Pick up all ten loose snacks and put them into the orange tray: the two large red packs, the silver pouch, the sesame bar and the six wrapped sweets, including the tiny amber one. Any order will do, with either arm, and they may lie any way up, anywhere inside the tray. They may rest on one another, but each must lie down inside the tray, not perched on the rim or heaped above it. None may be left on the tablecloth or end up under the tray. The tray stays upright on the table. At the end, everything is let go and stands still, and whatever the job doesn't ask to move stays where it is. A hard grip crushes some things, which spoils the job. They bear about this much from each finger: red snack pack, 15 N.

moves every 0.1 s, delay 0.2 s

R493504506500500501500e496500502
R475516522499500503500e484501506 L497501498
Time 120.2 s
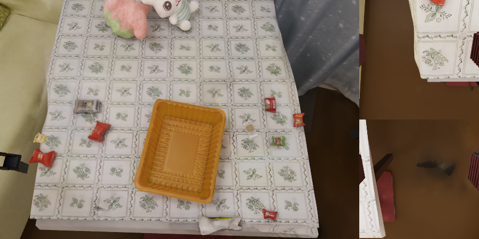C569 R620656296501600504600499499087e645625248 L395659276500600497600500497087e368630239

R455531538497501504500e470500512 L497501498
R443543544496500503500e461498515 L498501499
R443548541497498500500e459496514 L498501499
R452544532499497497500e464495512 L498501499
R469529519499498497500e476496508
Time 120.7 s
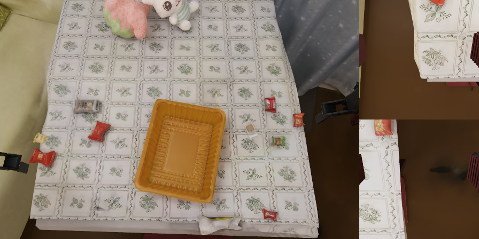C569 R603670311497600501600503497087e635625252 L396659276500600497600500497087e368630239

R486512507e488497504
R495502502
R498500500
hold
hold
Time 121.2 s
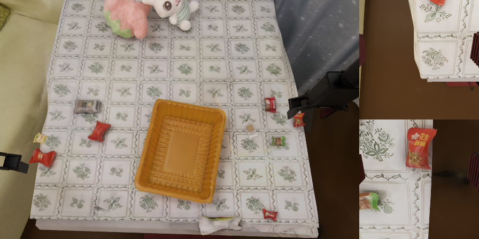C569 R593680318500600499600500499087e626623255 L396659276500600497600500497087e368630239

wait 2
R500509502501502500500e503501498
R502527504501508500500e510503495
R502531503500509500500e511503494
R503519499499504500500e506501497
R501505499
hold
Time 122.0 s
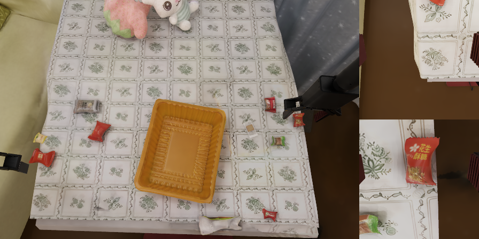C569 R593689319500600500599500490087e629624253 L396659276500600497600500497087e368630239

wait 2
R500500500500500500495
R500500500500500500495
R500500500500500500490
R500500500500500500490
R500500500500500500490
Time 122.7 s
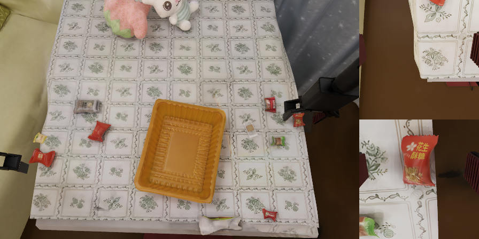C569 R593690319500600500599500489081e629625253 L396659276500600497600500497087e368630239

R500500500500500500490
R500500500500500500490
R500500500500500500490
R500500500500500500490
R500500500500500500490
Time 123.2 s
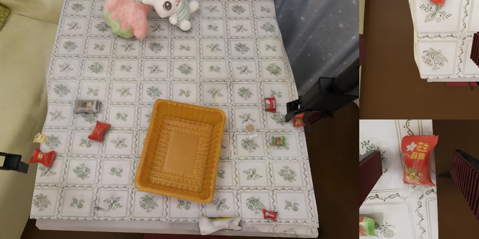C569 R593690319500600500599500489060e629625253 L396659276500600497600500497087e368630239

R500500500500500500490
R500500500500500500490
R500500500500500500490
R500500500500500500490
R500500500500500500490
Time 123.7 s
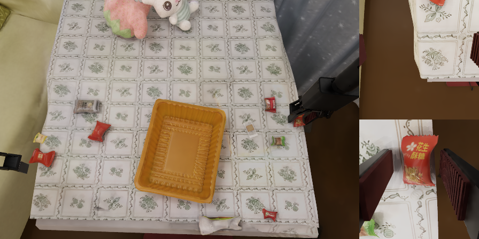C569 R593690319500600500599500489040e629625253 L396659276500600497600500497087e368630239

R500500500500500500490
R500500500500500500490
R500500500500500500490
R500500500500500500490
R500500500500500500490
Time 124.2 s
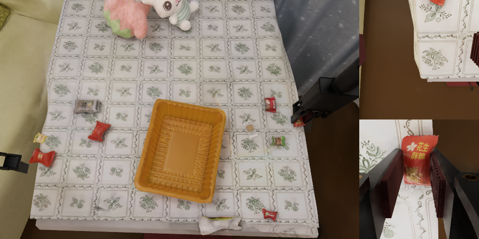C569 R593690319500600500599500489023e629625253 L396659276500600497600500497087e368630239

R500500500500500500495
R500500500500500500495
R500494500500500500495
R500488500500500500505
R500485501
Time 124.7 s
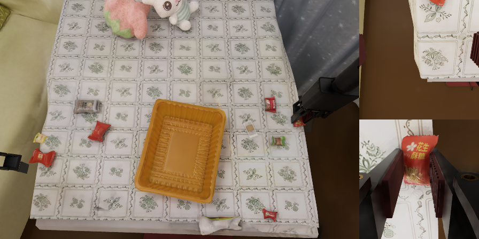C569 R594689319500600500599500489022e629624253 L396659276500600497600500497087e368630239

R500485501
R500491500
R500497500
hold
hold
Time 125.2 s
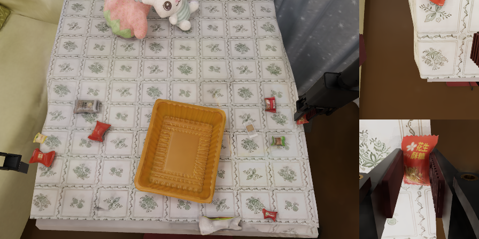C569 R593684319500600500599500490022e629622255 L396659276500600497600500497087e368630239

R490498500e494498502
R463493500500502502500e479495507
R430485498500503504500e460490512
R403475494500503505500e444483515
R390466489502502504500e436476514
R390460484503501503500e434471511
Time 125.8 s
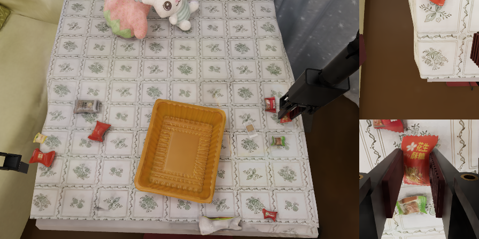C569 R575680319496600500599504484022e619619258 L396659276500600497600500497087e368630239

R403460480504500501500e439469506
R425466481504500500500e452473502
R453477486503500500500e470482500
R481490494e488492500
R496498499
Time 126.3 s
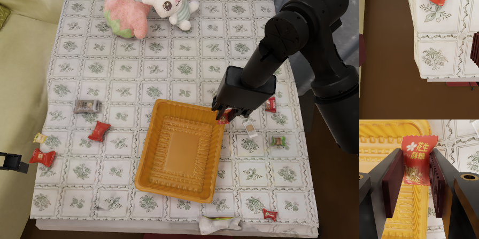C569 R528662311493600505598508481022e592607262 L396659276500600497600500497087e368630239

hold
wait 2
R496507500e500501499
R485525499e498503497
R475546497e497506495
R473557494500500501500e496508493
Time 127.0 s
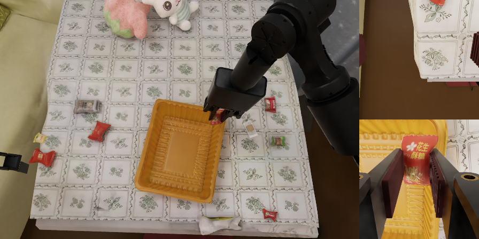C569 R525661311493600506598508481022e589605262 L396659276500600497600500497087e368630239

R478554494e498508494
R487537496501500500500e498505496
R495517497e499502498
R499504499
hold
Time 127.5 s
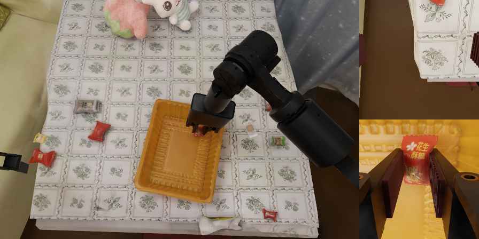C569 R515686309493600507598508480022e587608260 L396659276500600497600500497087e368630239

hold
hold
R499499500500500500527
R500498499500500500527
R501493499500500500521
R501488499
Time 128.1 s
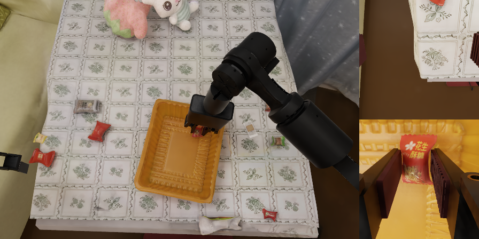C569 R515686309493599507598509480035e587608260 L396659276500600497600500497087e368630239

R501485499
R501487500
R501487500
R501486499
R501485499
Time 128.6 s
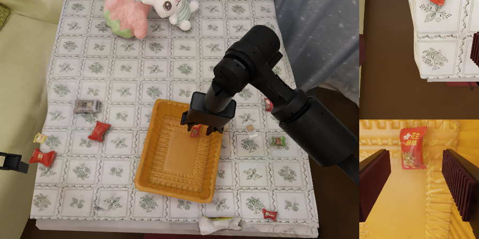C569 R515681308493599507598508480048e588607261 L396659276500600497600500497087e368630239

R501486499
R501486500
R501485500
R501485499
R501485499
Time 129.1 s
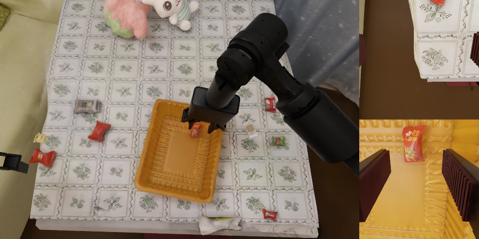C569 R515674308493599507598508480048e588604262 L396659276500600497600500497087e368630239

R501491500
R500497500
hold
hold
R508501505e505500502
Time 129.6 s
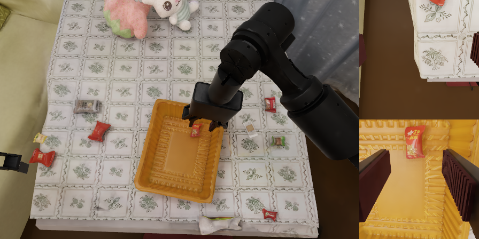C569 R515669308493599507598509480048e589602263 L396659276500600497600500497087e368630239

R528504516499498498500e516499506
R553505530498496497500e529496511
R576507539497495496500e542495514
R589505542497495496500e549492514
R592501539497495496500e551490511
R587498533497496497500e547489508
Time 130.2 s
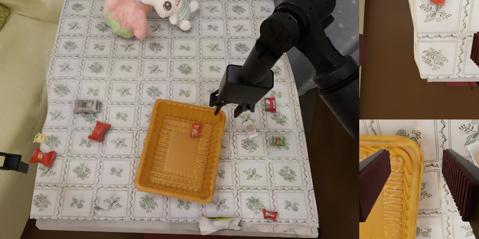C569 R538670320496600504599505489048e601601267 L396659276500600497600500497087e368630239

R571496524498497498500e538490505
R545497514e525494502
R520498506e511497501
R504499501
hold
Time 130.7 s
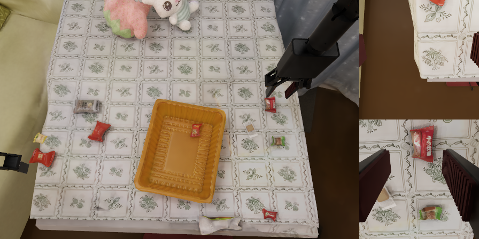C569 R572669332500600500600500495048e619597270 L396659276500600497600500497087e368630239

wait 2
R501522501500498500500e499508497
R503562501500496500500e499524490
R505573498499496499500e499528488
R504542495e499516493
R502512497
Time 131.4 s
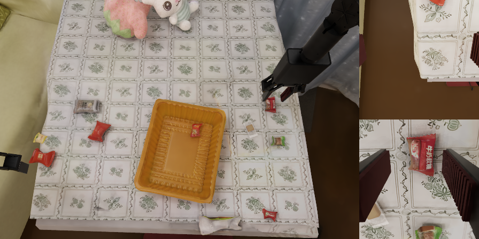C569 R573684332499600501600501499048e620601268 L396659276500600497600500497087e368630239

R496503500
R498502500
hold
hold
hold
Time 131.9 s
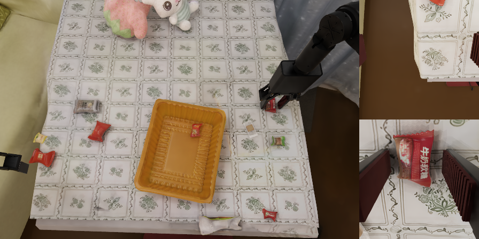C569 R574690332500600500600500500048e619604267 L396659276500600497600500497087e368630239

hold
R500500500500500500495
R500500500500500500495
R500500500500500500490
R500500500500500500490
R500500500500500500490
R500500500501500500490
R500500500500500500490
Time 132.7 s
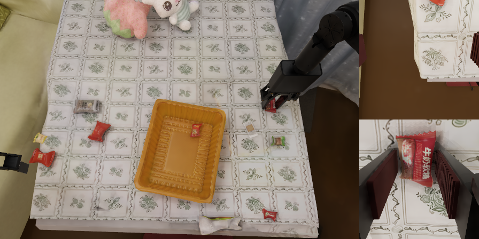C569 R573690332500600500600500500033e619604267 L396659276500600497600500497087e368630239

R500500500500500500490
R500500500500500500490
R500500500500500500495
R500500500500500500495
R500494500500500500495
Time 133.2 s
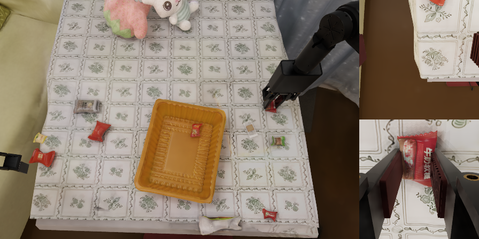C569 R573690332500600500600500500024e619604267 L396659276500600497600500497087e368630239

R500488500500500500505
R500485500
R500485501
R500491501
R500497501
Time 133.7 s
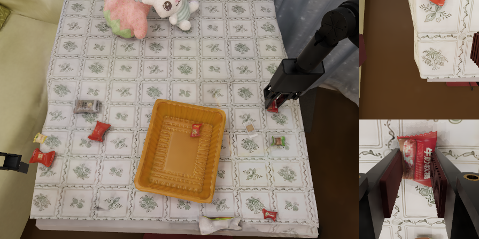C569 R574687331501600500600499500024e620604267 L396659276500600497600500497087e368630239

hold
hold
R492496497e498500500
R472487488499502501500e488498501
R450475476499504502500e476496502
R432464465499505502500e466493502
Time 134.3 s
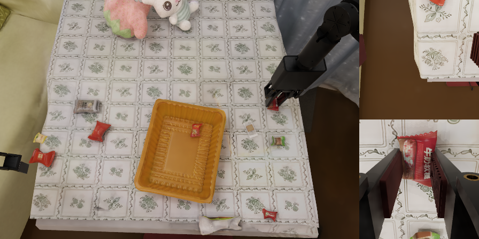C569 R571684331500600500600500499024e618602268 L396659276500600497600500497087e368630239

R426457458500504501500e459489501
R430455455500504500500e456487500
R441457456501503499500e459487498
R455465463502502499500e467488497
R472478477502501499500e480492498
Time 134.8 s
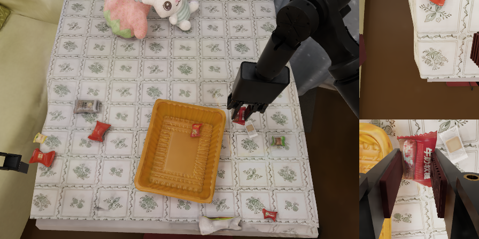C569 R539665312499600498599501487024e602598268 L396659276500600497600500497087e368630239

R489491491e491496499
R498498498
hold
hold
hold
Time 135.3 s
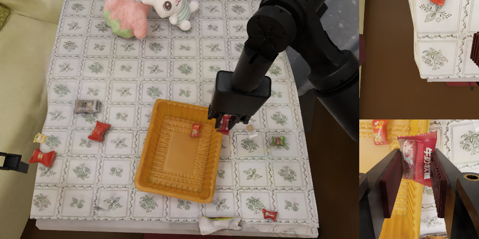C569 R529657304500600501599501486024e593596267 L396659276500600497600500497087e368630239

R487519494499501500500e494505496
R460561478499504500500e480516486
R443593462499505500500e469525478
R454580462500502500500e474521479
R480538479e487510489
R496509494
hold
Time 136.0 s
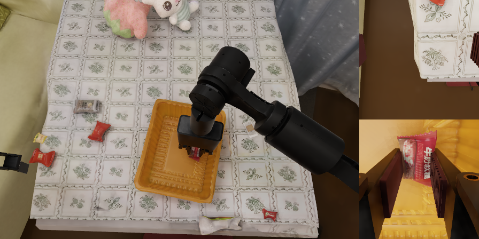C569 R511687292500600500598500479024e584603261 L396659276500600497600500497087e368630239

hold
hold
R500499500500500500520
R500498500500500500520
R500493500500500500515
R499487500
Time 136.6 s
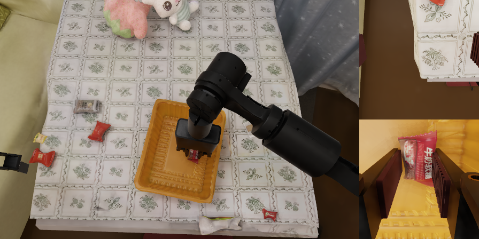C569 R511688292500600500598500479033e584603260 L396659276500600497600500497087e368630239

R499485500
R500487500
R502487501
R503486502
R504486503
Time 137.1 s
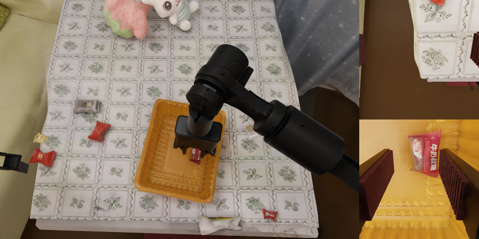C569 R511682292500600500598500480042e584601261 L396659276500600497600500497087e368630239

R504486502
R506487503
R507487503
R508487504
R507488504
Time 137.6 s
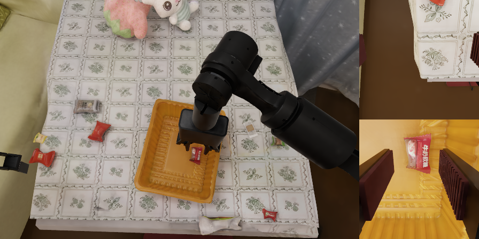C569 R513675293500600500598500480042e586599263 L396659276500600497600500497087e368630239

R504493503
R501498501
hold
hold
R503499502e502499501
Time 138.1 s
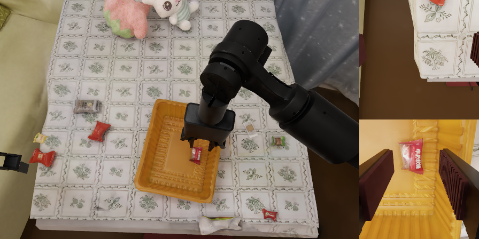C569 R515672294500600500598500479042e588598265 L396659276500600497600500497087e368630239

R511498507500496500500e509499504
R522497514500491500500e518498507
R532496520500488500500e527497509
R540496524500485500500e534496510
R546494525500484500500e538495510
R549493524500484500500e541494509
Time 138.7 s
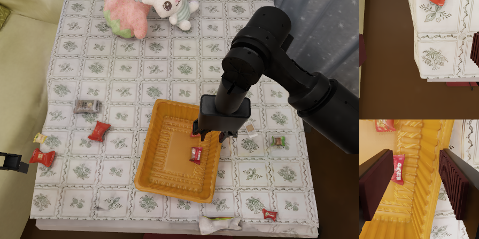C569 R525670300499600500600501495042e596596267 L396659276500600497600500497087e368630239

R549492521500484500500e540493507
R546492518500485500500e537493505
R540493514500487499500e532493503
R531495510501490499500e524494502
R519497506501494500500e516497500
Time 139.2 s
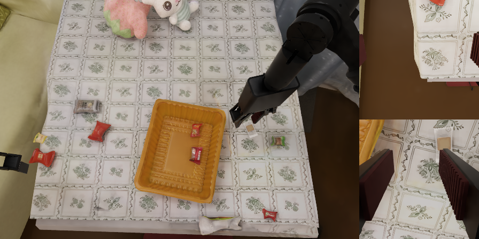C569 R548666310499600500596501526042e614594271 L396659276500600497600500497087e368630239

R509499502e507499500
R503500501
hold
hold
hold
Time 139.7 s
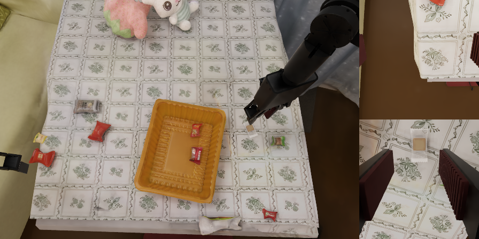C569 R555665312500600501594500534042e621593270 L396659276500600497600500497087e368630239

R499526502e499511497
R501575503e500532489
R505588499e500537485
R505551495e500521491
R502514497
R496503499
R499502500
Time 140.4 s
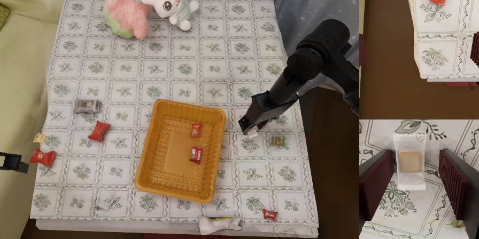C569 R556690312500600500594500533042e622603267 L396659276500600497600500497087e368630239

hold
hold
R500500500500500500495
R499500500500500500495
R500500500500500500490
R500500500500500500490
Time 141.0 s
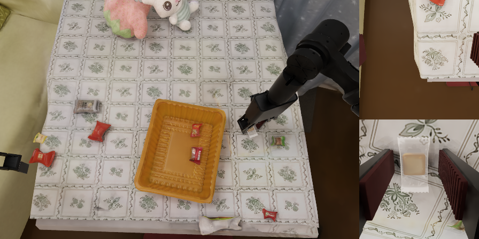C569 R555690313500600500594500534039e621603267 L396659276500600497600500497087e368630239

R500500500500500500490
R500500500500500500490
R500500500500500500490
R500500500500500500490
R500500500500500500492
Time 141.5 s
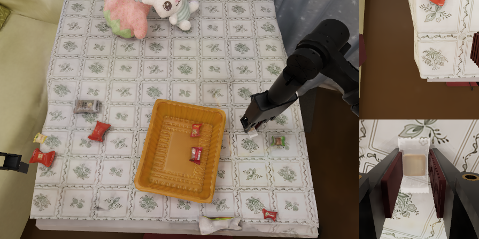C569 R556690313500600501594500534023e621603267 L396659276500600497600500497087e368630239

R499500500500500500495
R500500500500500500495
R500494500500500500505
R500488500
R500485500
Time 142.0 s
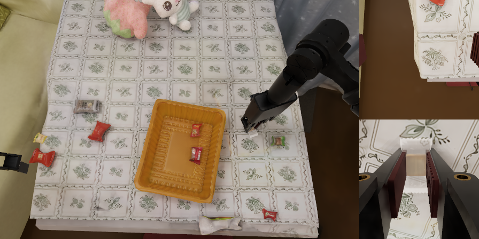C569 R555690313500600501594500534017e621603267 L396659276500600497600500497087e368630239

R500485501
R498486499
R497486498
R496486498
R497486498
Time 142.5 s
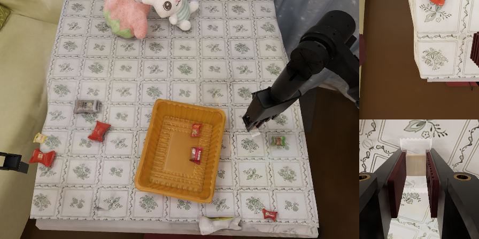C569 R555684312500600500594500534017e621601268 L396659276500600497600500497087e368630239

R498492499
R499497500
hold
hold
R489492494499494500500e492497502
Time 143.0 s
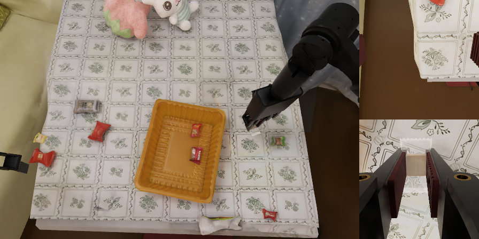C569 R554679311500600500594500534017e619598269 L396659276500600497600500497087e368630239

R460473477499479501500e473489505
R432451457499463502500e454479506
R424438443500455501500e444471504
R437442444502458500500e447470501
R460461460502471499500e464478499
R484483483501488499500e484490499
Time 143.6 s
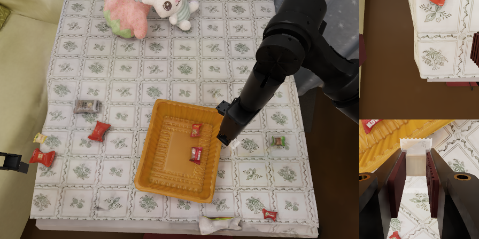C569 R529660294499600499564502577017e604591271 L396659276500600497600500497087e368630239

R497496497
hold
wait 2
R490522495500495500500e495508497
R470571481499484500500e484525488
R460607466499475500500e475538480
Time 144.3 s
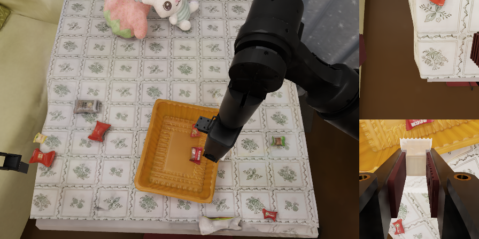C569 R521653286500600500547500588017e595587270 L396659276500600497600500497087e368630239

R470592466500479499500e479532481
R487543481500491499500e489515490
R497510495
hold
hold
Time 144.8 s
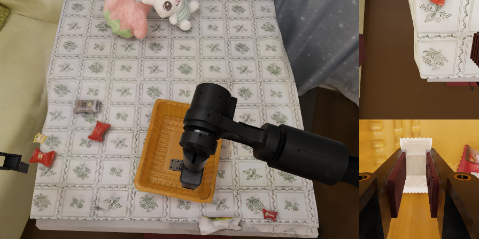C569 R509688275500600499521501598017e587598264 L396659276500600497600500497087e368630239

hold
R500499500500500501529
R500498500500500501529
R500493500500500500522
R500488500500500500505
R500485500
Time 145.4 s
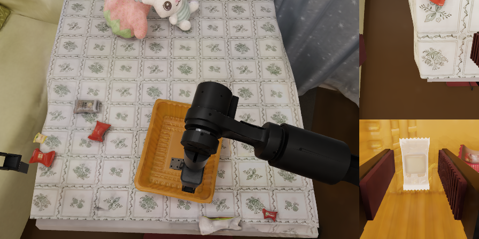C569 R509687276500600500521500598043e588598264 L396659276500600497600500497087e368630239

R500487500
R499493500
R499498500
hold
hold
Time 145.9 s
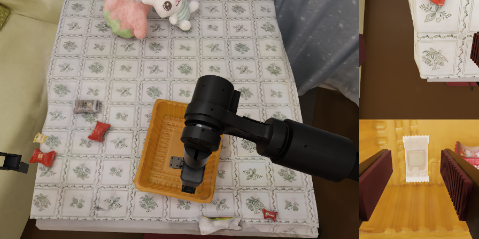C569 R509682276500600500521500598045e589595265 L396659276500600497600500497087e368630239

hold
R510489505e509495505
R532466515500498500500e530485514
R550450522500496500500e546477520
R545457520501497500500e541479515
R523479510e520489507
R506495503
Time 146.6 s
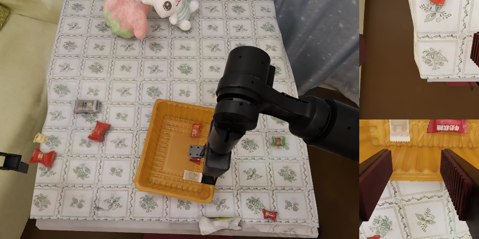C569 R522669281500600499518501598045e598590269 L396659276500600497600500497087e368630239

hold
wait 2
R509504506e510501501
R534515521499498501500e535504503
R567527538499496501500e566506501
R595535545499496500500e586503495
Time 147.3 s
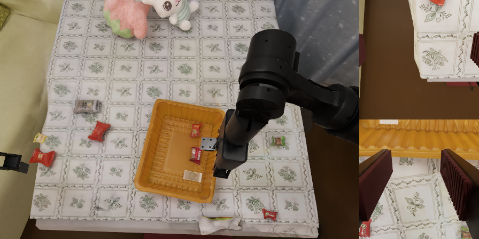C569 R527666284499600500515500599045e608588271 L396659276500600497600500497087e368630239

R605533539500495499500e589497488
R597526528501496498500e576492484
R566516516e550492486
R529506506e521496493
R507501501
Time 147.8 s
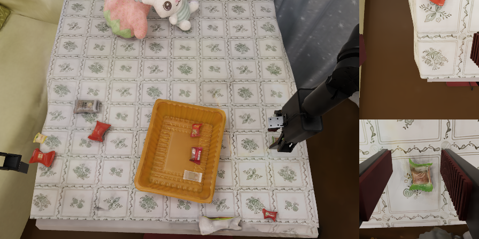C569 R571680301500600500505500600045e642588267 L396659276500600497600500497087e368630239

hold
hold
hold
R500509500e500504499
R500526500e499512497
R500530500e498514497
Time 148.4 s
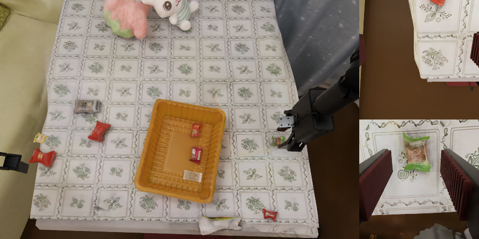C569 R575682302500600500505500600045e646587265 L396659276500600497600500497087e368630239

R502518498e499508498
R501505499
hold
hold
hold
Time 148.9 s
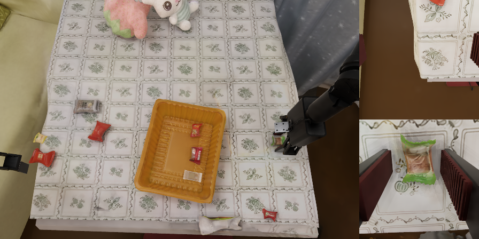C569 R576690301500600499505501600045e646591265 L396659276500600497600500497087e368630239

R500500500500499500495
R500500500500499500495
R500500500500500500490
R500500500500500500490
R500500500500500500490
R500500499500500500490
R500500500500500500490
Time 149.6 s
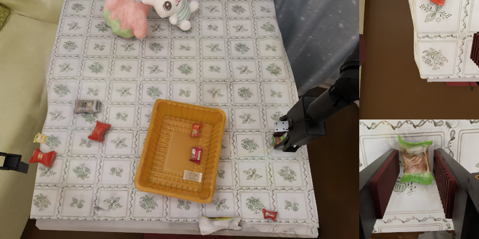C569 R576690302500600500505500600030e646591265 L396659276500600497600500497087e368630239

R500500500500500500490
R500500500500500500490
R500500500500500500490
R500500500500500500490
R500500500500500500490
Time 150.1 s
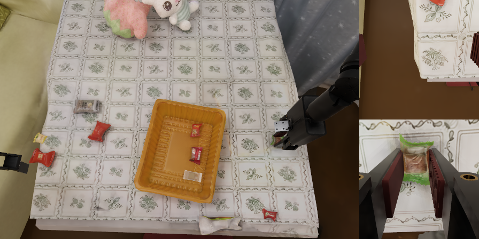C569 R576690302500600500505500600021e646591265 L396659276500600497600500497087e368630239

R500500500500500500495
R500500500500500500495
R500494500500500500495
R500488500500500500505
R500485500
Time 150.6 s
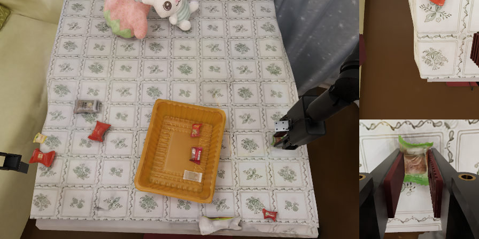C569 R576690302500600500505500600020e646590265 L396659276500600497600500497087e368630239

R500485500
R500491501
R500497501
hold
hold
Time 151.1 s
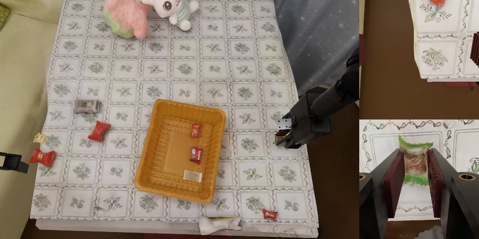C569 R575684301500600500504500600020e645588266 L396659276500600497600500497087e368630239

R488496499e491501503
R456485496500503501500e467503511
R420470489500506502500e438501517
R398457478500505502500e417496517
R398451468500504500500e410489511
R416456465500503499500e420485503
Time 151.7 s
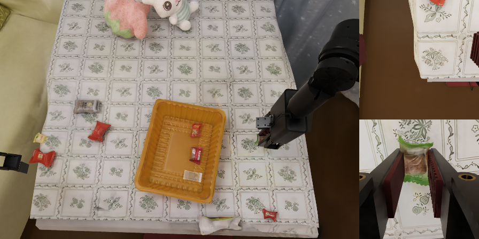C569 R555676298499600499512501599020e631588269 L396659276500600497600500497087e368630239

R446470474e447488498
R477487488e477494498
R495497498
hold
hold
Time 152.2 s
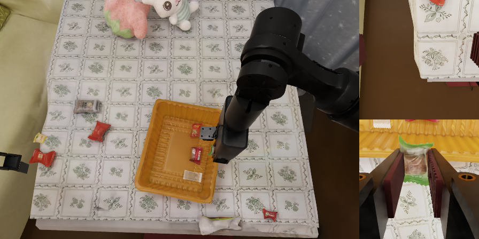C569 R525661287499600499516501599020e601584271 L396659276500600497600500497087e368630239

hold
R487513497500501500500e488505497
R461544490500503500500e465515489
R443567482500504500500e447523480
R454558481e454520480
R479528489e478510489
R496507496
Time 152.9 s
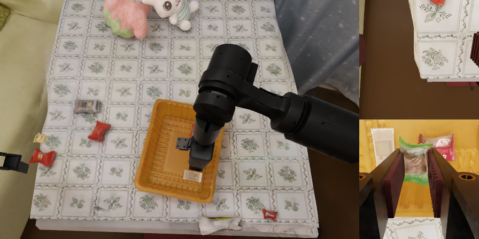C569 R510679284499600500520501598020e591589268 L396659276500600497600500497087e368630239

hold
hold
hold
R500499500501500500525
R500498500501500500525
R499493500500500500519
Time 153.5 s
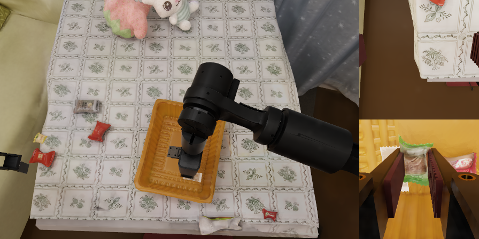C569 R507684282500600499521501598022e586591265 L396659276500600497600500497087e368630239

R500488500
R500485501
R500486501
R501487499
R503487498
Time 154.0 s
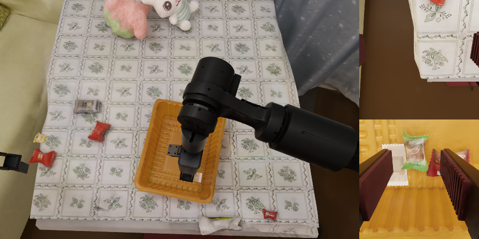C569 R508679282500600500520500598044e586589266 L396659276500600497600500497087e368630239

R504486497
R504486498
R503492499
R501497500
hold
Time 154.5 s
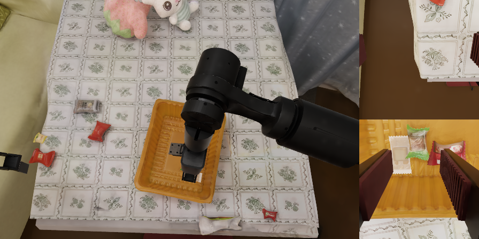C569 R509673281500600500520500598044e587587267 L396659276500600497600500497087e368630239

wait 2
R501499499e501500501
R506498497e507500502
R513497494501499500500e516500505
R521496490e524500507
R529495486501498500500e532500508
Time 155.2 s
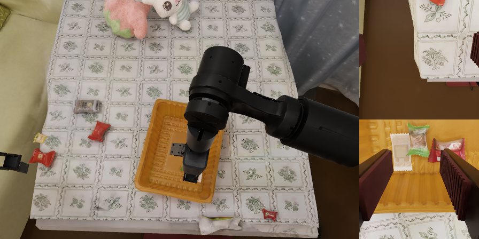C569 R510671281499600500520500598044e590586268 L396659276500600497600500497087e368630239

R536496482500497500500e537499508
R543497476500496499500e541499507
R550498472500496498500e543498506
R554499469500496497500e543497504
R556501467500496496500e542496502
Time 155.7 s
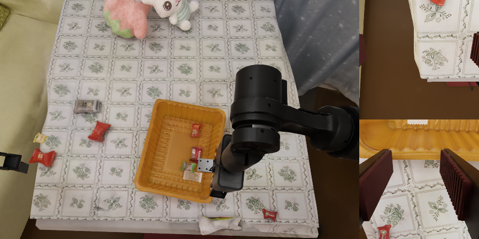C569 R526669271499600501516499599044e606586271 L396659276500600497600500497087e368630239

R556501466499495496500e539495500
R553501468499496496500e536495499
R547501473499497496500e530495498
R536500479499497497500e522496498
R522500487e514498498
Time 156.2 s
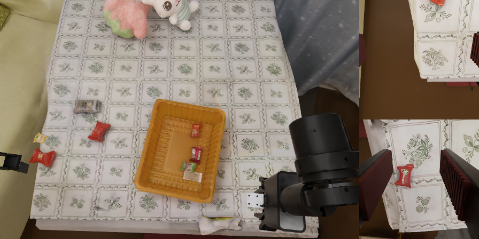C569 R553669254506600500510499600044e624584272 L396659276500600497600500497087e368630239

R509500495e506499499
R503500499
hold
hold
hold
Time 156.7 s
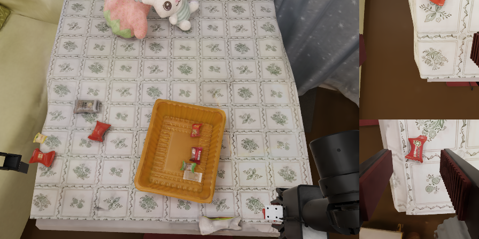C569 R560669250508600500508500600044e631584271 L396659276500600497600500497087e368630239

R501514500500503501500e506507497
R503543501501509505500e522520491
R508563499501513507500e536529484
R512554496500510505500e532524484
R508526496500504502500e516511492
R504506498
hold
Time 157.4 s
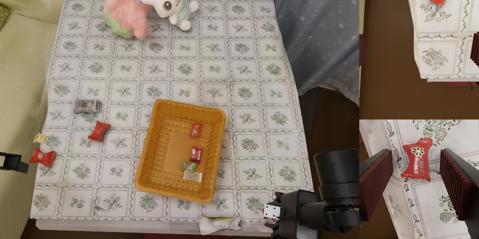C569 R563689248501600500522500598044e640592266 L396659276500600497600500497087e368630239

hold
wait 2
R500500500500500500495
R500500500500500500495
R500500500500500500490
R500500500500500500490
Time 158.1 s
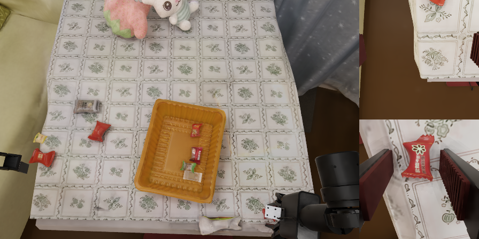C569 R564690248500600500522500597041e641592266 L396659276500600497600500497087e368630239

R500500500500500500490
R500500500500500500490
R500501500500500500490
R500500500500500500490
R500500500500500500490
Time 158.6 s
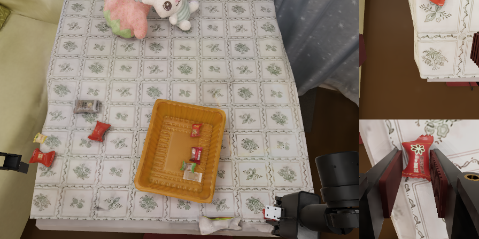C569 R564690248500600500522500597023e641592266 L396659276500600497600500497087e368630239

R500500500500500500495
R500500500500500500495
R500494500500500500495
R500488500500500500505
R500485500
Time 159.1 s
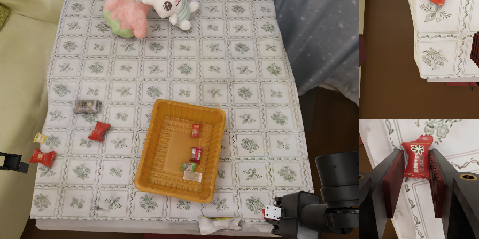C569 R564690248500600500522500597021e641592266 L396659276500600497600500497087e368630239

R500486500e499482505
R499492501e499485504
R500497501
hold
hold
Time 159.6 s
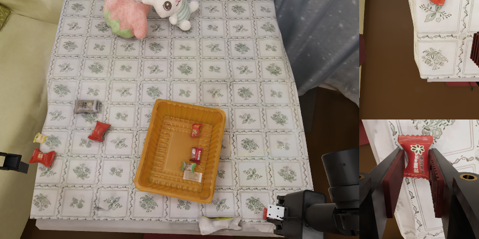C569 R563684249500600501522500598021e640587268 L396659276500600497600500497087e368630239

hold
R495498506e496500501
R482492520501500500500e485499505
R466484536502501500500e470496509
R451474544e456493511
R443466543e448490510
R442461535e445488508
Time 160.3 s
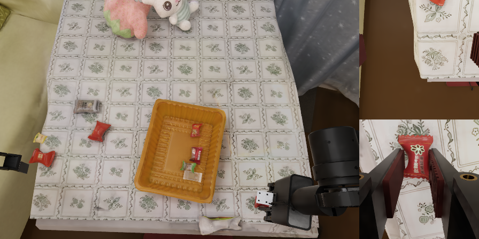C569 R555680259500600502523498597021e633585270 L396659276500600497600500497087e368630239

R448461525e449486505
R458467515498500500500e458487502
R473479507e473491500
R488491501e489497500
R498498500
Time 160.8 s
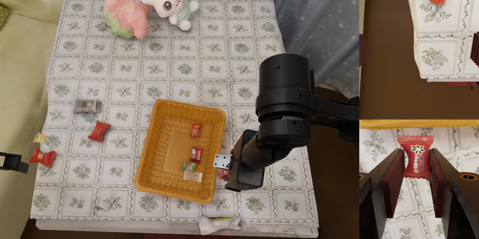C569 R531663274500600501523499597021e611580273 L396659276500600497600500497087e368630239

hold
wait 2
R495502502e498501500
R484506508499500501500e489503498
R472513515499500502500e479506496
R463520521499501502500e470509494
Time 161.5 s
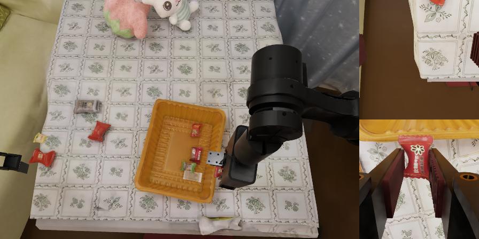C569 R528662274500600500523500597021e606580273 L396659276500600497600500497087e368630239

R460526524e463510491
R463530523e461509488
R470531520e463508487
R478530517501501499500e467507487
R485525512501500498500e473506488
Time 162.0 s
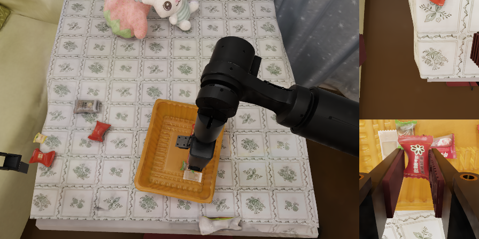C569 R512672285498600498523502597021e592583269 L396659276500600497600500497087e368630239

R492516506e482504491
R497506502e493501496
hold
hold
hold
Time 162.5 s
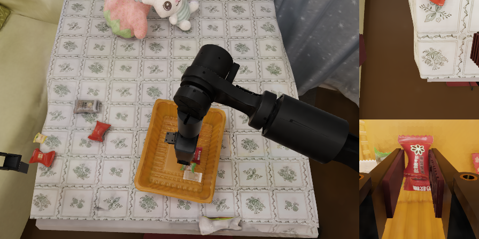C569 R506682290500600499523501597021e581586265 L396659276500600497600500497087e368630239

hold
R500500500500500500533
R500499500500500500533
R500493500500500500525
R500487500500500500506
R500485500
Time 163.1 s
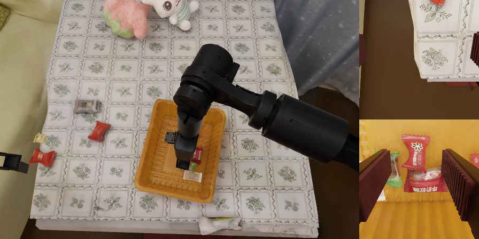C569 R505682291500600499523501597050e581585265 L396659276500600497600500497087e368630239

R500487501
R500493500
R500498500
hold
hold
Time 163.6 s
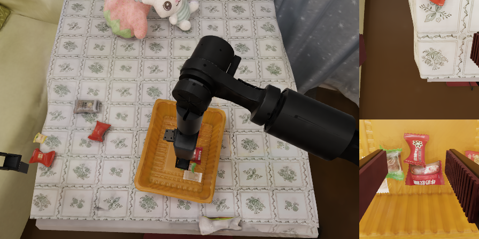C569 R505677290500600500523500597053e581583266 L396659276500600497600500497087e368630239

R500498498e500499500
R499496492500499500500e503499501
R498492485501497501500e507499503
R499489477501496502500e512500505
R503487469500495502500e516499506
R508486463500493501500e518499507
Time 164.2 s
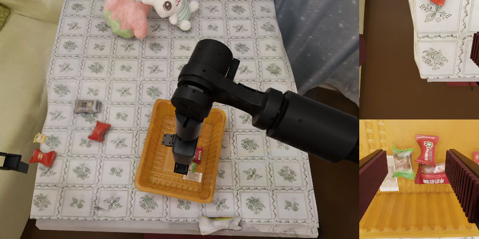C569 R504674286498600500521500598053e583583267 L396659276500600497600500497087e368630239

R514487458500492501500e519498507
R520488454500492500500e521498507
R526490453500492499500e521498506
R530491454500492499500e521498506
R534493457500492499500e521498505
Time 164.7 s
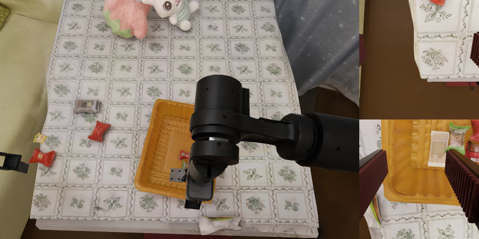C569 R510667265496600500509500600053e592582270 L396659276500600497600500497087e368630239

R534495462500493499500e519498504
R532497469500494498500e515499503
R526498477500495498500e511499502
R516499487e507499501
R506500495e503500501
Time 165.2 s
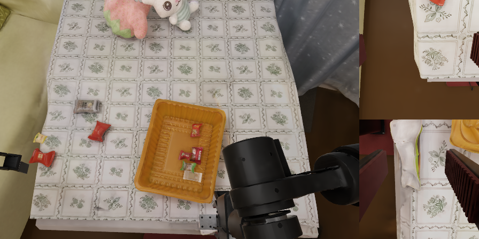C569 R525664246499600500498500600053e601581272 L396659276500600497600500497087e368630239

hold
hold
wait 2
R499526501e502513498
R501575501e506538492
R505587498e508544490
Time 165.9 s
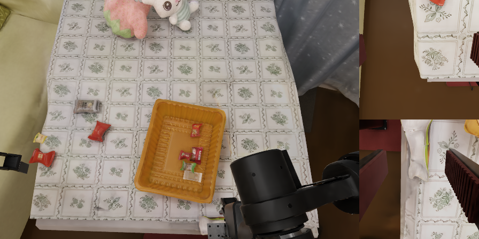C569 R528666243499600500496500600053e602582272 L396659276500600497600500497087e368630239

R507549495e505525493
R502513497
hold
hold
hold
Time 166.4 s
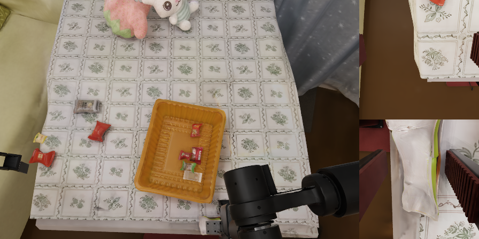C569 R530690243500600499497501600053e605594269 L396659276500600497600500497087e368630239

R500500500500500500495
R500500500500500500495
R500500500500500500490
R500500500500500500490
R500500500500500500490
R500500500500500500490
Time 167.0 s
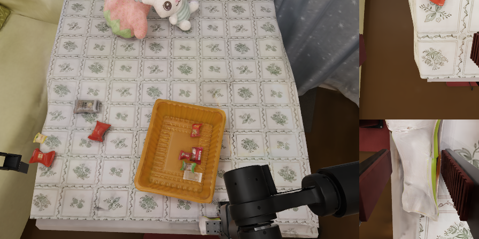C569 R530690243500600500497501600043e605594269 L396659276500600497600500497087e368630239

R500500500500500500490
R500500500500500500490
R500500500500500500490
R500500500500500500495
R500500500500500500495
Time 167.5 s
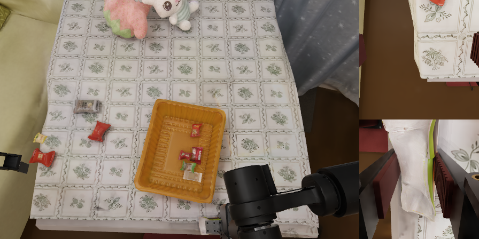C569 R529690243500600500497500600030e605593269 L396659276500600497600500497087e368630239

R500494500500500500495
R500488500500500500505
R500485500
R500485501
R499486502
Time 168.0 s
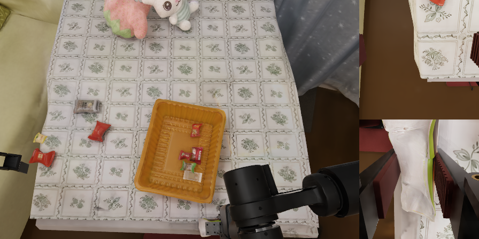C569 R529687242500600499496501600030e604592269 L396659276500600497600500497087e368630239

R497486503
R496486504
R497486504
R496487505
R495488507
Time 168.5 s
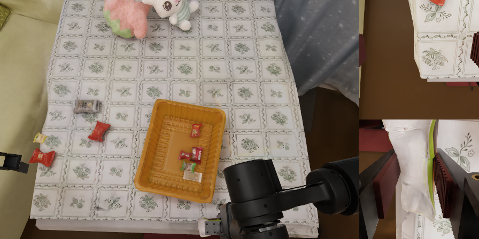C569 R528680243500600499496501600030e603589270 L396659276500600497600500497087e368630239

R494488507
R494488506
R493488506
R493488507
R493489507
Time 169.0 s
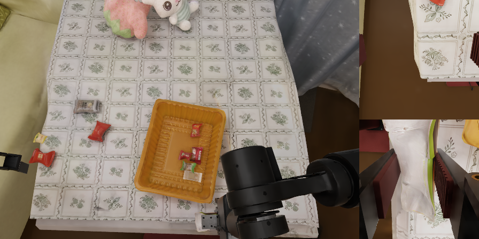C569 R526674247500600500497500600030e602585271 L396659276500600497600500497087e368630239

R494489507
R496494504
R498498502
hold
hold
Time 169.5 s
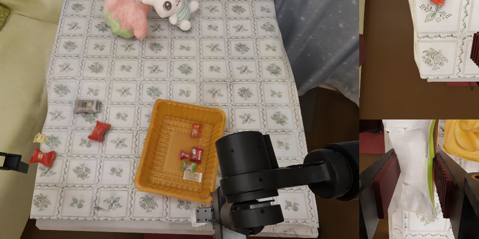C569 R523670250500600500497500600030e599583271 L396659276500600497600500497087e368630239

hold
R497500503e498499500
R487499512500503500500e491498498
R475498523501506501500e482496497
R466498531501508501500e475495495
R463497534500509500500e470494492
R466497533500510500500e469493491
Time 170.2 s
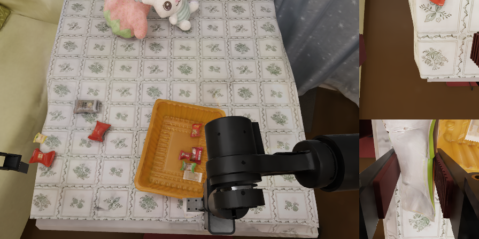C569 R516669256500600500502500600030e595582270 L396659276500600497600500497087e368630239

R471498529500509500500e473493491
R479499524500507500500e478494492
R487499514500505500500e486496494
R495500505e493498497
hold
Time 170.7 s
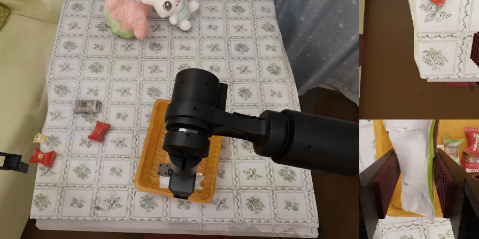C569 R503668271500600500516500599030e583579267 L396659276500600497600500497087e368630239

hold
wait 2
R495508504e494503497
R486528511499502500500e485511491
R483544516499504500500e478518486
R489539513500504499500e482516488
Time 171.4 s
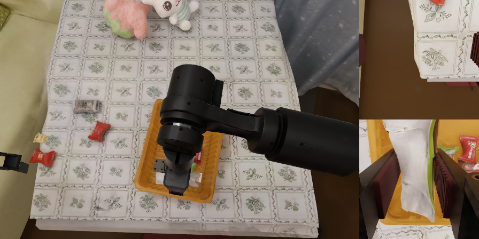C569 R500670273499600500517500598030e580579266 L396659276500600497600500497087e368630239

R496520505e491508494
R500505500
hold
hold
hold
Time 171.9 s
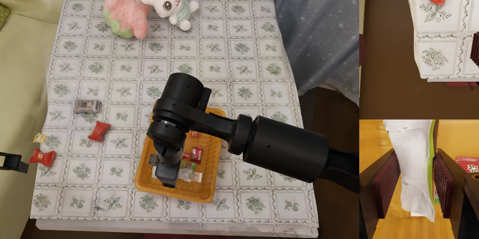C569 R497683277500600500521500598030e574584262 L396659276500600497600500497087e368630239

R500500500500500500519
R500499500500500500519
R500493500500500500515
R500487500
R499485499
R500487500
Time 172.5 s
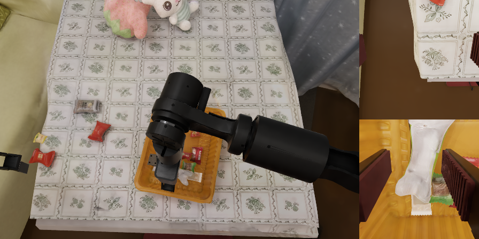C569 R496681277500600500521500598047e574584262 L396659276500600497600500497087e368630239

R500493500
R500498501
hold
hold
R503498503e504499503
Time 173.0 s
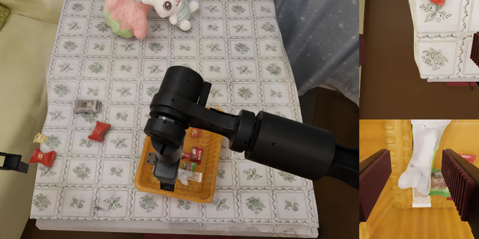C569 R496677277500600500521500598047e575581263 L396659276500600497600500497087e368630239

R512496511e514498508
R524493523501500502500e528496515
R538490533e544493521
R552487539501501502500e555490522
R563485540e565487520
R573484538501501501500e573484516
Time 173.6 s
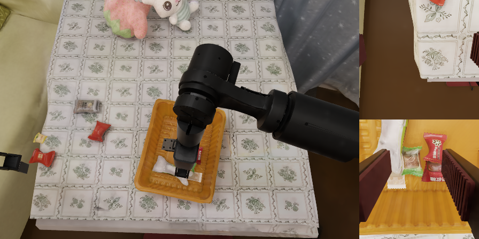C569 R507673287497600501520500598047e588579268 L396659276500600497600500497087e368630239

R581483531e579482510
R587483523e581480502
R589484514e580478495
R586485505500501499500e575477487
R580487496500501498500e567478482
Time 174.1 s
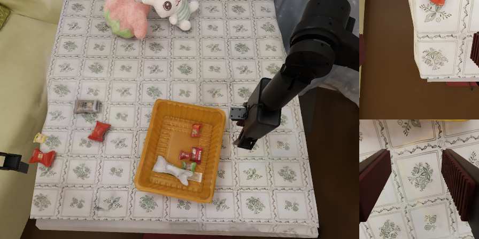C569 R545665301496600502521499598047e623570273 L396659276500600497600500497087e368630239

R570488490499500498500e557480480
R558491488499500498500e546483480
R543493489e533487483
R526496492499501499500e519492489
R511498497e507496496
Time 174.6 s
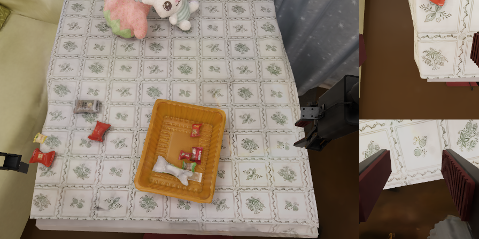C569 R580659297499600501520499598047e652561264 L396659276500600497600500497087e368630239

R502500500
hold
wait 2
L507503505500501499500e503500502
L526510517499505498500e510498509
L548519532498509497500e520496518
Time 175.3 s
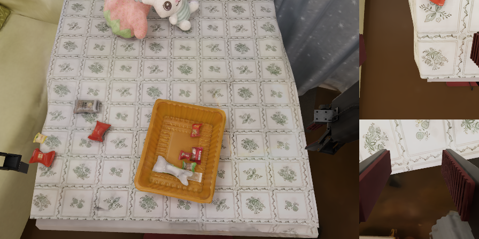C569 R585659295500600500521500598047e657559262 L396659277500600497600500497087e369630240

L564527544499512497500e529494524
L570532549501513498500e534491527
L568533549502513500500e535489526
L559531546503512502500e534488524
L544525538504509502500e528489519
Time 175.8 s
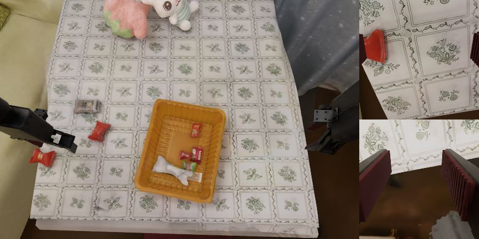C569 R585659295500600500521500598047e657559262 L423671295503600496598496478087e380628248

L526515524503506502500e517493511
L510506509e507496505
L502501502
hold
hold
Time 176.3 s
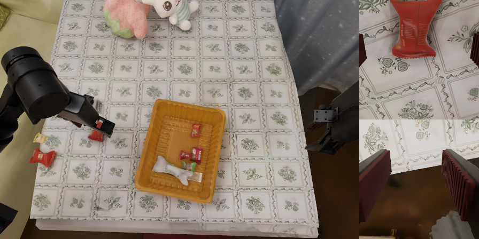C569 R585659295500600500521500598047e657559262 L440680308501600500594499466087e390624255

hold
L499504502500503500466
L498507503500506500466
L498507504500507500473
L498506503500506500492
L499506501500502500506
L500506500
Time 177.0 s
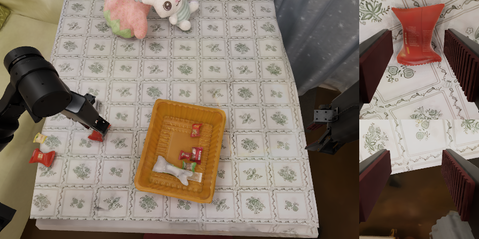C569 R585659295500600500521500598047e657559262 L439682310501600501591500459048e389623255

L500506500
L500506500
L500505500
L500504500
L500504500
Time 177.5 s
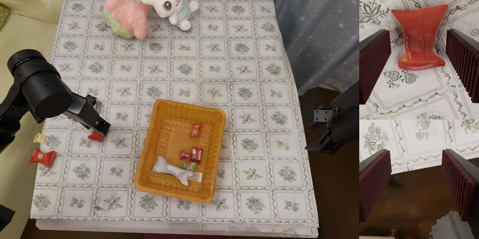C569 R585659295500600500521500598047e657559262 L439685310501600501591500458051e389624255

L499504500
L500504499
L500503499
L500503500
L500503500
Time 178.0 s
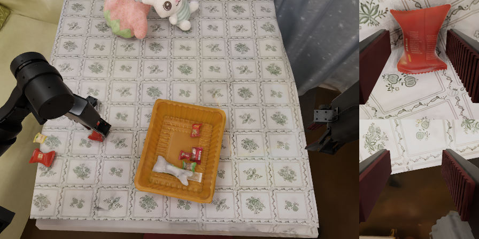C569 R585659295500600500521500598047e657559262 L439686310501600501591500458051e389624254

L500502500
L500502500
L499503500
L499503500
L500503500
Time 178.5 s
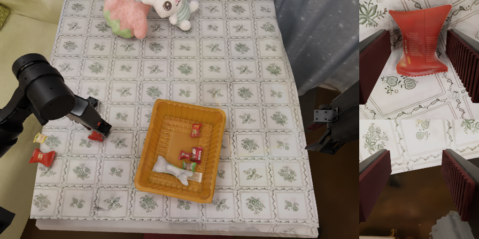C569 R585659295500600500521500598047e657559262 L439687310501600501591500458051e389625254

L500503500
L500503499
hold
hold
hold
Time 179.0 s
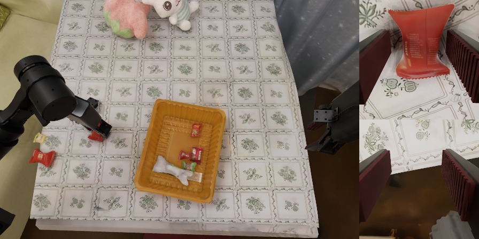C569 R585659295500600500521500598047e657559262 L439689310501600501591500458051e388625253

hold
hold
L500500500500500500472
L500500500500500500472
L500500500500500500479
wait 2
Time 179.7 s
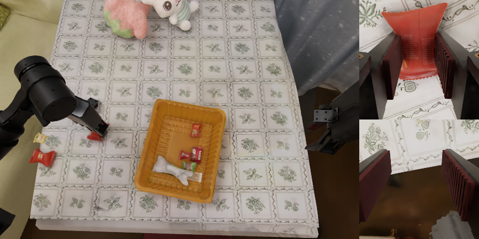C569 R585659295500600500521500598047e657559262 L439689310501600501591500458025e388625253

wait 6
L500494500
L500488500
L500486500
L501485501
L501491501
L501497501
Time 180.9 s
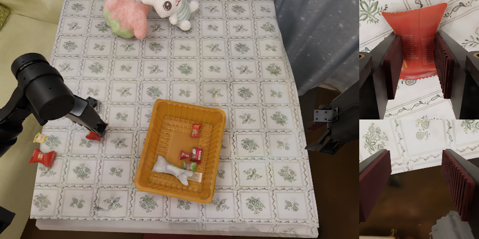C569 R585659295500600500521500598047e657559262 L438686309500600500591500458024e389624254

hold
hold
L513495500499500499500e507495506
L545482501499501498500e526484519
L577465501499502498500e548468531
L595450497e564454535
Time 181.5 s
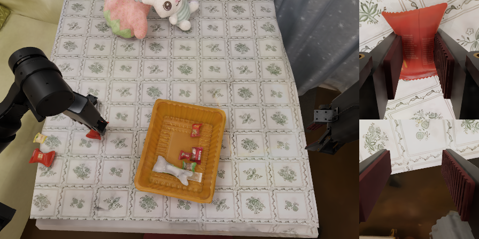C569 R585659295500600500521500598047e657559262 L442682310501600499591499458024e392621257

L593442494501502501500e567445531
L575446493502501502500e558447522
L547462496e537462511
L520483498e516483504
L504496500
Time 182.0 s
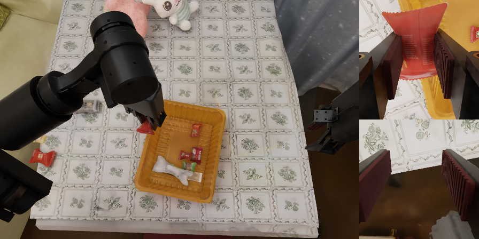C569 R585659295500600500521500598047e657559262 L483659306502600500590498457024e418601270

hold
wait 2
L505509499e502500499
L517531498e507502497
L528556497499501501500e513503495
L529569496e516504494
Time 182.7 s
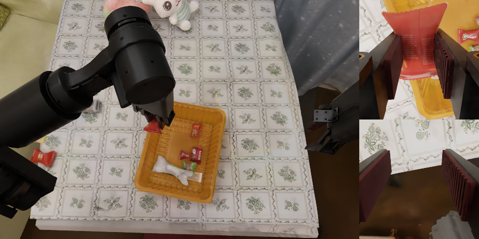C569 R585659295500600500521500598047e657559262 L488659306501600501590499457024e422597270

L523565498501499501500e514505493
L513545500e509505495
L504519500e503502498
L500504500
hold
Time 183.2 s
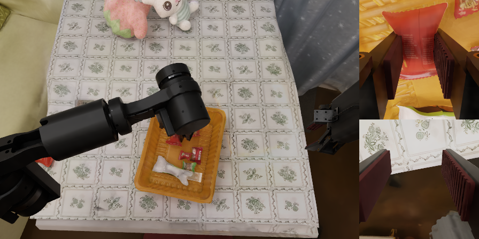C569 R585659295500600500521500598047e657559262 L499687305500600501590500457024e428599267

hold
hold
L501499500500500499535
L500498500500500499535
L499493501500500500527
L500488500500500500508
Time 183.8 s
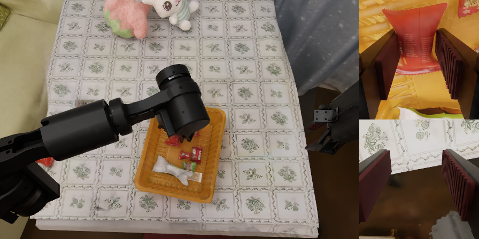C569 R585659295500600500521500598047e657559262 L498687305500600500591500457041e428599267

L501485500
L501487500
L499487501
L496486501
L496485502
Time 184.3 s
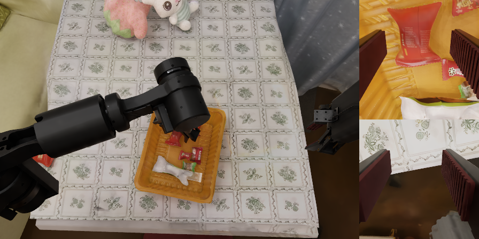C569 R585659295500600500521500598047e657559262 L499682305500600500590500457058e427597269

L496486502
L495487502
L493487503
L492487503
L493488503
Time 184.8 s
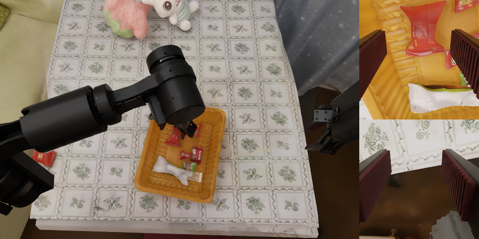C569 R585659295500600500521500598047e657559262 L496675306500600500590500457058e425595270

L496493502
L499498501
hold
hold
L499500500e500500500
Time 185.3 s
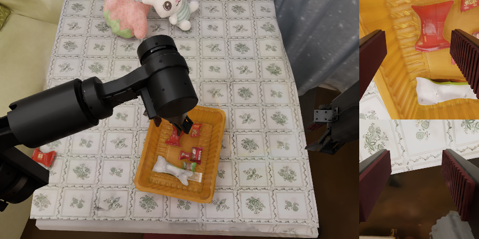C569 R585659295500600500521500598047e657559262 L494671307500600500591500458058e423593271

L496500502500503500500e497500501
L490500506500506500500e493500501
L485501509499507500500e489500502
L480501511499509500500e485500503
L476501512500511499500e481501503
L472501514500512499500e477501503
L468502516499514500500e477500502
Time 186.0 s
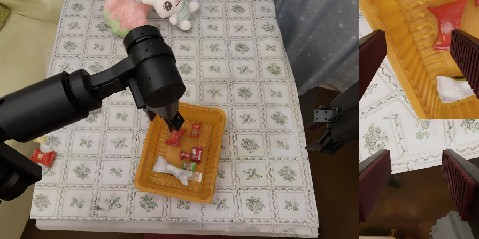C569 R585659295500600500521500598047e657559262 L487671311501600500583499445058e418593272

L465501516499515500500e475500502
L462501516500516499500e472500501
L460501516500517499500e469500500
L458501515500517500500e471499499
L457500515500517500500e471498498
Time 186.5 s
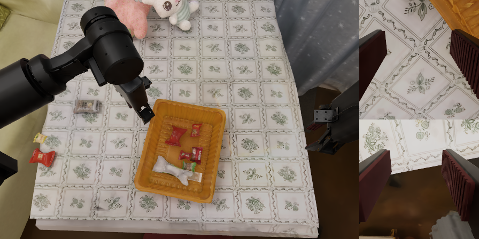C569 R585659295500600500521500598047e657559262 L470672319501600499563499422058e406593273

L457499513501517500500e470498497
L457498512501516500500e470498496
L458499511500516500500e472498496
L460498510500515500500e474497495
L463498508501514500500e475497495
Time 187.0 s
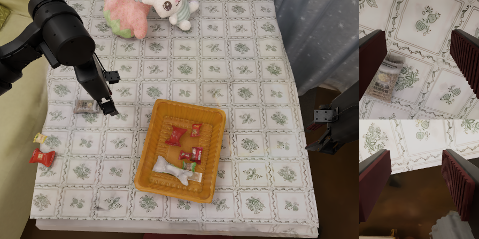C569 R585659295500600500521500598047e657559262 L449671326501600499533499406058e392592272

L465498507501513500500e477497494
L469498505500512500500e480497495
L473497504500510500500e484497496
L479498504501508501500e487497496
L484499503501506501500e490498497
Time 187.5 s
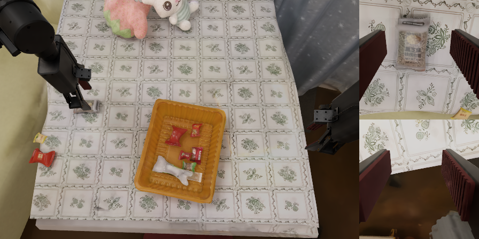C569 R585659295500600500521500598047e657559262 L432670330501600500507500400058e381590270

L491499501500503500500e494499498
L496499500e497500499
hold
hold
hold
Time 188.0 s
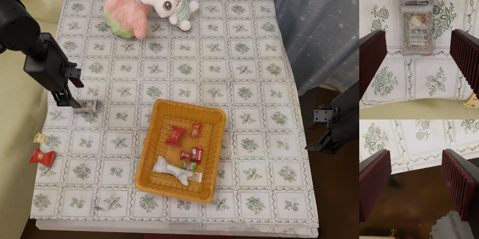C569 R585659295500600500521500598047e657559262 L427670331500600500500500400058e377591269

hold
L500521502500497500500e501509498
L499561503500492500500e504525493
L497571499500491500500e505529491
L497541496499495500500e502517494
L499511498
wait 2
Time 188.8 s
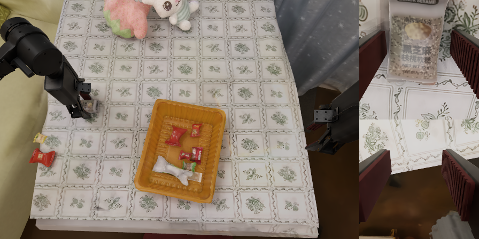C569 R585659295500600500521500598047e657559262 L426691330501600499510499400058e378598267

hold
L500500500500500500495
L500500500500500500495
L500500500500500500490
L500500500500500500490
L500500500500500500490
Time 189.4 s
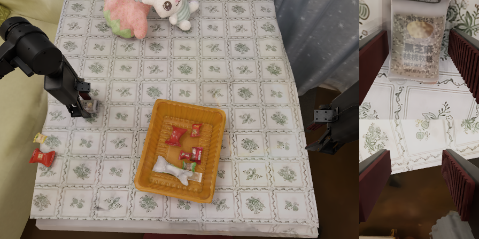C569 R585659295500600500521500598047e657559262 L426690331501600500510499400053e378598267

L500500500500500500490
L500500500500500501490
L500501500500500501490
L500501500500500500490
L500500500500500500495
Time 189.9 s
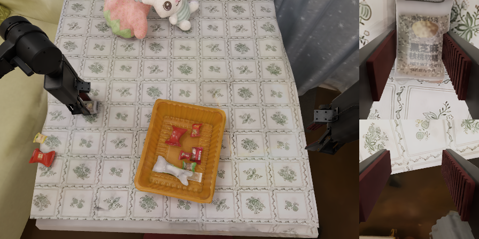C569 R585659295500600500521500598047e657559262 L426690331500600500510500400038e378598267

L500500500500500500495
L500494500500500500495
L500488500500500500505
L500485500
L500485500
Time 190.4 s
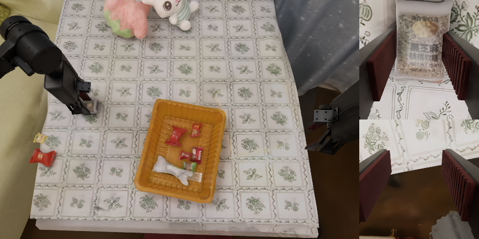C569 R585659295500600500521500598047e657559262 L427690331500600500510500400038e379598267

L500491500
L501497500
hold
hold
L514495496500501499500e505500502
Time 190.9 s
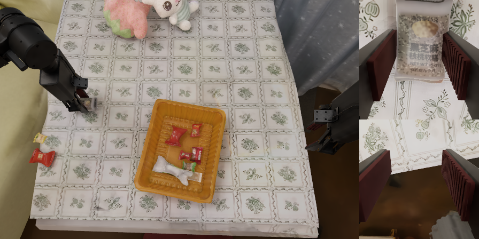C569 R585659295500600500521500598047e657559262 L426685331500600500510500400038e379596268

L551483484499503498500e522498508
L590468467499505498500e542494514
L611456451499508499500e556490517
L605452444500510500500e561487514
L582457448502509501500e553487509
L550471465502507501500e535490505
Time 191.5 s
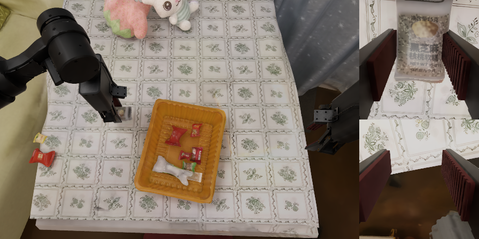C569 R585659295500600500521500598047e657559262 L461671316502600498505498400038e393594272

L521487485501504501500e516495502
L505497497
hold
hold
hold
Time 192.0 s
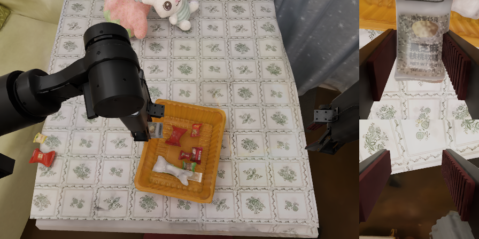C569 R585659295500600500521500598047e657559262 L479661303501600500497500400038e409590274

L519512492500501500500e513501499
L560538472499504500500e543501496
L587556454500506500500e566500491
L572547458501506500500e557499489
L532522479501504500500e528499493
L506505496
hold
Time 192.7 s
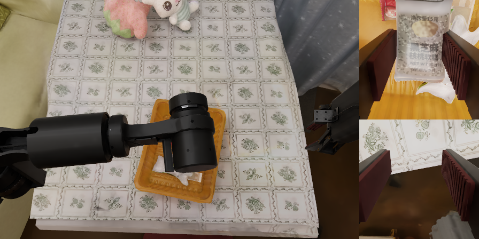C569 R585659295500600500521500598047e657559262 L506679287501600499491500400038e427590271

hold
hold
L500499500500500500516
L500498500500500500516
L500493500500500500513
L500488500
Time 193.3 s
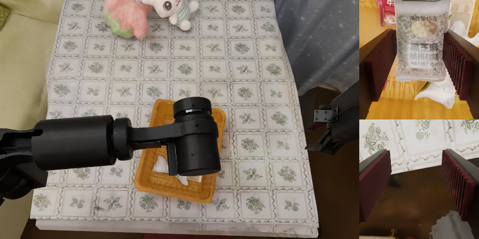C569 R585659295500600500521500598047e657559262 L507680287501600500491500400044e428590270

L501485501
L501486500
L500492500
L500498500
hold
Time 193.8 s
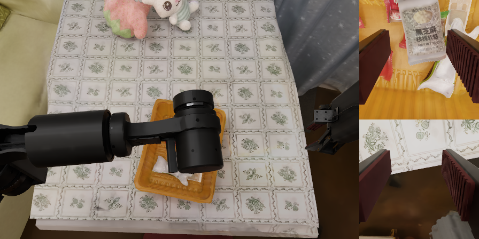C569 R585659295500600500521500598047e657559262 L507675288501600500491501400051e428588271

hold
L490498502e491500502
L464495507499502500500e465501507
L434491512498503500500e436502509
L415488513499502500500e419501506
L417487509501502500500e421499499
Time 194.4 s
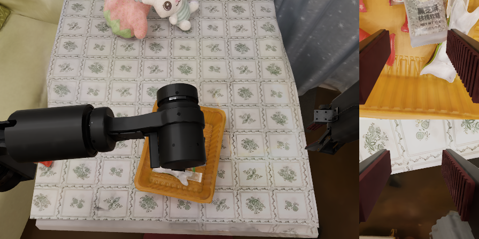C569 R585659295500600500521500598047e657559262 L498672290501600500488500401051e420587273

L441491504e445498496
L473496502e476499497
L494499500
hold
hold
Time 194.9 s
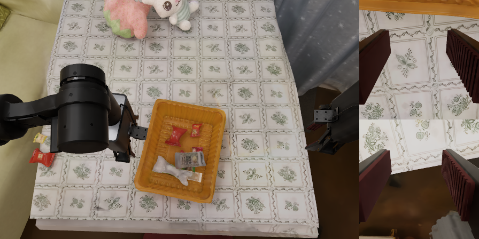C569 R585659295500600500521500598047e657559262 L470668294500600500486501401051e392587273

hold
L493503502e494501499
L474511508498502499500e475504494
L447520514497502498500e451505486
L421527518497501497500e431503476
L400528518499501498500e421498465
L388524514500501500500e421490457
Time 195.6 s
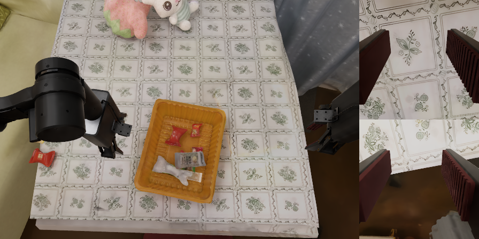C569 R585659295500600500521500598047e657559262 L456673297503600498481498402051e380588269

L385517508501502502500e429481453
L394510504503502503500e441476455
L414503500503502504500e457476462
L445500498501501503500e476483477
L477500499e491493491
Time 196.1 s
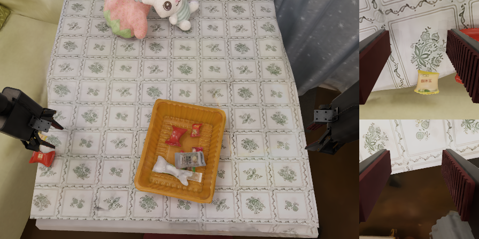C569 R585659295500600500521500598047e657559262 L405682304502600500474500403051e346582251

L495500500
hold
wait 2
L499503501500501500492
L499506502500502500492
L499507503500502500493
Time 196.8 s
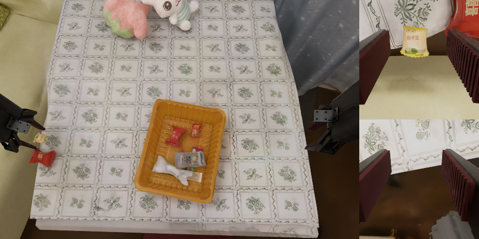C569 R585659295500600500521500598047e657559262 L395682303500600500473500404051e341578246

L499506503
L499505502500501500500
L499505501
L500505500
L499505499
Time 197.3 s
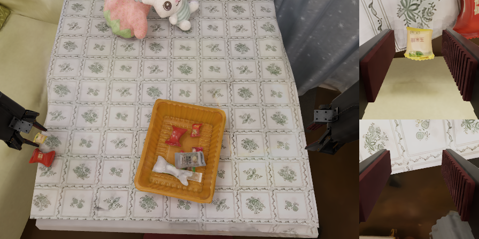C569 R585659295500600500521500598047e657559262 L395685304501600500470500404043e341580246

L499504500
L499504500
L500503500
L500503500
L500503500
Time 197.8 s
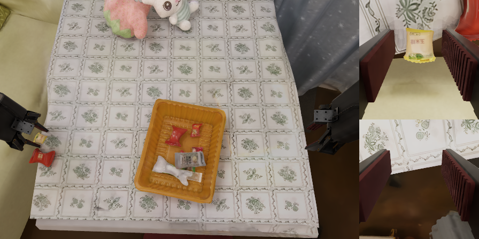C569 R585659295500600500521500598047e657559262 L395687304501600500470500404043e341580246

L499503500
L499503500
L500503500
L500503500
L500502500
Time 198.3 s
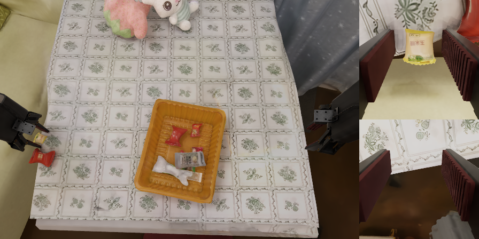C569 R585659295500600500521500598047e657559262 L395688304501600500470500404043e341581246

L500502500
L500503500
L499503500
L499502500
hold
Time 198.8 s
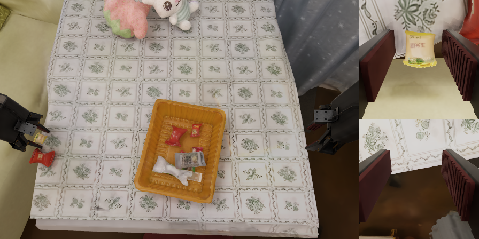C569 R585659295500600500521500598047e657559262 L395689304501600500470500405043e342581246

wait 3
L500501500500500500495
L500500500500500500495
L500500500500500500495
L500500500500500500495
L500500500500500500495
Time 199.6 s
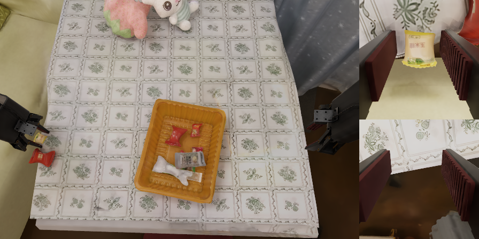C569 R585659295500600500521500598047e657559262 L395690304501600500470500404039e342581246

L500500500500500500495
L500500500500500500495
L500500500500500500495
L500500500500500500495
L500500500500500500495
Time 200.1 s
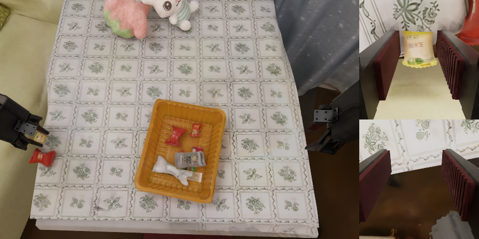C569 R585659295500600500521500598047e657559262 L395690304501600500470500404032e342581246

L500500500500500500495
L500500500500500500495
L500500500500500500508
hold
hold
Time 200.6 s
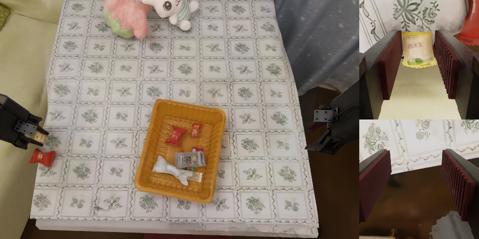C569 R585659295500600500521500598047e657559262 L395690304501600500470500404029e342581246

hold
L500499500
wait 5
L500493500
L500487500
L500486500
L501487501
L500493500
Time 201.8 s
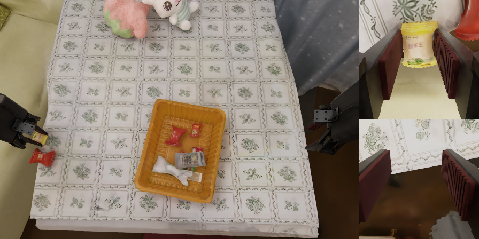C569 R585659295500600500521500598047e657559262 L395687304501600500471500404029e341581246

L500498500
hold
hold
L508499500e503502503
L529499499499499499500e512508512
L557498497498498497500e524514523
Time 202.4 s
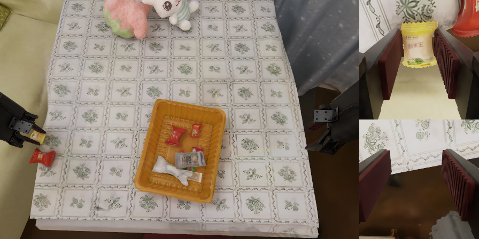C569 R585659295500600500521500598047e657559262 L395685304501600500471500404029e342580247

L581494493497499496500e537518532
L597487489497500496500e549518538
L605481484498500498500e560514541
L604475479e568507540
L596470476501502501500e571500535
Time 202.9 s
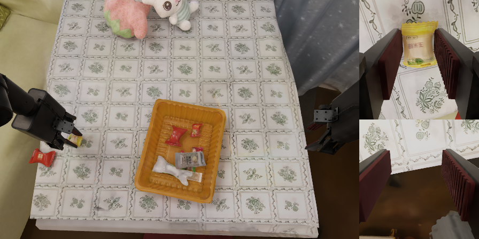C569 R585659295500600500521500598047e657559262 L429681300505600496476497403029e358586259

L583469475503502503500e570495528
L568472476504503503500e562491520
L550478480504503502500e548490513
L529486487502502502500e530493507
L512494494e513497502
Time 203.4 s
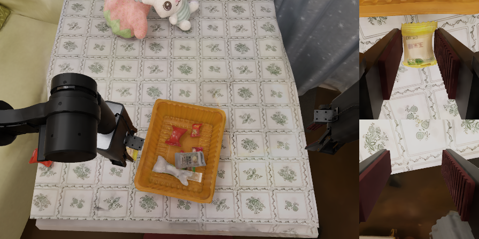C569 R585659295500600500521500598047e657559262 L471668287502600498476499403029e390586273

L503498499
hold
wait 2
L509504498e507501501
L532514493499499499500e528502502
L557525487e551502501
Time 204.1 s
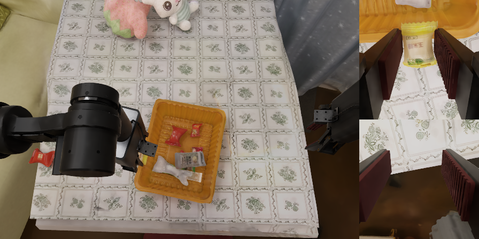C569 R585659295500600500521500598047e657559262 L476665285500600500474500403029e399584275

L568529484e565501497
L563526484501500501500e563500493
L543518489e545499493
L519508494e520500496
L505501499
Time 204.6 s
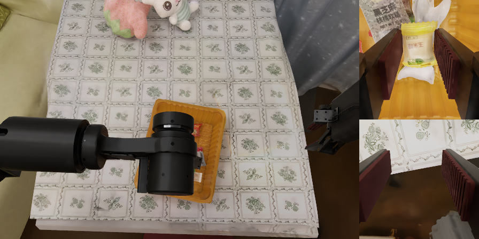C569 R585659295500600500521500598047e657559262 L502677278501600499476499403029e420585274

hold
hold
hold
hold
L500499500500500500527
L500499500501500500527
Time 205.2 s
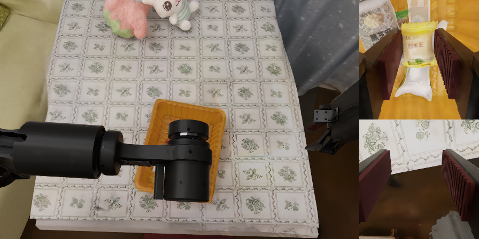C569 R585659295500600500521500598047e657559262 L505678277501600499476499403029e425585273

L500493500501500500521
L500487500500500500505
L500485500
L501487500
L499487500
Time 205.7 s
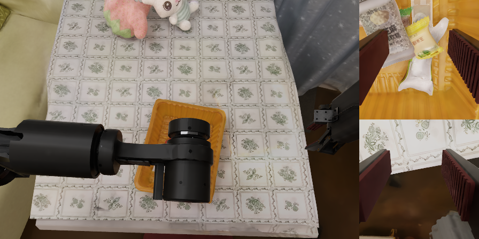C569 R585659295500600500521500598047e657559262 L505675278500600500476500403054e425583273

L496486500
L495486500
L495486500
L498492500
L500497501
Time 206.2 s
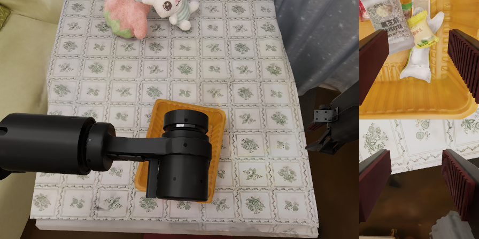C569 R585659295500600500521500598047e657559262 L503668278500600500476500403054e424580274

hold
hold
L496501501e495501501
L488502506499500499500e485502502
L475504513498499498500e471503504
L462507519498497498500e456504504
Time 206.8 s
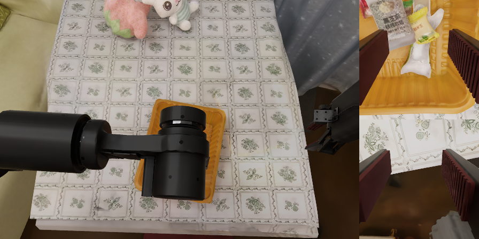C569 R585659295500600500521500598047e657559262 L502667279501600500476500403054e421579274

L449509522498497497500e445505502
L438509523498497497500e434504498
L427510522498496498500e427502492
L419510519498496498500e423499485
L412508515499496499500e421495477
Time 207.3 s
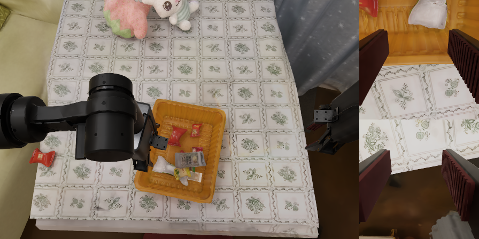C569 R585659295500600500521500598047e657559262 L479670289505600497478498402054e396581274

L408506509500496500500e422491469
L409503503501497501500e427486463
L411500497502497502500e433481459
L416498492502498503500e442478456
L424495489502499503500e451477457
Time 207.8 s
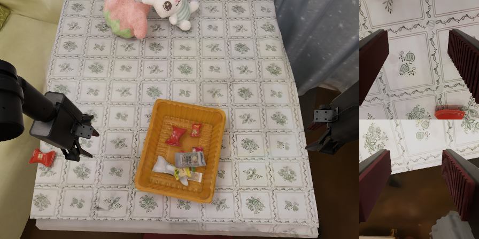C569 R585659295500600500521500598047e657559262 L436673295506600497482498402054e360577262

L434494487502499503500e461477460
L446494487502499503500e471478466
L461495489501499503500e481483475
L477496493e490490486
L491498497e496496494
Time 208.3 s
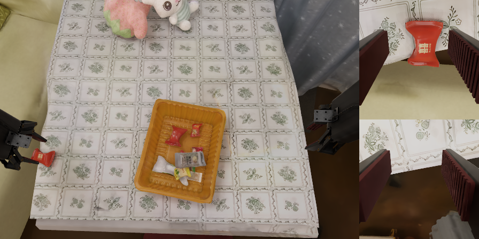C569 R585659295500600500521500598047e657559262 L403671290501600500483501402054e339567244

L498500499
hold
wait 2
L500520502500501500500e503506504
L499559503500504500500e507519510
L498570498499505501500e508523510
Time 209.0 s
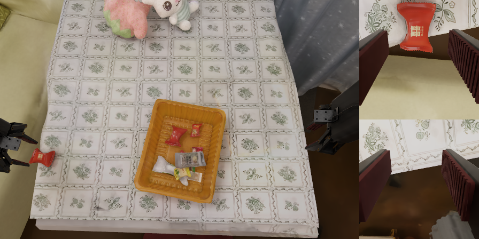C569 R585659295500600500521500598047e657559262 L399671289501600501483501402054e336565241

L497540494499503501500e504514506
L500510496
L500501499
hold
hold
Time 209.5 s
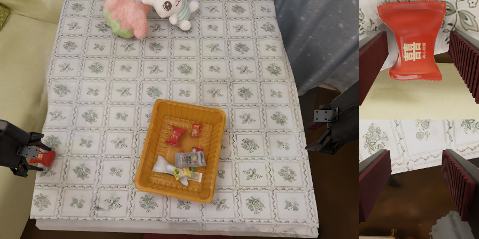C569 R585659295500600500521500598047e657559262 L399690289500600500478500402054e338571243

hold
L500500500500500500479
L500500500500500500479
L500500500500500500485
L499500501
hold
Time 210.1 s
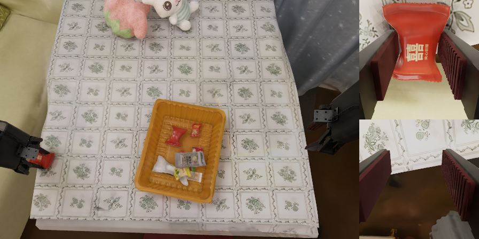C569 R585659295500600500521500598047e657559262 L399690288500600500478500402035e338571243

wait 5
L500494500
L500488500
L501485500
L501485500
L500491500
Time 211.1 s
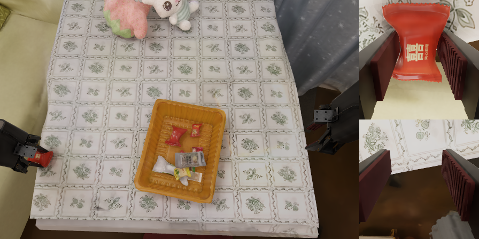C569 R585659295500600500521500598047e657559262 L398687289500600500478500402035e338570243

L500497501
hold
hold
L505500503e502502503
L519500511500499498500e509508512
L538500521500498496500e520515524
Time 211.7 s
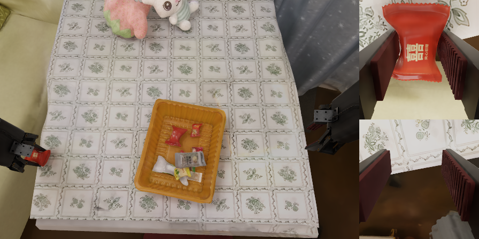C569 R585659295500600500521500598047e657559262 L399684289500600501478501403035e339569244

L557498530500498495500e532519536
L576493535499499495500e547520545
L592486537500499495500e561517550
L605478534500500495500e573510550
L611470528500502496500e584501546
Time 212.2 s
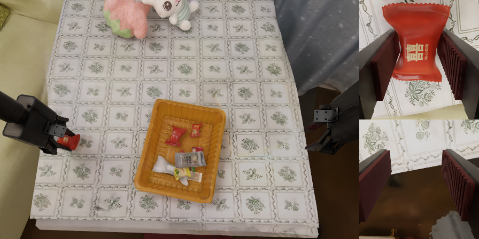C569 R585659295500600500521500598047e657559262 L424682302507600500482501402035e354576257

L614462520501502498500e592491538
L613456510503502499500e596483528
L606453500504503500500e594476516
L595454492504503502500e589473505
L581457487504503502500e580473496
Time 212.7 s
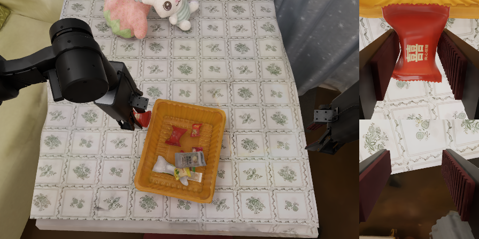C569 R585659295500600500521500598047e657559262 L473667312511599501482503402035e392575275

L565463484504502502500e565476491
L547472486503501502500e547481490
L528483491e529488492
L511493496e511495497
L502498499
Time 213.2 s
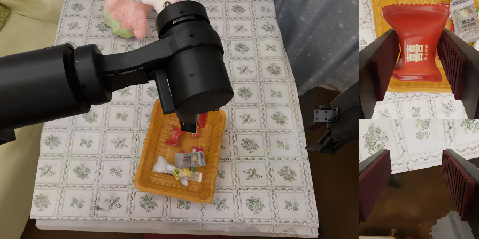C569 R585659295500600500521500598047e657559262 L511647305508599507478508403035e428563273

hold
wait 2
L501523503e500510501
L502572504501499500500e502531500
L499610501e502548499
L495597494499501501500e502543497
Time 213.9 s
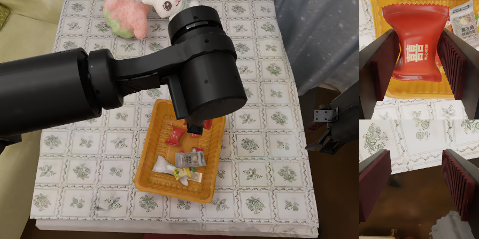C569 R585659295500600500521500598047e657559262 L513653305508599508479509403035e431564272

L495548493e501521498
L498512497
hold
hold
hold
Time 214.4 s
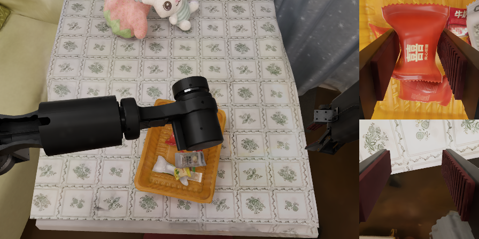C569 R585659295500600500521500598047e657559262 L512683304507600507479508403035e431577272

hold
L500499500500500500516
L500498500500500500516
L500492499500500500513
L499487499500500500505
L499485499
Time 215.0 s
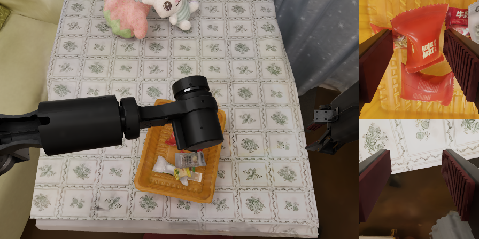C569 R585659295500600500521500598047e657559262 L512682304507599507479509403047e431577272

L499487499
L497487499
L495487498
L495486498
L495487498
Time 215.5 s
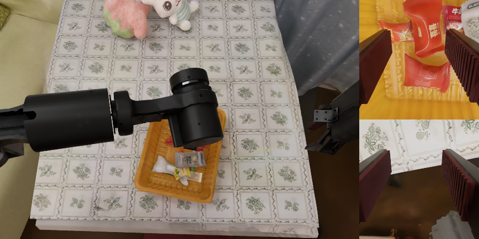C569 R585659295500600500521500598047e657559262 L512675304508599507479509403049e429574273

L497492499
L499497500
hold
hold
hold
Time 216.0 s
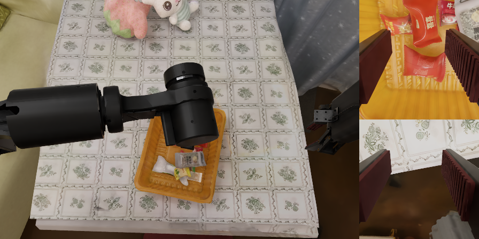C569 R585659295500600500521500598047e657559262 L510671303508599507479509403049e426571274

L495500500e495500501
L483499500e483499504
L466497500498500500500e466499506
L448495500496499500500e450498507
L434494498495499500500e436497504
L423492494496499500500e426496499
L416489489497499500500e419494492
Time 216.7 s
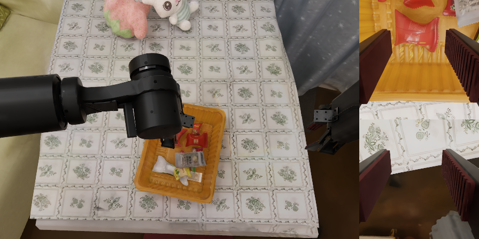C569 R585659295500600500521500598047e657559262 L495669303508600504479506402049e411570276

L411488483498499501500e417493483
L411487477498499502500e419491475
L414486472499499502500e424489467
L420487470500499503500e431488462
L429488469501500503500e442488462
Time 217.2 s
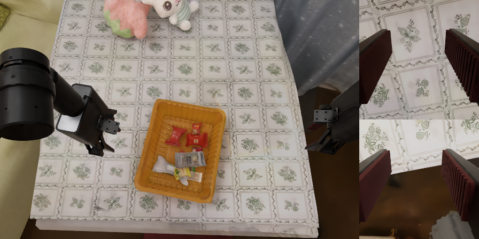C569 R585659295500600500521500598047e657559262 L453663295506600500479501402049e373567270

L442490471501500503500e454489464
L457493476501500503500e468491471
L474496486e482494482
L489498494e493498493
L497500499
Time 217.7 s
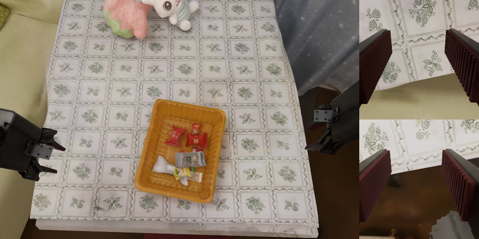C569 R585659295500600500521500598047e657559262 L423659282501600501478501402049e348562254

hold
hold
hold
hold
hold
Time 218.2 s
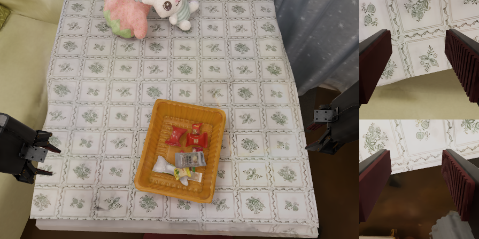C569 R585659295500600500521500598047e657559262 L421658281501600501479501402049e346561252

hold
hold
hold
hold
hold
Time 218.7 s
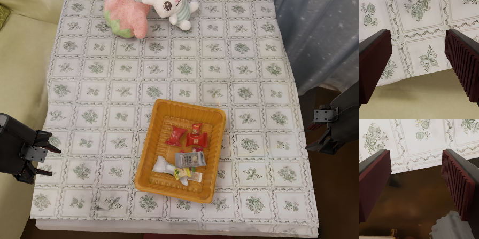C569 R585659295500600500521500598047e657559262 L421658281501600501479501402049e346561252

hold
hold
hold
hold
hold
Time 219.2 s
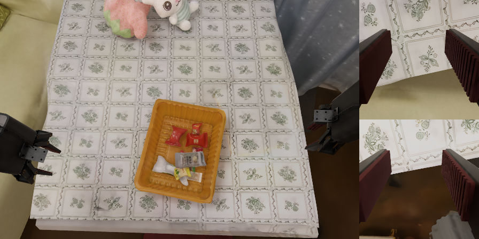C569 R585659295500600500521500598047e657559262 L421658281501600501479501402049e346561252

done
